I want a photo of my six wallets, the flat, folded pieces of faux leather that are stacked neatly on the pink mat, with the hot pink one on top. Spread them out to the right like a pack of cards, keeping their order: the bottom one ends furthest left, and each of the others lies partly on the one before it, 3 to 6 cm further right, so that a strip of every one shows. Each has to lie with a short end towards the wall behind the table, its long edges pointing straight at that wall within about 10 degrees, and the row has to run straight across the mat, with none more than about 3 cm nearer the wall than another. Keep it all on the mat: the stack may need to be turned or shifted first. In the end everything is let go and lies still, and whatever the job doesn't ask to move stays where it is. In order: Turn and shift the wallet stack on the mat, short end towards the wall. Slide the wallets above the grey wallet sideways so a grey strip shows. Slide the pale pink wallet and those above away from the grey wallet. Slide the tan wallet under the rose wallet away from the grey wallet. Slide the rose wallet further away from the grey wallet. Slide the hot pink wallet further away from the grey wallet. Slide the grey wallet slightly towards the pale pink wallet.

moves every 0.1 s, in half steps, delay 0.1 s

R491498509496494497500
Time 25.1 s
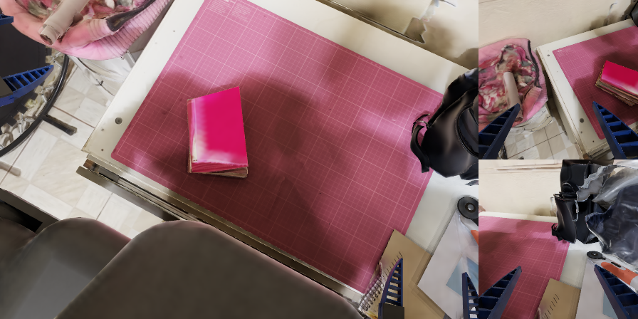C578 R579667239520526594598502479102e516625133 L420639323562557553565500424102e376634232

R482498518496488496500
R478496522496486496500
R479496524496486496500
R480494523496486496500
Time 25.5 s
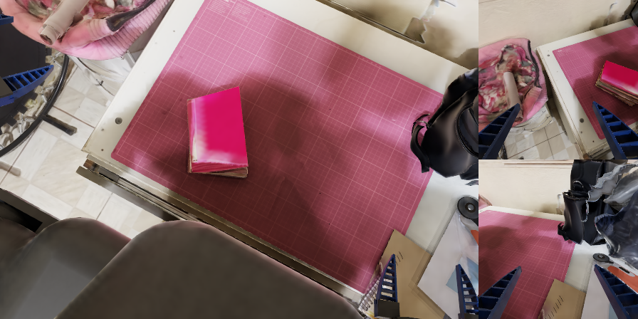C578 R576667242513529595599499486102e520624132 L420639323562557553565500424102e376634232

R479494522496486496500
R478496522495486494500
R479496524496486493500
R477494525497486495500
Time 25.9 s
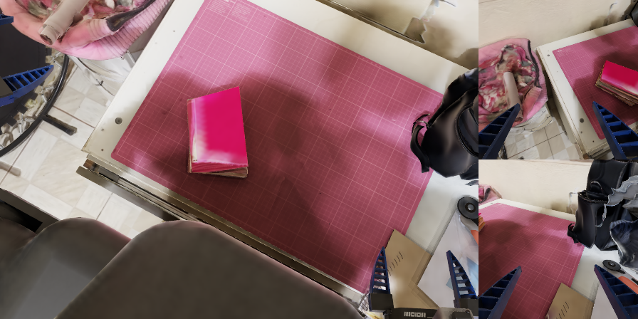C578 R572667246506533594600494496102e527622130 L420639323562557553565500424102e376634232

R479494522496488496500e546484494
R479494522496486496500e549482495
R477496521496484496500
R478496522495486494500
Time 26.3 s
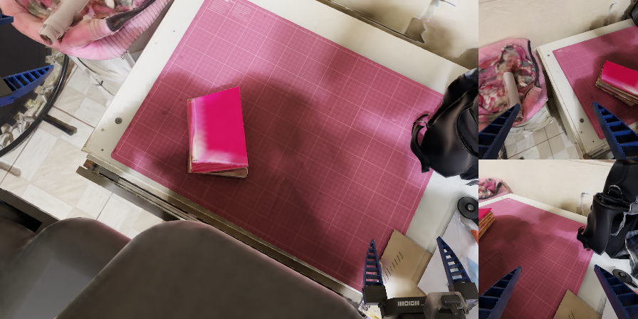C578 R568666250498536593599491506102e536620129 L420639323562557553565500424102e376634232

R476494523495486494500
R476494523496486496500
R478494522496486496500
R478494522497486495500
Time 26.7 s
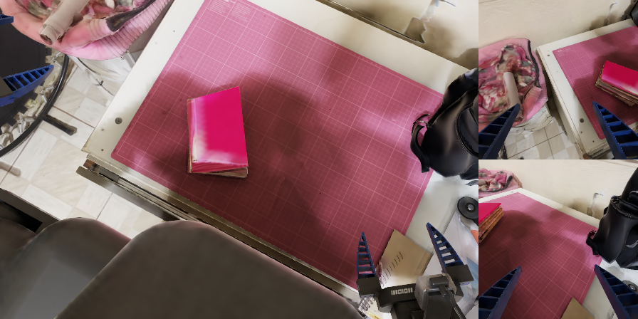C578 R564666254491540591598488515102e546618130 L420639323562557553565500424102e376634232

R478494522497486495500
R478496522495486494500
R478494522495486494500
R476492523497484495500
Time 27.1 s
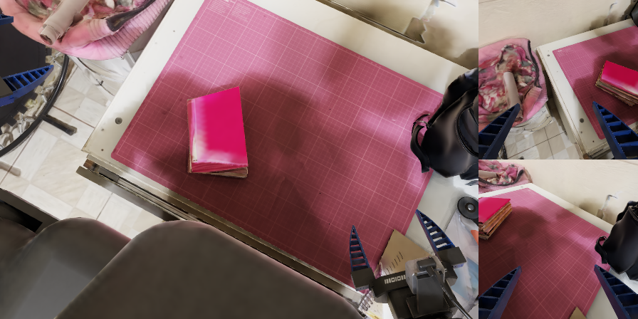C578 R560665259484544588596485525102e556616133 L420639323562557553565500424102e376634232

R475494522496484496500
R478496522496486496500
R476494523496484493500
R477496521496486496500
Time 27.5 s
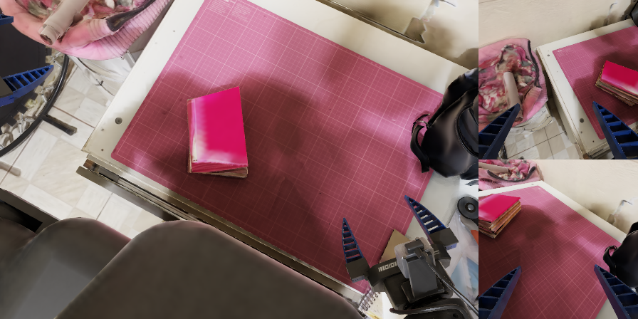C578 R556665263477548585592483535102e565617138 L420639323562557553565500424102e376634232

R479494520496486496500
R477496521495486494500
R478494522496484493500
R476494523497484495500
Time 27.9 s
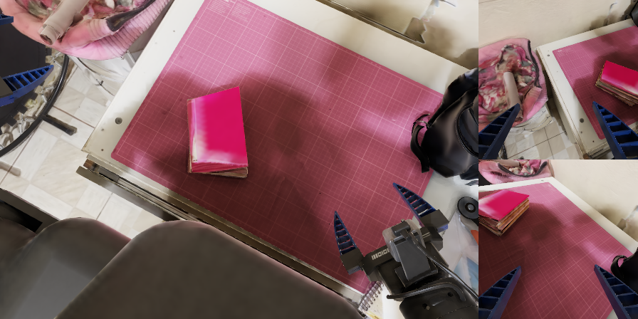C578 R552664267471552580588481544102e572618144 L420639323562557553565500424102e376634232

R481498521496488496500
R481496521495486494500
R479496522495486494500
R480496523495486494500
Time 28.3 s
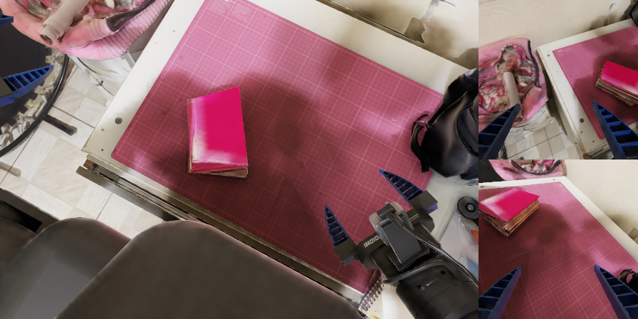C578 R547664271465556575582480553102e580619152 L420639323562557553565500424102e376634232

R479496522496486496500
R483496520496486496500
R483498520495486494500
R482496522495486494500
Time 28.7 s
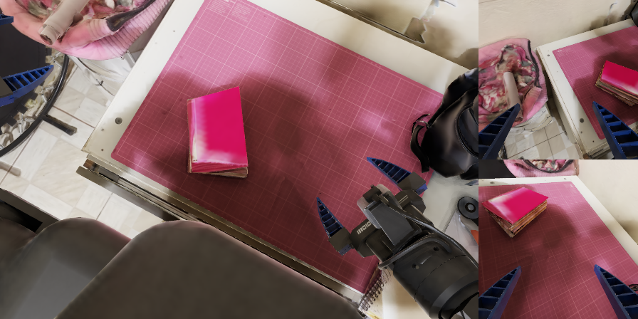C578 R543663275460560569576480562102e587620162 L420639323562557553565500424102e376634232

R480496523496486496500
R480496523497488495500
R481496521497488495500
R481494521496486496500
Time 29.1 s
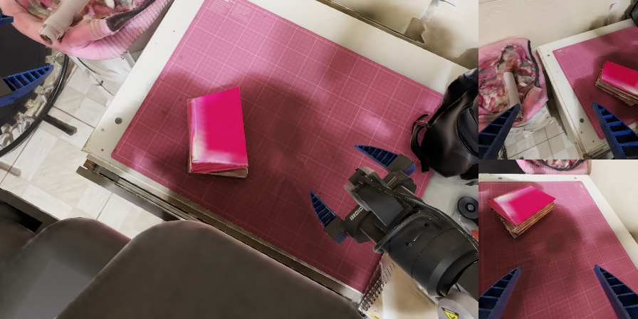C578 R540663279457564563570479569102e591621171 L420639323562557553565500424102e376634232

R482496522495486494500
R480494523495486494500
R478494522496486496500
R480494523497488495500
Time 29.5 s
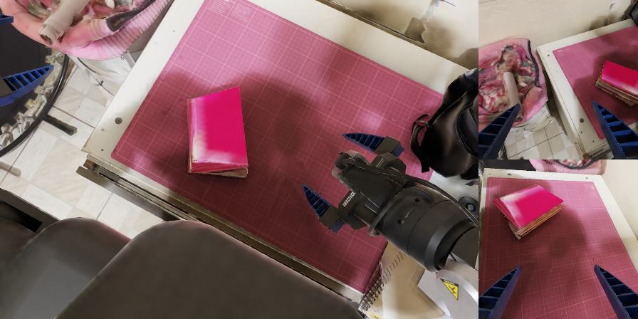C578 R536662283453569555561480577102e593622184 L420639323562557553565500424102e376634232

R479496522496488496500
R479496522496486496500
R480496523496486496500
R480496523496486496500
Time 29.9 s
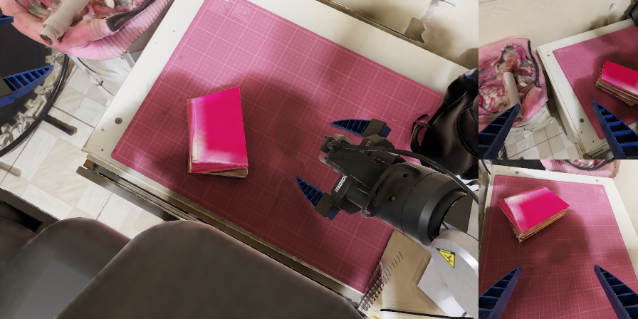C578 R532662287451572548553481583102e594623195 L420639323562557553565500424102e376634232

R479496522496488496500
R481502521495486494500
R480508519495484494500
R481510521493484495500e496480554
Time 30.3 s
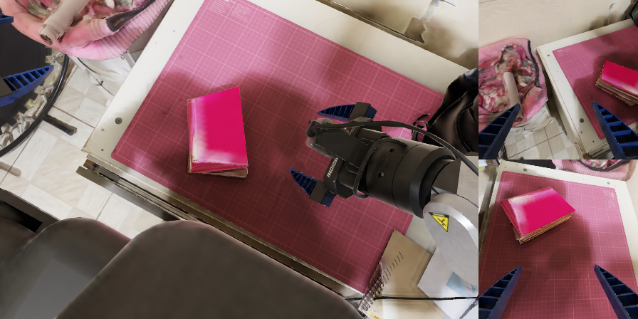C578 R528662290449576541545482588102e593623205 L420639323562557553565500424102e376634232

R482510518493486495500e497474548
R485510519495486494500
R481514516495482494500
R482516518493482495500
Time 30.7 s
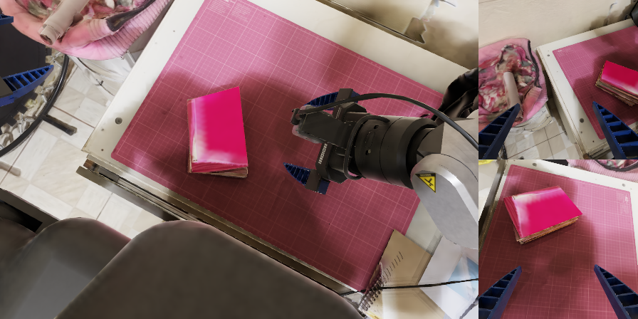C578 R525664294448579532534485593102e591620216 L420639323562557553565500424102e376634232

R486512516493486495500e491472545
R486512516495488494500e492464542
R490516516494486492500
R486518516493484495500
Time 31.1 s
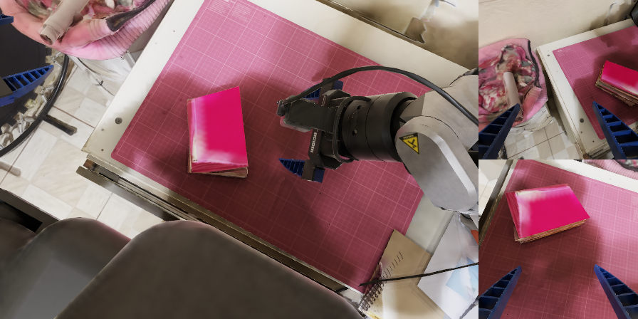C578 R521668297449583521521488597102e588615226 L420639323562557553565500424102e376634232

R486516516495486494500
R487514513495488494500e483472538
R489514510496488496500e486466534
R496514511496490493500
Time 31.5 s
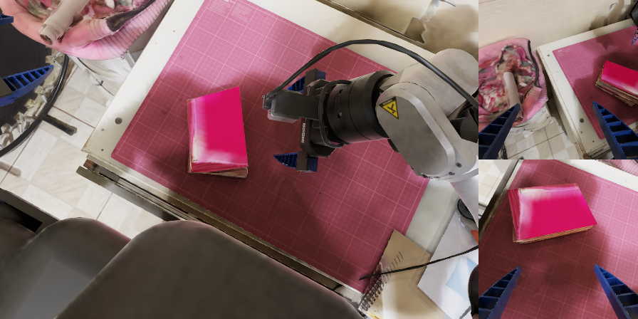C578 R518671300450586512510492599102e583613234 L420639323562557553565500424102e376634232

R494512510496490496500
R491510509496490497500
R493510508496492497500e487478522
R495508503496494497500e493472517
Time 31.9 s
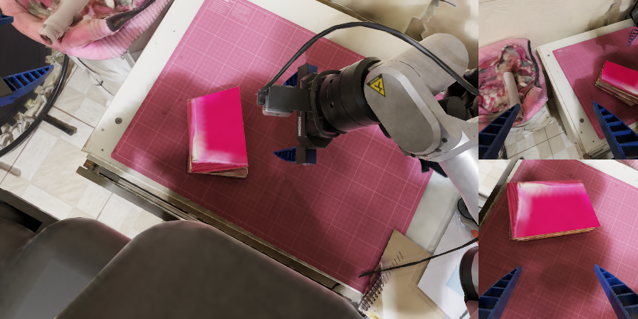C578 R517673302452587506503494600102e580611239 L420639323562557553565500424102e376634232

R501508506498496496500
R498508505498496496500
R496508504498494496500
R497508504499494498500
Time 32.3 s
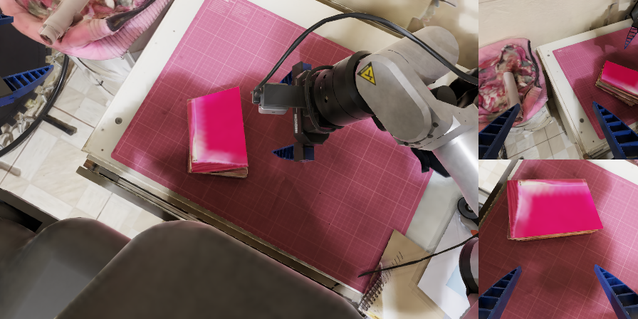C578 R516675303453588503499496600102e578607242 L420639323562557553565500424102e376634232

R497506504497496499500e491480513
R496506502496496497500e491474513
R501506506500496496500
R498506505499496498500
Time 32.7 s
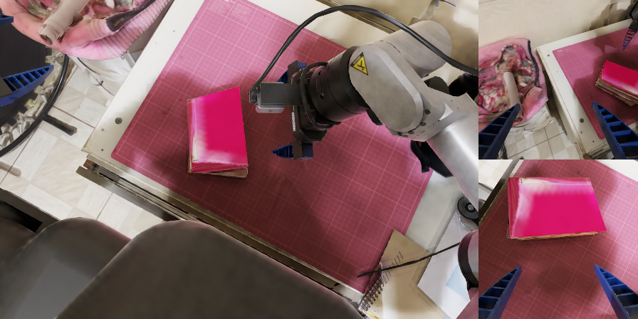C578 R516676303454589500496498600102e576605245 L420639323562557553565500424102e376634232

R497506504497496499500
R496508502496496497500
R495508503499496498500e487484513
R497506504499494498500e488480513
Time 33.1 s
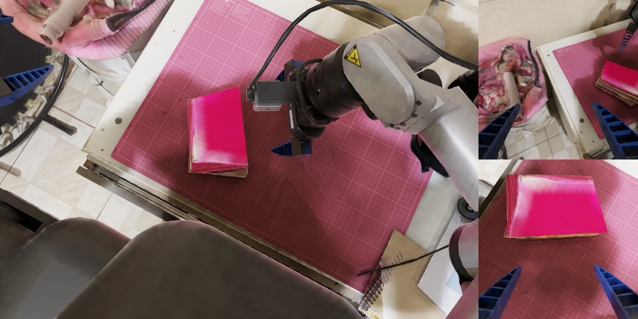C578 R515678304455589498493499600102e573605247 L420639323562557553565500424102e376634232

R504506504498496496500
R499504503
hold
hold
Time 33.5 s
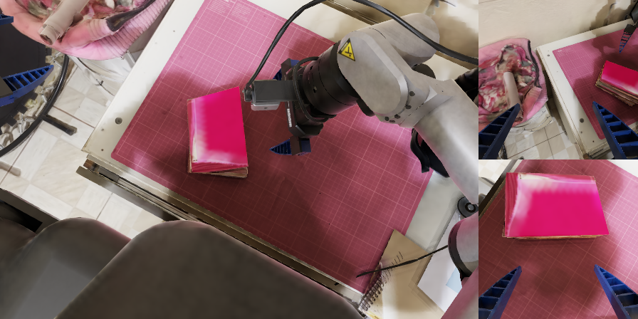C578 R515679304456590496491500600102e571603249 L420639323562557553565500424102e376634232

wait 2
R497512499500498496500 L506510499499508503500
R493524499501498493500 L513518498499516507500
R490528498501500493500 L517520498499518507500e479466504
R492520497 L513516500500512504500e479458493
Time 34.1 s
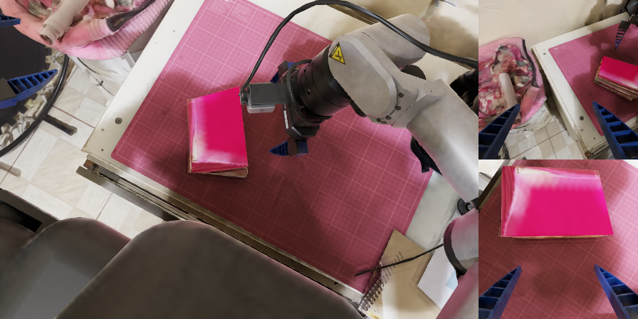C578 R514682304459591496490500600102e570603250 L422641323564559549559502419102e375633234

R490520498500498496500 L507522496496512506500
R490526498501498493500e487496509 L512522496496516506500
R490528498501500493500e487496509 L517522498498518505500e479462513
R495520498502500495500 L513516498500514504500e479454504
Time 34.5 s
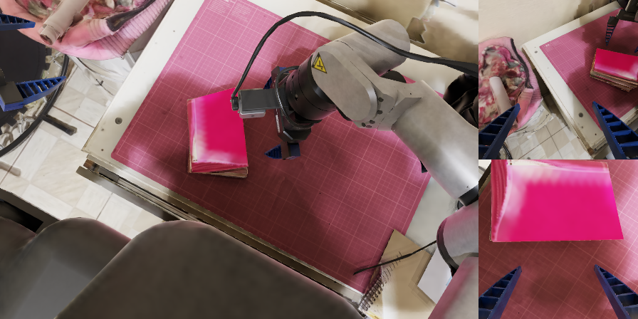C578 R512687304463593496490500599102e568604251 L424645323567562541550504413102e371628235

R490518498501498493500 L507522496496514506500
R486520498501500488500 L513524498497518508500
R487516500502500490500 L513516498498514505500e488468515
R487516497502498490500 L513516498498514505500e486462516
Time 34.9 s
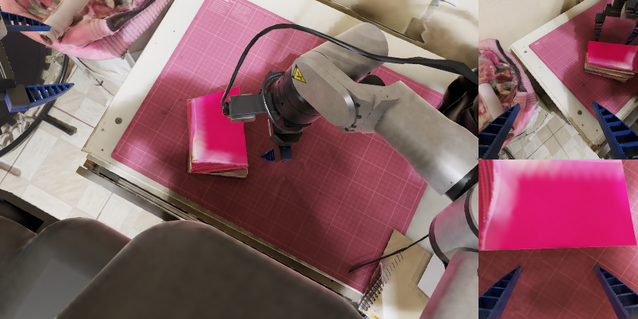C578 R511691304469595497490500599102e565604253 L427648322568565533539506408102e368621238

R486520498503500487500 L512526496497516508500
R486516498502498490500 L511518499498512505500
R483512497500498491500 L511516499500512504500
R479514499501500488500 L513518498499516507500e493472526
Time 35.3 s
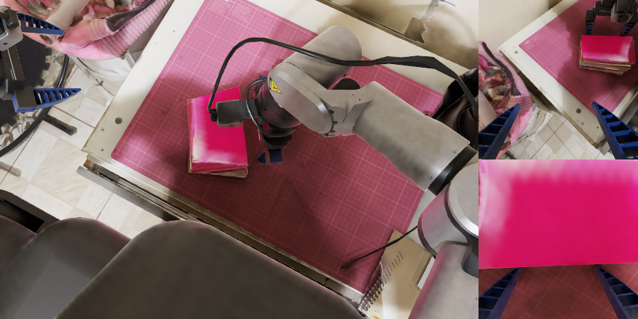C578 R508694303477597497489500599102e560604255 L429652322568568526530506405102e367616242

R479514497502498490500 L513518498499516507500e491466527
R479506495502506495500 L511520499499514507500
R476502492501516497500 L513522498498516505500
R470500488500516500500 L513520500498516505500
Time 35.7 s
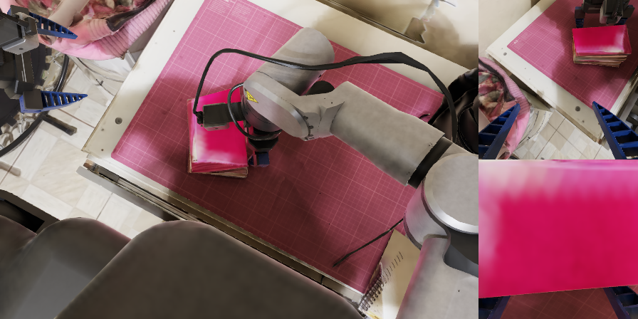C578 R505696303482598499492500600102e556603257 L431656322567571519520507402102e365613246

R473500491501512502500 L513516498498514505500e498478528
R475500490501516502500 L513518498499516507500e498474532
R474500488500524500500 L513524498497518508500
R479500490500516500500 L511518499498514505500
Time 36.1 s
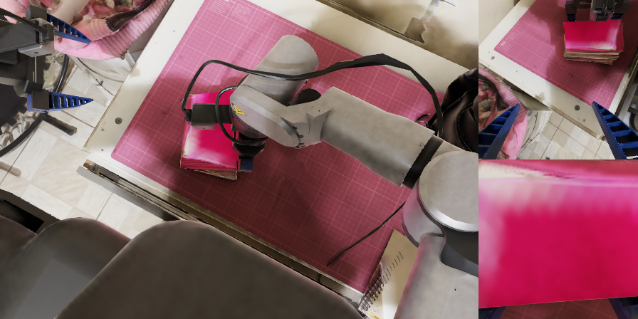C578 R500696301483598501509500600102e555603258 L434660321566575509506507400102e365609254

R478500491502516504500 L511514499500512504500
R473500491503524505500 L513516498500514504500
R472498489504524512500 L515520499499518507500
R473498491505526518500 L516522501500520509500e507472546
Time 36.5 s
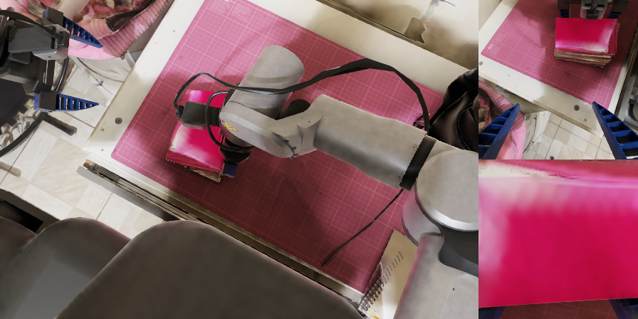C578 R495696299480598505525500597102e555603258 L437664321563577502495506400102e366607260

R483500493503518514500 L512516501499514507500e505474533
R481500494505516513500 L511516499498512505500
R476500496506524517500 L513520500498516505500
R480500492505518515500 L512516501500514504500
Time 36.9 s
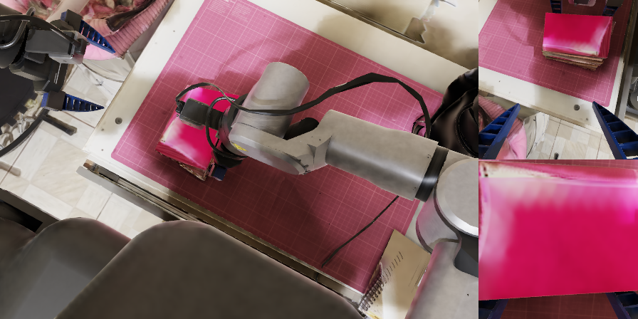C578 R491696299473595512538499592102e560603256 L439667321560580495485505401102e367603266

R487500496511506521500 L510514502500512504500
R487500502515502530500 L511514499501514506500
R496502497508502521500 L507508501500508504500
R496502496507502519500e535534467 L507508501499508503500
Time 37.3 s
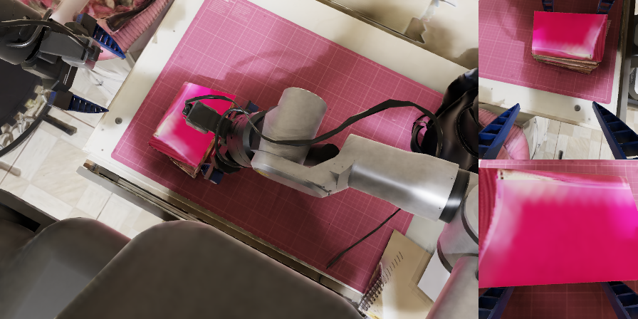C578 R488696299458588522546499589102e568608250 L442671320555583489474504404102e370600273

R489498501513500525500e537540459 L509512500500510504500
R495502498510502524500 L510512502500510504500
R494500501508500521500 L508510503499508503500
R492498502508500521500 L505508502499508503500
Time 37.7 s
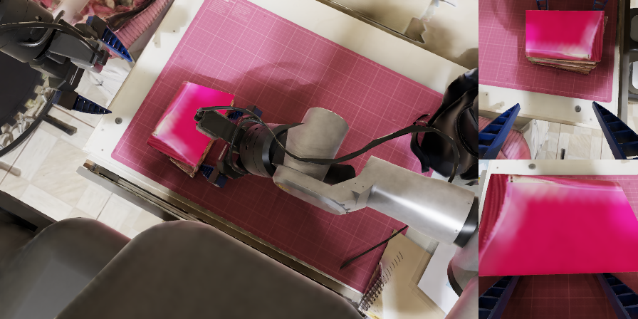C578 R486696299445578529545499589102e575614243 L443673320552584485468503405102e372598278

R495500503508502521500 L505508502502508504500
R497500504508502516500 L505508502501506502500
R499502503507502514500 L507506501501506502500
R499500503507502514500 L505506502499506503500
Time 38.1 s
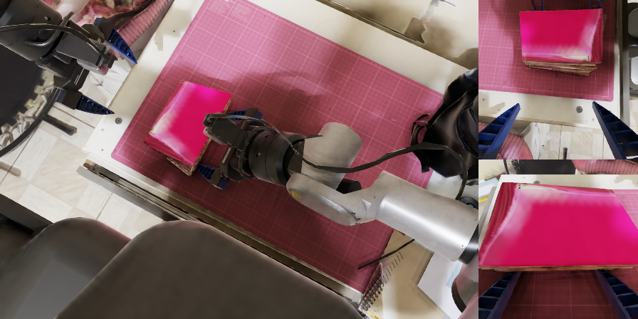C578 R485696299436570533545500589102e578618238 L444675320550585482463502407102e374598280

R501502502505502513500 L504506500499506503500
R498502501504502512500 L503506501501506502500
R499502503505502511500e504524480 L503506501501506502500
R499502503505500511500e503526479 L504504500499504503500
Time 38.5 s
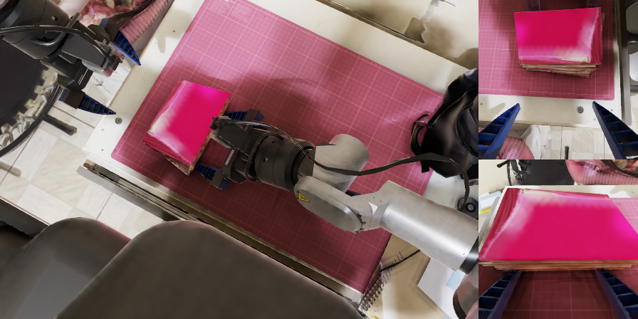C578 R484696300430561536545499589102e579621235 L445676320548586480459501409102e375599283

R500500504504502512500 L504504500499504503500
R500500504506502513500 L504506500501506502500
R498500505506502513500 L504506500
R498500505504504512500 L504506500500504500500
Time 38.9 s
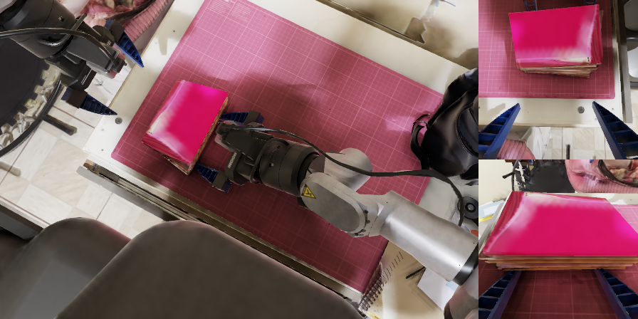C578 R483696300425554538545499590102e579627230 L446677320545586478456501410102e376600285

R497500504505502513500 L504506500499506503500
R496500502505502513500 L504506500499506503500e509500513
R497502504502504508500 L505502502e507492510
hold
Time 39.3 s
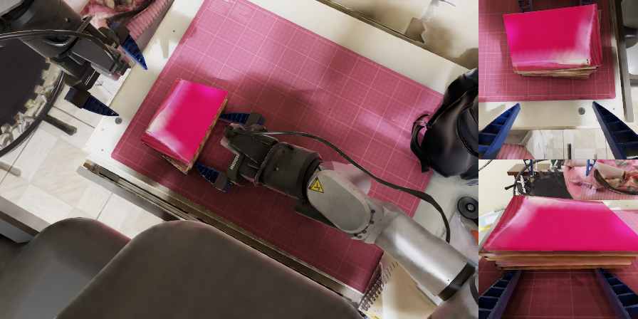C578 R483696300421546540545499589102e578635224 L447678320544587476453500412102e378602286

hold
hold
hold
L503510501
L507522501498502501500
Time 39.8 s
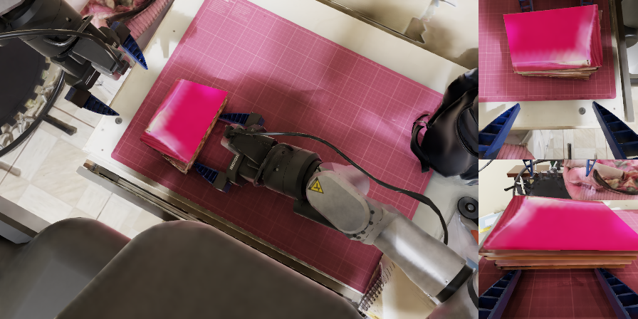C578 R482696300421546541546500589102e577636224 L447679320543587476453500412102e378601287

L511530499
L513528498
L510528497
L511526499498500501500
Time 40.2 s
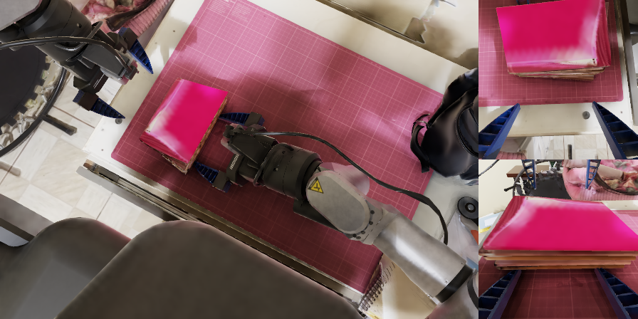C578 R482696301421546541546500589102e577636224 L449684320543587475452499413102e379606288

L507516501
L509516496
L512522492e508506507
L517524489e508508507
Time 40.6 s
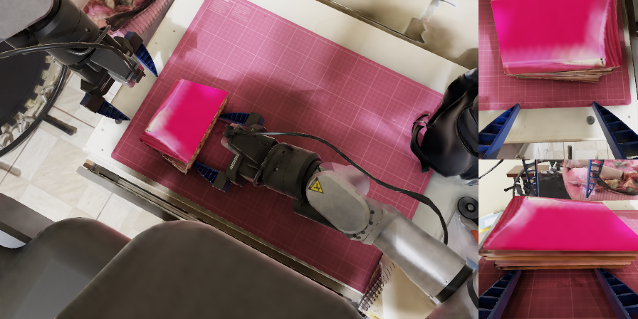C578 R482696301421546541546500589102e577636224 L450689320542587475452498412102e381610289

L517522489
L512514492
L515510490
L523508488
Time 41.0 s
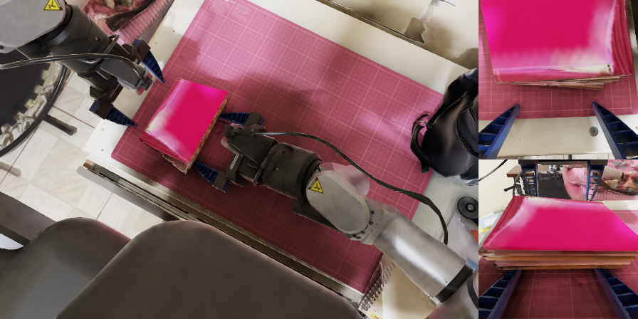C578 R482696301421546541546500589102e577636224 L453692319542587475452498412102e382611290

L528508484
L522506487
L522504487
L526502485
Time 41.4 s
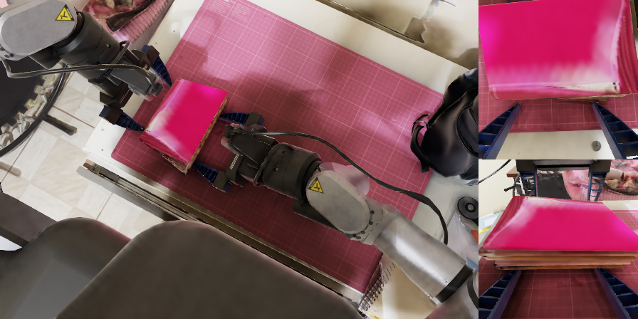C578 R482696301421545541546500589102e577636224 L457694316542587475452498412102e383613290

L528500484
L528500484
L530500485
L531500482
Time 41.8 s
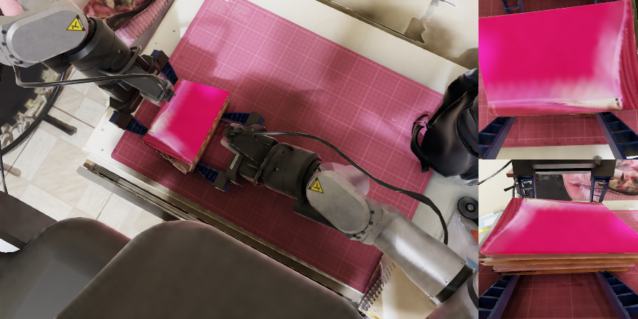C578 R483696301421546541546499589102e577636224 L462694314542587475452498412102e384615291

L530500480
L527498482
R510498493 L515496490502502508500
R521498487 L504496496506502517500
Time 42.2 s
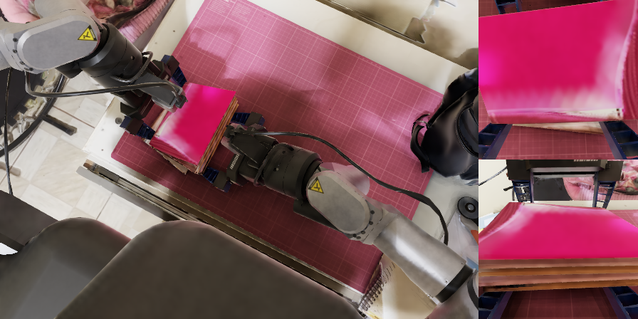C578 R483696301421546541546499589102e577636224 L466694312542587475452498412102e386616292

R526500485 L501492497511502521500
R526500485 L499488498513502522500
R526498485497500499500 L500486500513504521500
R526498485 L502488499513504521500
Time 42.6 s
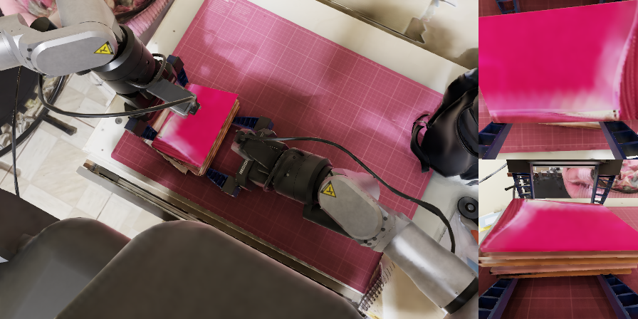C578 R488696298421546541546499589102e580635219 L466692312526595482453497412102e390615296

R524498486 L505494497513502521500
R524500486499500498500 L507496496511502521500e539486532
R526500485 L517498489505502511500e532482529
R528500484498500496500 L525496487
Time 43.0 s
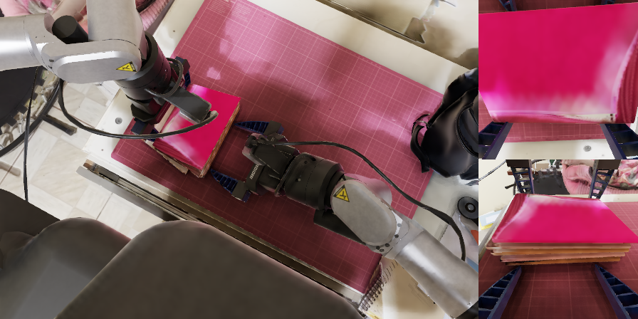C578 R492695296421546541546500589102e583634216 L466691311513599489453496412102e396614301

R528502484 L526500485
R525500483 L526500485
R523500484 L526498485501502502500e525484519
R526500485499502498500 L526494485e530476523
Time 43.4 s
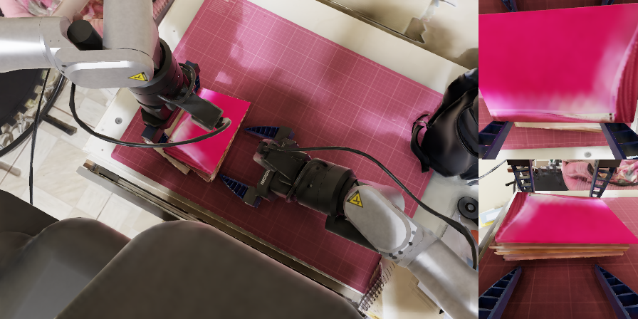C578 R498695293422548541546499589102e585632212 L472691309511599490453497412102e400614304

R526500485 L524494486502502504500
R526500485 L524498486
R527500482497500499500 L526500485502502504500
R526500485 L522500487e531482518
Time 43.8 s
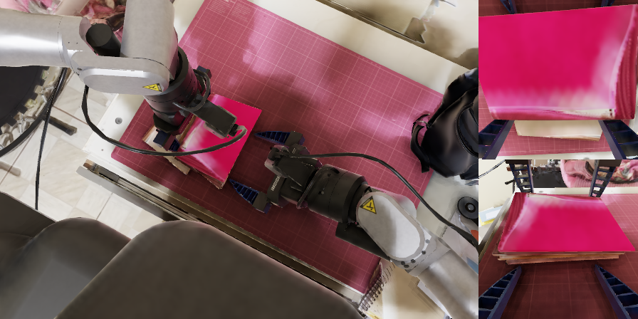C578 R503695290423548542547499588102e588631208 L476690306509599491453497412102e406612307

R524498486498500496500 L513490491e519464515
R524496486 L500480500
R523494484498500496500 L508486498501500502500
R523492484497500495500 L520498490502500504500
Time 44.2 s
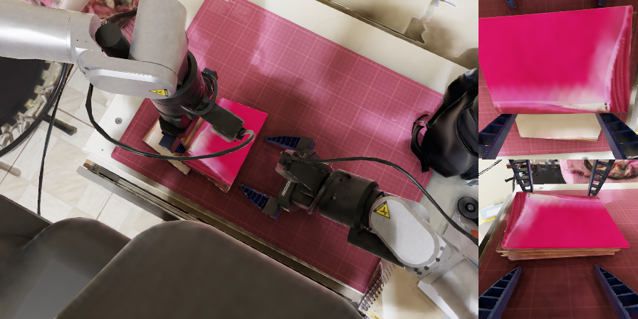C578 R508694288424550541548500588102e590628205 L479688305508599492452497412102e410608310

R523490484497500495500 L526504485e539486514
R524488486497500495500 L524506486502500504500e541480515
R524488486497500495500 L523506488503500505500
R523488484497498495500 L524506486
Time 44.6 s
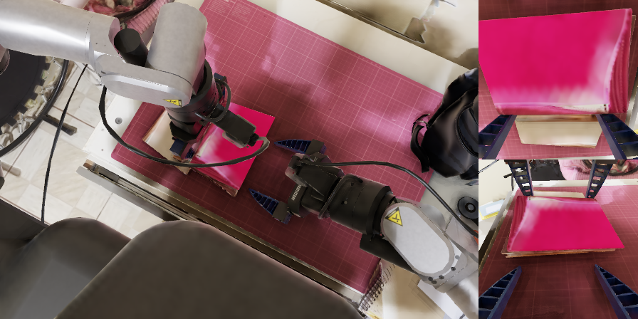C578 R512691285426553541548500588102e593624202 L483689302506600493453496412102e416606312

R522488482496498496500 L524506486500502504500
R524488486497500495500 L525506487e546484511
R521490487e507488483 L523506488502500504500e540474509
R518488487498500496500e506490481 L509492496
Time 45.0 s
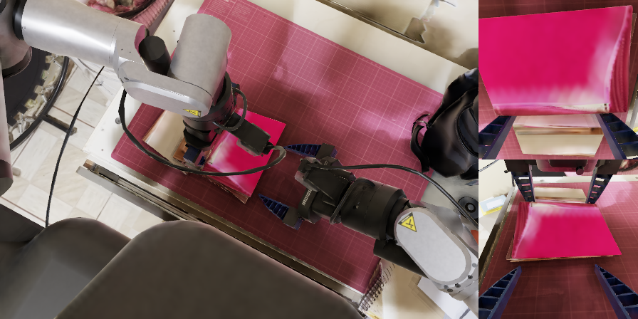C578 R517689282427556540548499588102e595619200 L488690299503600493453495412102e423606313

R517486485 L501482497
R517484485498502496500 L509486496
R518484482 L520496490501500502500e533478503
R516482483498502496500 L524502486502502504500e545476504
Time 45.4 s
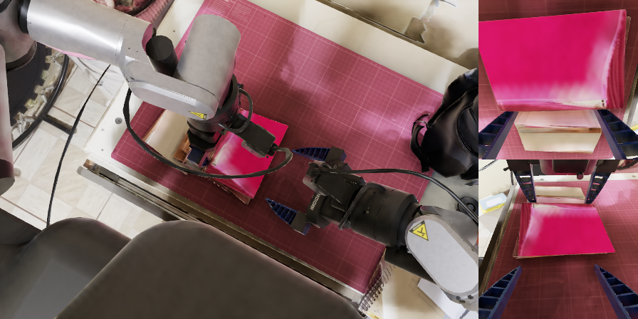C578 R520686280429558540549500587102e596616196 L490688298502600494453495412102e427603314

R516482483 L524504490
R514480484499502498500 L523506488502500504500
R516480483498502496500 L522506487
R514480484 L522506487502500504500e542484499
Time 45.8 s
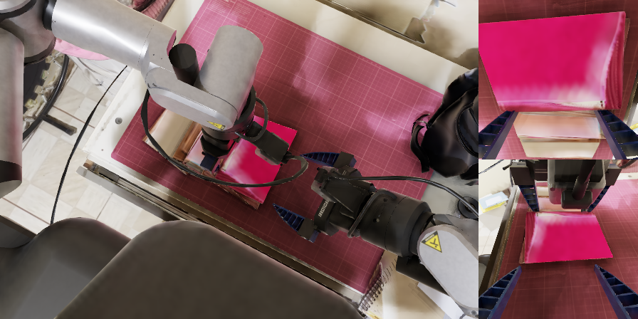C578 R523682276431560540550500586102e598611193 L495689296500600495453495412102e435601314

R514478484498502496500 L523506488e544480498
R511484486 L517504494
R507482487 L507494496
R507478487499502498500 L501482497
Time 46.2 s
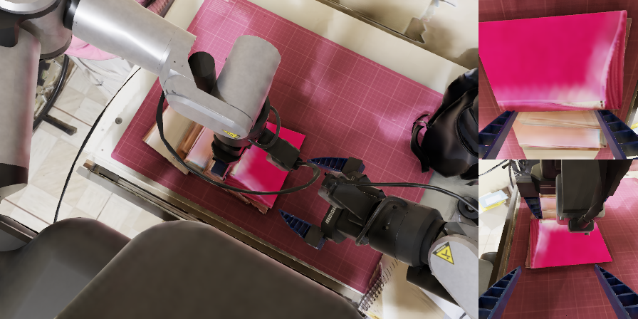C578 R525678274432561541551500586102e599605190 L499690294498600496453495412102e441598314

R506478486 L511486495e519474497
R506478486499502498500 L520496490e531478495
R504480487 L523504488
R504482489499502498500 L524508486
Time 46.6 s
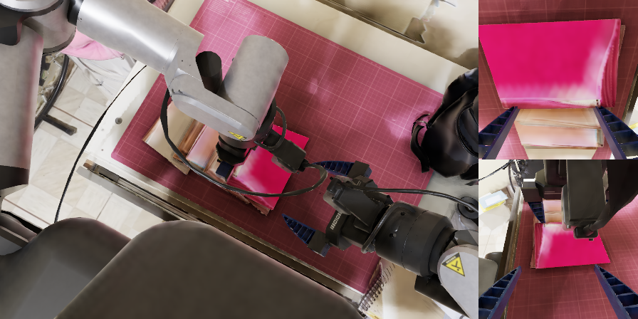C578 R527674271433562541553500585102e599600187 L501688293498600496453495412102e445595313

R504484489 L526508485
R504484489501502497500 L526506485
R504484489 L524508486e536494491
R504486489499500498500 L524508486e538492490
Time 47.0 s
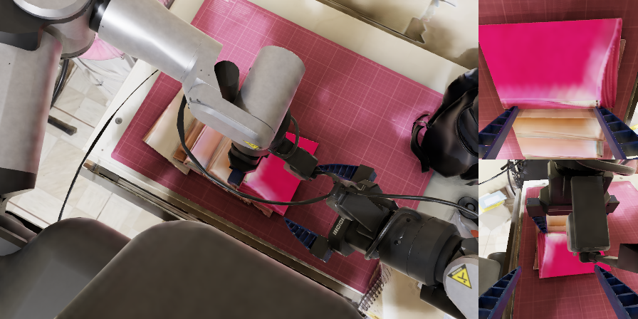C578 R527670269434563542554500584102e599596185 L507689290498600496453495412102e450596312

R504490494 L516506492
R512488492 L506498495
R520486490499500498500 L497492499502500499500
R525486492 L496488500503500496500
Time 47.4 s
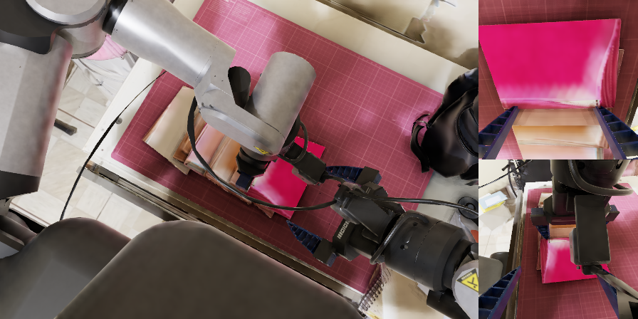C578 R529667268435563542554500584102e599593183 L509690288499600496453496412102e454595311

R525486492497502499500 L496486502502500495500
R528486493 L498486501502500495500
R527486491 L498486501502500495500
R523488493 L498488501
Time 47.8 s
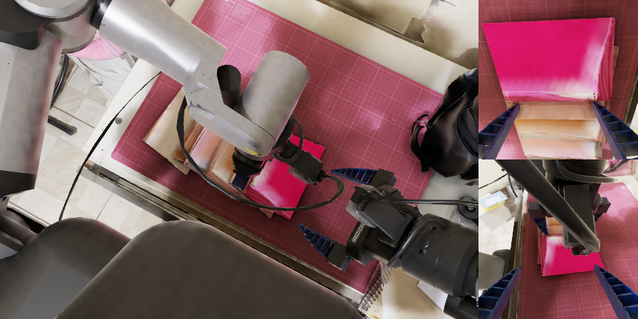C578 R533664266435563542554500584102e598588179 L508687289502600497453498412102e450592312

R545474486498502496500 L487452509495500485500
R566456480 L471414514487500475500
R581448479497506495500 L457402526485500470500
R581448479497506495500 L450408530485500470500
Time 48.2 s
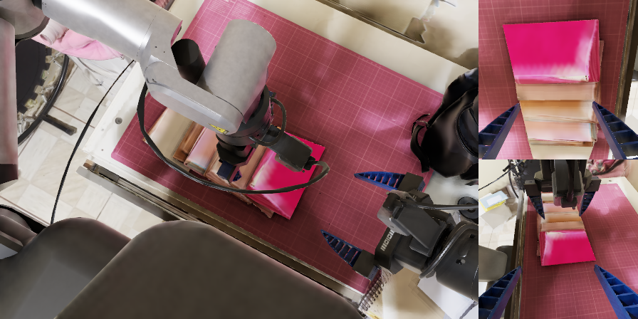C578 R542656263436564542555500583102e595580175 L504675291514599491452499412102e434587313

R581448479498504496500 L442414531485496470500
R581448479498504496500 L446414530485496470500
R550472488 L467452519491496482500
R519494497 L490490507e478508491
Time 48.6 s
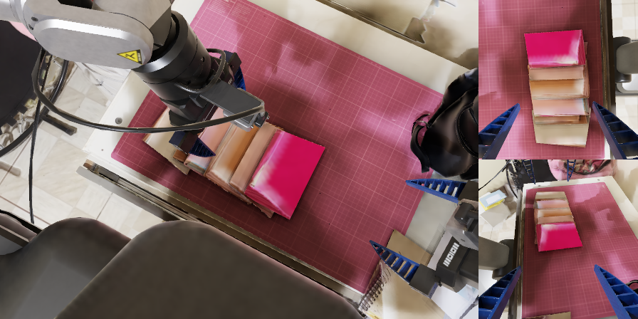C578 R557646259438565543557500582102e590568171 L494657297535592481452500412102e406582307

L497502495e499512503
hold
hold
hold
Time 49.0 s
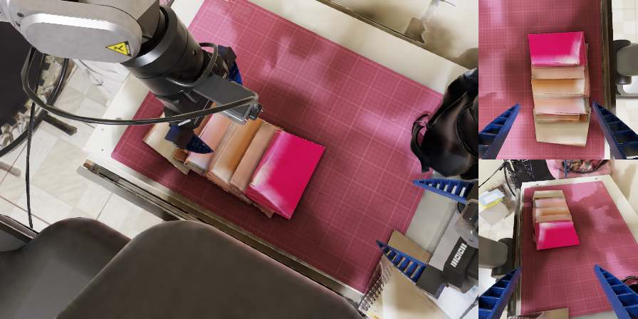C578 R558645259438566543557500582102e590568171 L493657297536591481453500412102e403582306

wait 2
L491508504501502502500
L484514508
L479518511
L478518513501500502500
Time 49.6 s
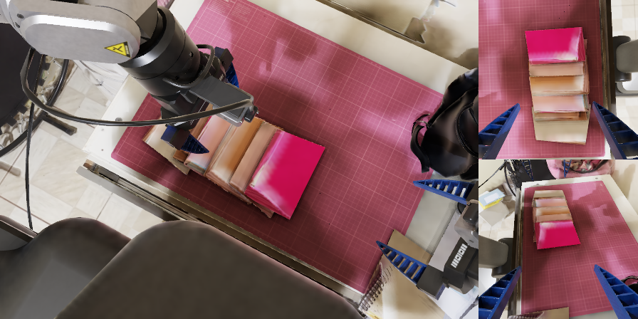C578 R558645259438566543557500582102e590568171 L491659298535592481452500412102e403583305

L478518513
L478518513501502502500
L481514512
L483514511
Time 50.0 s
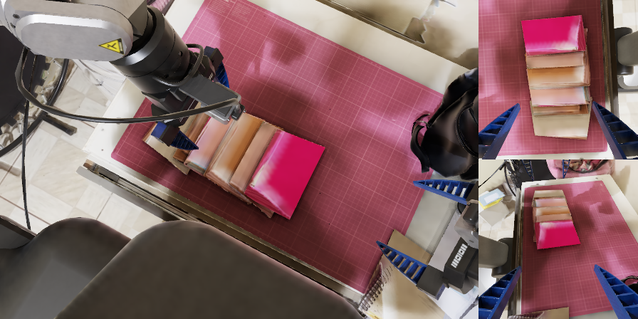C578 R558645259438566543557500582102e590568171 L487662300534592481450500413102e400584304

L481516512501500502500
L478518513
L478518513501500502500
L478518513
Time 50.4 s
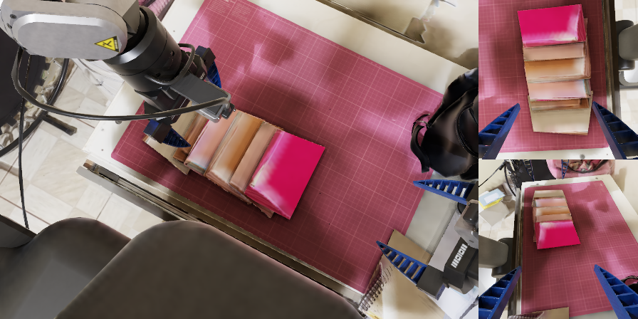C578 R558645259438566543557500582102e590568171 L483665302532593481449500414102e398584303

L478518513501500502500
L482514513
L481514512501500502500
L479516513
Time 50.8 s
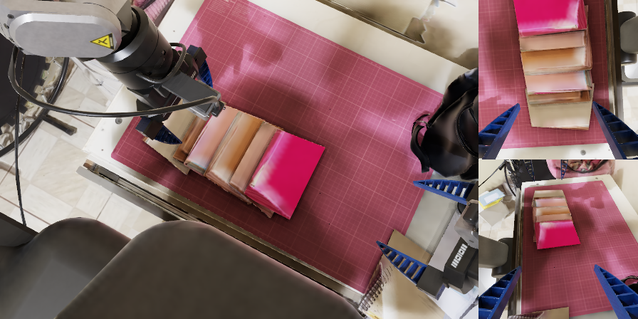C578 R558645259438566543557500582102e590568171 L479668304531593481449500414102e396585302

L478518513501500502500
L478518513
L478518513501502502500
L478518513
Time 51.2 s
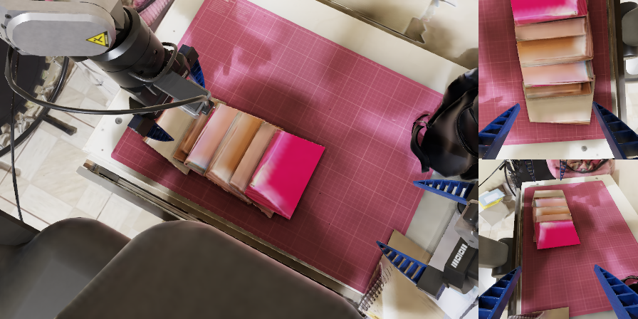C578 R558645259438566543557500582102e590568171 L475672306530594481448500415102e394585301

L481514512
L481514512501500502500
L479516513
L478518513502500504500
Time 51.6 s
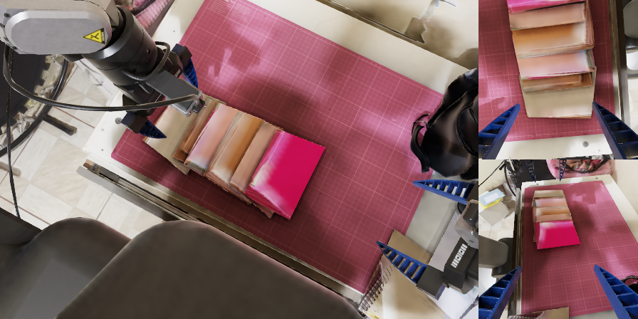C578 R558645259438566543557500582102e590568171 L471675308529594482446500416102e393586300

L476518514
L478516513e488512495
L478518513501500502500e488512495
L480514510
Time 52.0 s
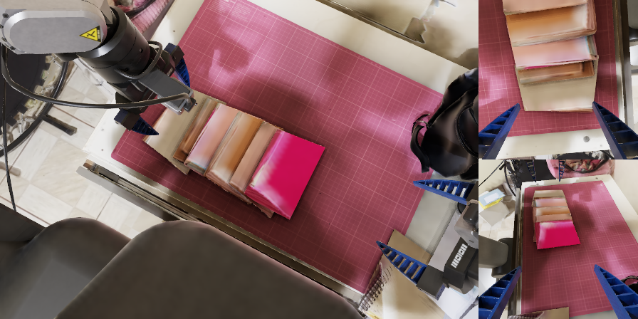C578 R558645259438566543557500582102e590568171 L467678310527595482446500416102e392587300

L480514510
L478516513503500501500
L477518512
L477518512501502502500
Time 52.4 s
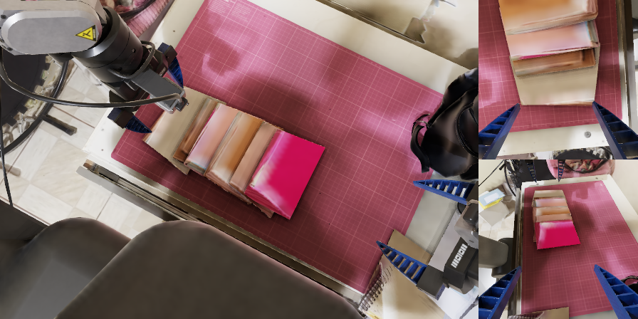C578 R558645259438566543557500582102e590568171 L463681312526595483445500416102e390588299

L476518514
L478518513501500502500
L480514510
L484518508503500505500
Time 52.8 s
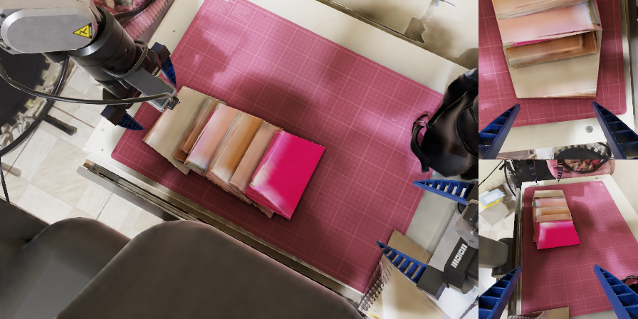C578 R558645259438566543557500582102e590568171 L458685315525595483444500417102e390588298

L487524509504498507500
L491528504504500507500
L489528505505500506500
L489528505505500506500
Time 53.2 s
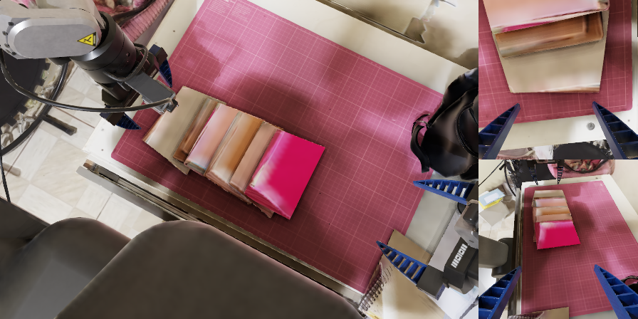C578 R558645259438566543557500582102e590568171 L456690316520597486444500417102e391590299

L494518501
L501518497503500505500
L504524498504498509500
L509520491504502507500
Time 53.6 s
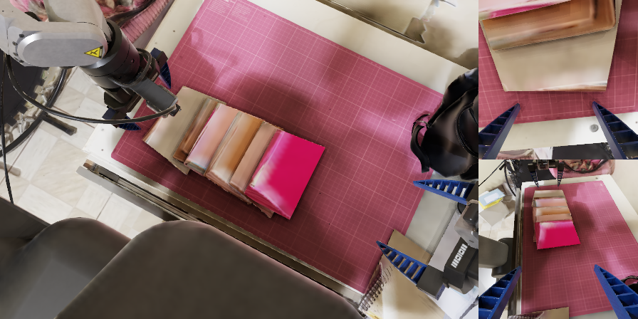C578 R558645259438566543557500582102e590568171 L455694317516598490445500417102e392592301

L513512491505502506500
L520506490
L525500487
L527498487e510518506
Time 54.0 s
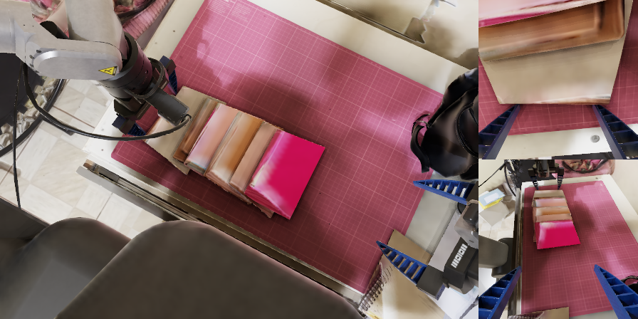C578 R558645259438566543557500582102e590568171 L458697315512599492445500417102e395594303

L527498487e510520506
L522500487
L508480494496500497500
L500458500495500494500
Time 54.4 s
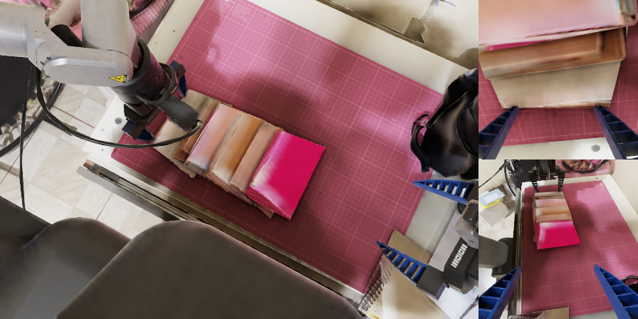C578 R558645259438566543557500582102e590568171 L462696312512599491444499417102e397596304

L512434501492494484500
L528424493486488476500
L525450496490492480500
L514482502497496490500
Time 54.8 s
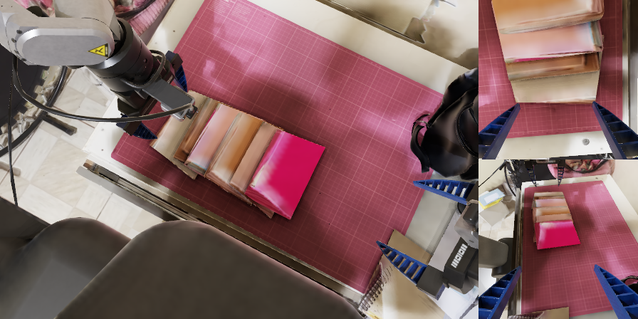C578 R558645259438566543557500582102e590568171 L465684310524596484448499415102e392591301

L510494497497496495500
L510494497497496495500
L510496497497498495500
L507496496497498495500
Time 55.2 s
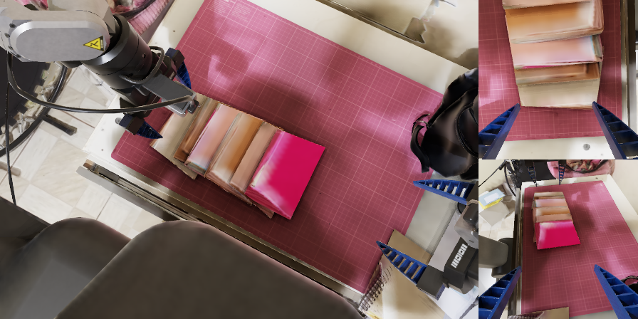C578 R558645259438566543557500582102e590568171 L468682310528594483450499414102e392590300

L506496499
L504498500501498497500
L506498499500498496500
L505496497
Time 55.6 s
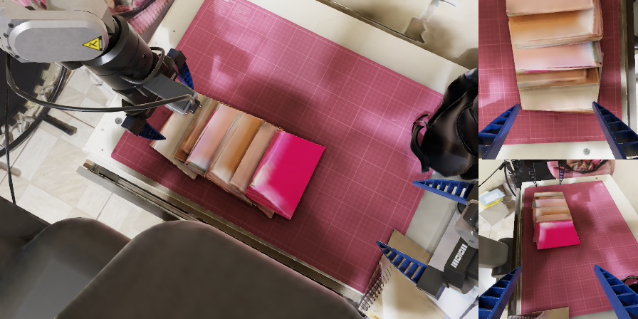C578 R558645259438566543557500582102e590568171 L469681309532593482451500413102e391590300

L506496499498498496500
L506496499
L504496500498498496500
L506496499
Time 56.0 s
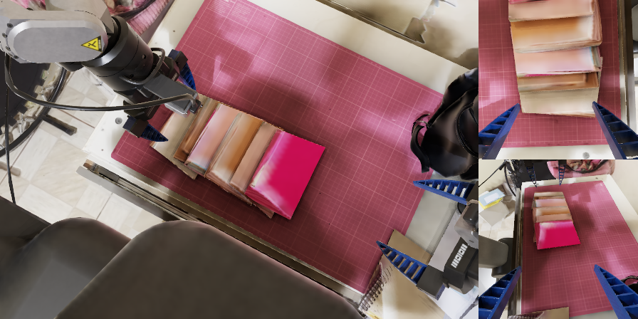C578 R558645259438566543557500582102e590568171 L471681308534592481451500413102e391590299

L504498500498498496500
L507496501
L505496502498498496500
L505496502
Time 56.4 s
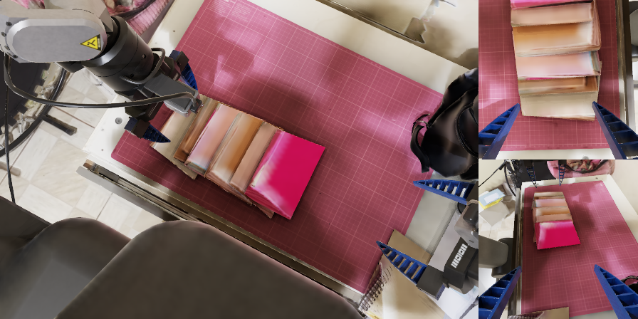C578 R558645259438566543557500582102e590568171 L472680308535591480452500412102e391590299

hold
hold
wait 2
L507508496505500511500
L513516491509500522500
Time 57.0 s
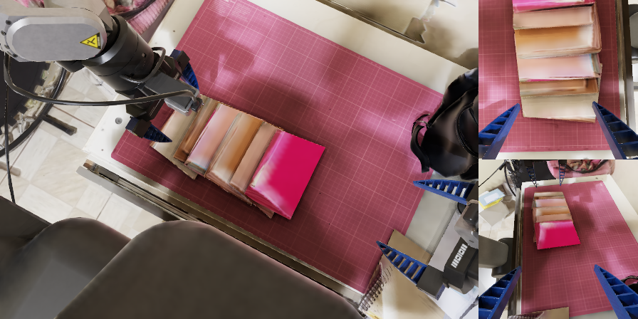C578 R558645259438566543557500582102e590568171 L472680307537591480452500412102e391590299

L521514483509506527500
L521514487509506527500
L520516490510504524500
L515516490509504522500
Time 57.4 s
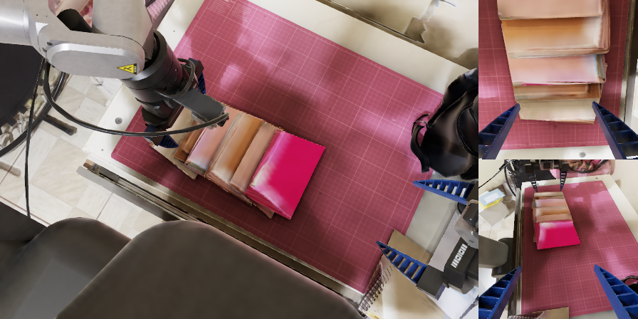C578 R558645259438566543557500582102e590568171 L475683306519597486453496412102e401594306

L513516491507504523500
L514518493507502523500
L513520495506502517500
L511520495505502511500
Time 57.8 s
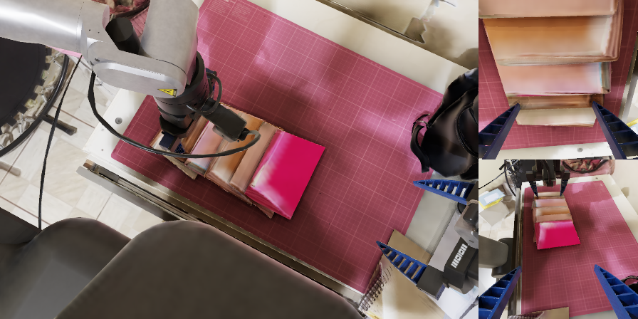C578 R558645259438566543557500582102e590568171 L478688304500600492453493412102e415598312

L516512492504502507500
L523506488e537492506
L518502491e527482504
L504466498499500489500
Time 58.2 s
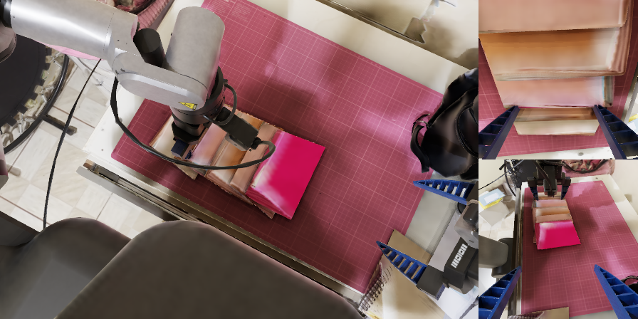C578 R558645259438566543557500582102e590568171 L481690302496600494453492412102e421598313

L496432504497500481500
L510408502497498472500
L529398492495498464500
L542402486492500466500
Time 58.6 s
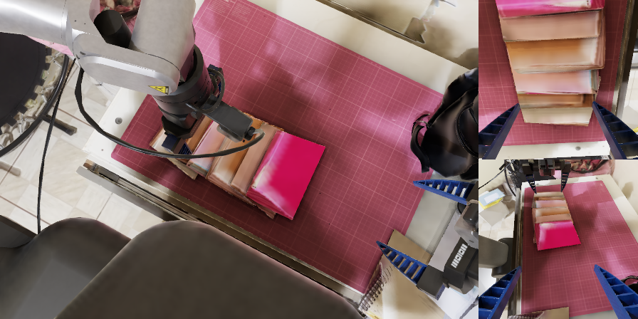C578 R558645259438566543557500582102e590568171 L483676301512599490453497412102e412591311

L545410482487500471500
L541424484489500474500
L535434489491500478500
L520464495494500487500e488504495
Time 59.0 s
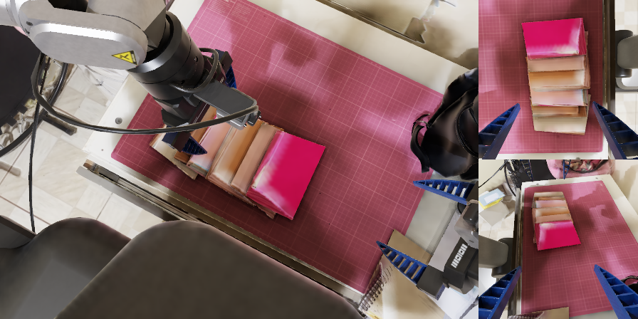C578 R558645259438566543557500582102e590568171 L491658297532593482452499412102e405585307

L506490504e496510500
L497502499
hold
hold
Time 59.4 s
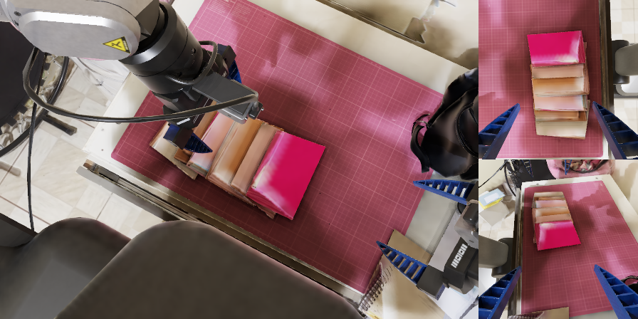C578 R558645259438566543557500582102e590568171 L493655297536591480453500412102e403586306

L494512501502502504500
L490522503504502507500
L487528502503500510500
L487528502502500508500
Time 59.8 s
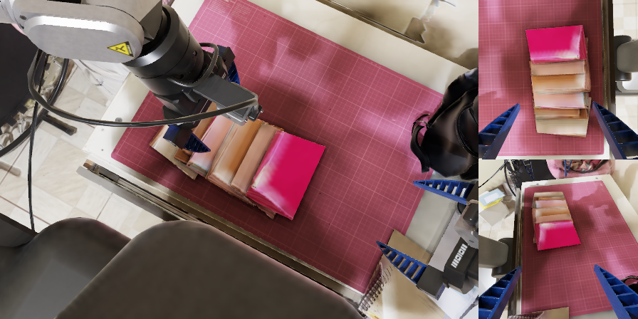C578 R558645259438566543557500582102e590568171 L492658298533593482453500412102e404587307

L487528505502502508500
L487528505503502510500
L487528505503500510500
L492516502
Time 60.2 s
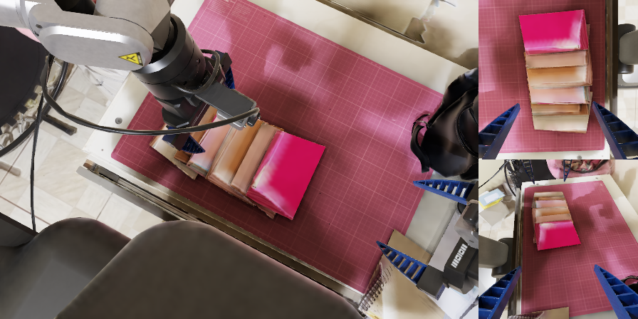C578 R558645259438566543557500582102e590568171 L489663299528595483452499412102e406588308

L492516502502500504500
L489522505504500507500
L487528502503500510500
L488526504502502508500
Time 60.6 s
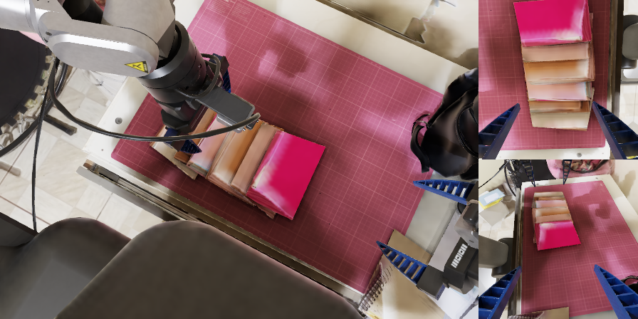C578 R558645259438566543557500582102e590568171 L487667300523596485452498412102e407589309

L487526506502502508500
L487528505503500510500
L487528505503500510500
L492516502
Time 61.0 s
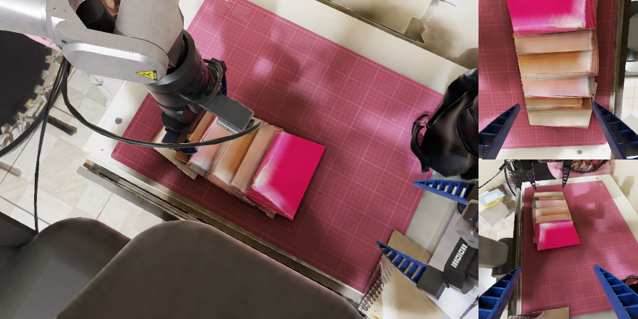C578 R558645259438566543557500582102e590568171 L485673301516598488452497412102e410591310

L492516502500500504500
L488524504502500508500
L485528505503500510500
L487528505502500508500
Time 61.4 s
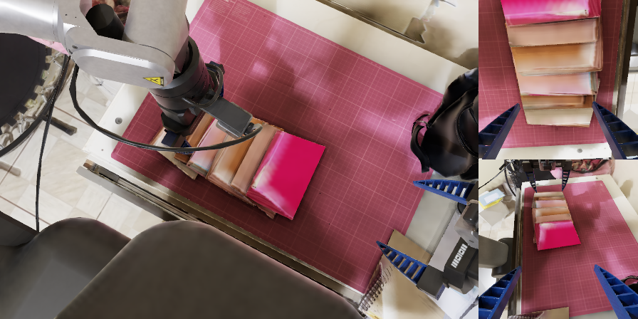C578 R558645259438566543557500582102e590568171 L483677302512599489452496412102e411593311

L487528505502500508500
L487528505503500510500
L487526505504500509500
L492516502
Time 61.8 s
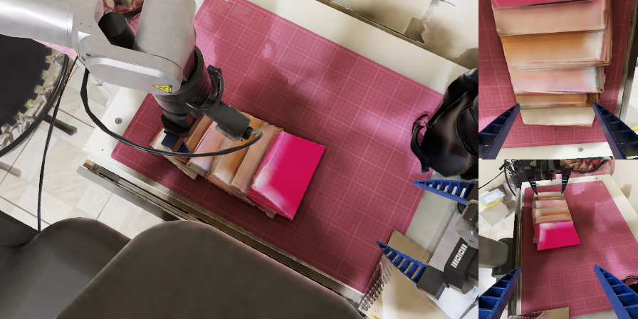C578 R558645259438566543557500582102e590568171 L481682303507599491452495412102e414595312

L497518499501500506500
L499526498503500510500e533500508
L499522498502500508500e530496507
L506516499504502507500
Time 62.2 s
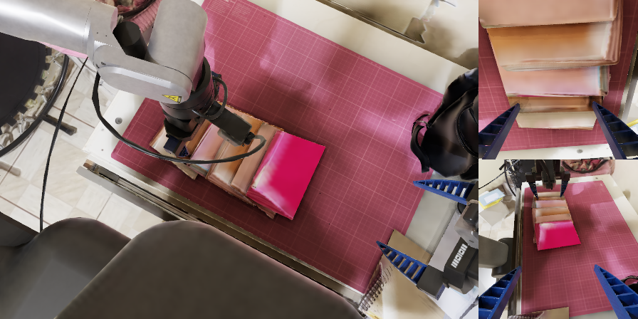C578 R558645259438566543557500582102e590568171 L479687303500600493453494412102e418596313

L510518497504500507500
L516512492
L521506492
L510468497500502491500
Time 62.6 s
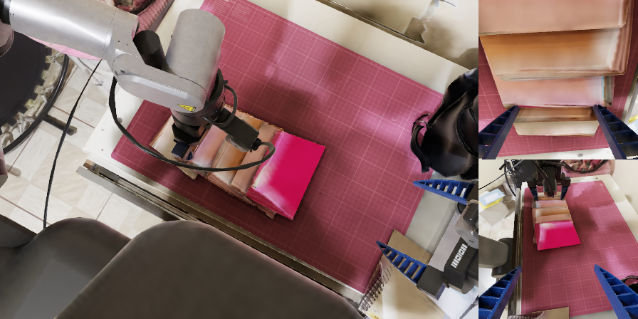C578 R558645259438566543557500582102e590568171 L482690302497600494453493412102e422597313

L497432504497500481500e442450487
L510406502495498471500e424442478
L525396496494498465500
L538400490492500466500
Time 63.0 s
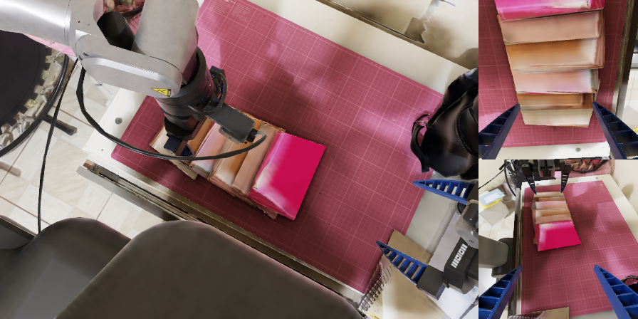C578 R558645259438566543557500582102e590568171 L484676301512599490453497412102e414590311

L542410486489500470500
L539424485488500472500
L534434487488500477500
L518464495494500487500e488504495
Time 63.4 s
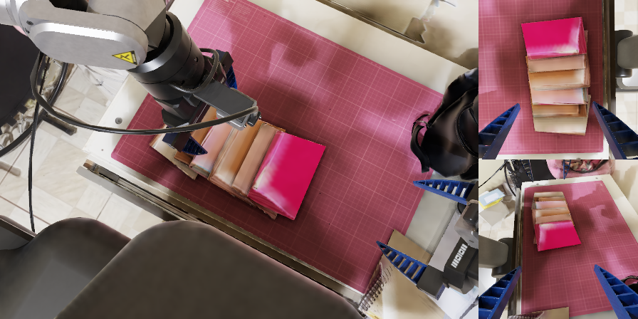C578 R558645259438566543557500582102e590568171 L491660298531594483452499412102e405584307

L506490504e496510500
hold
hold
hold
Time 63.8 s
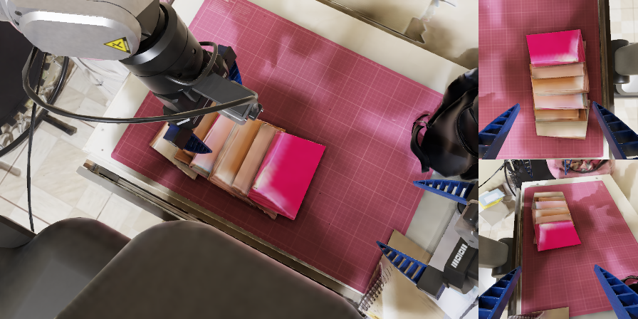C578 R558645259438566543557500582102e590568171 L493656297536591480452500412102e403585306

hold
hold
hold
hold
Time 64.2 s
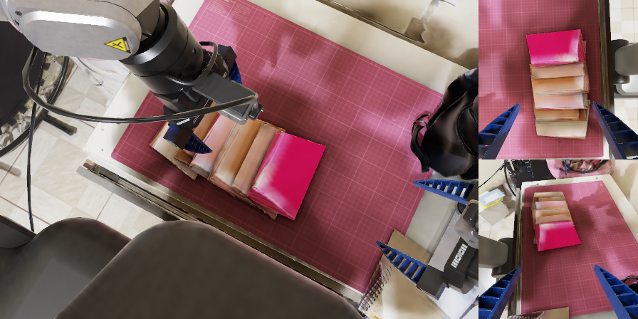C578 R558645259438566543557500582102e590568171 L493656297536591480452500412102e403585306

hold
hold
hold
hold
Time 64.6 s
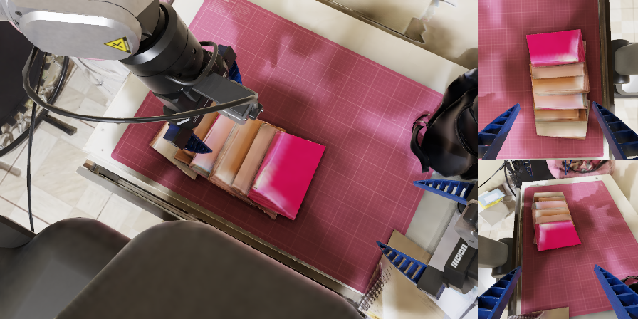C578 R558645259438566543557500582102e590568171 L493656297536591480452500412102e403585306

hold
hold
hold
hold
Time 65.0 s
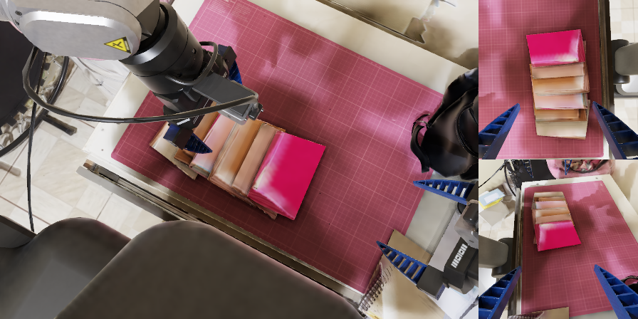C578 R558645259438566543557500582102e590568171 L493656297536591480452500412102e403585306

done
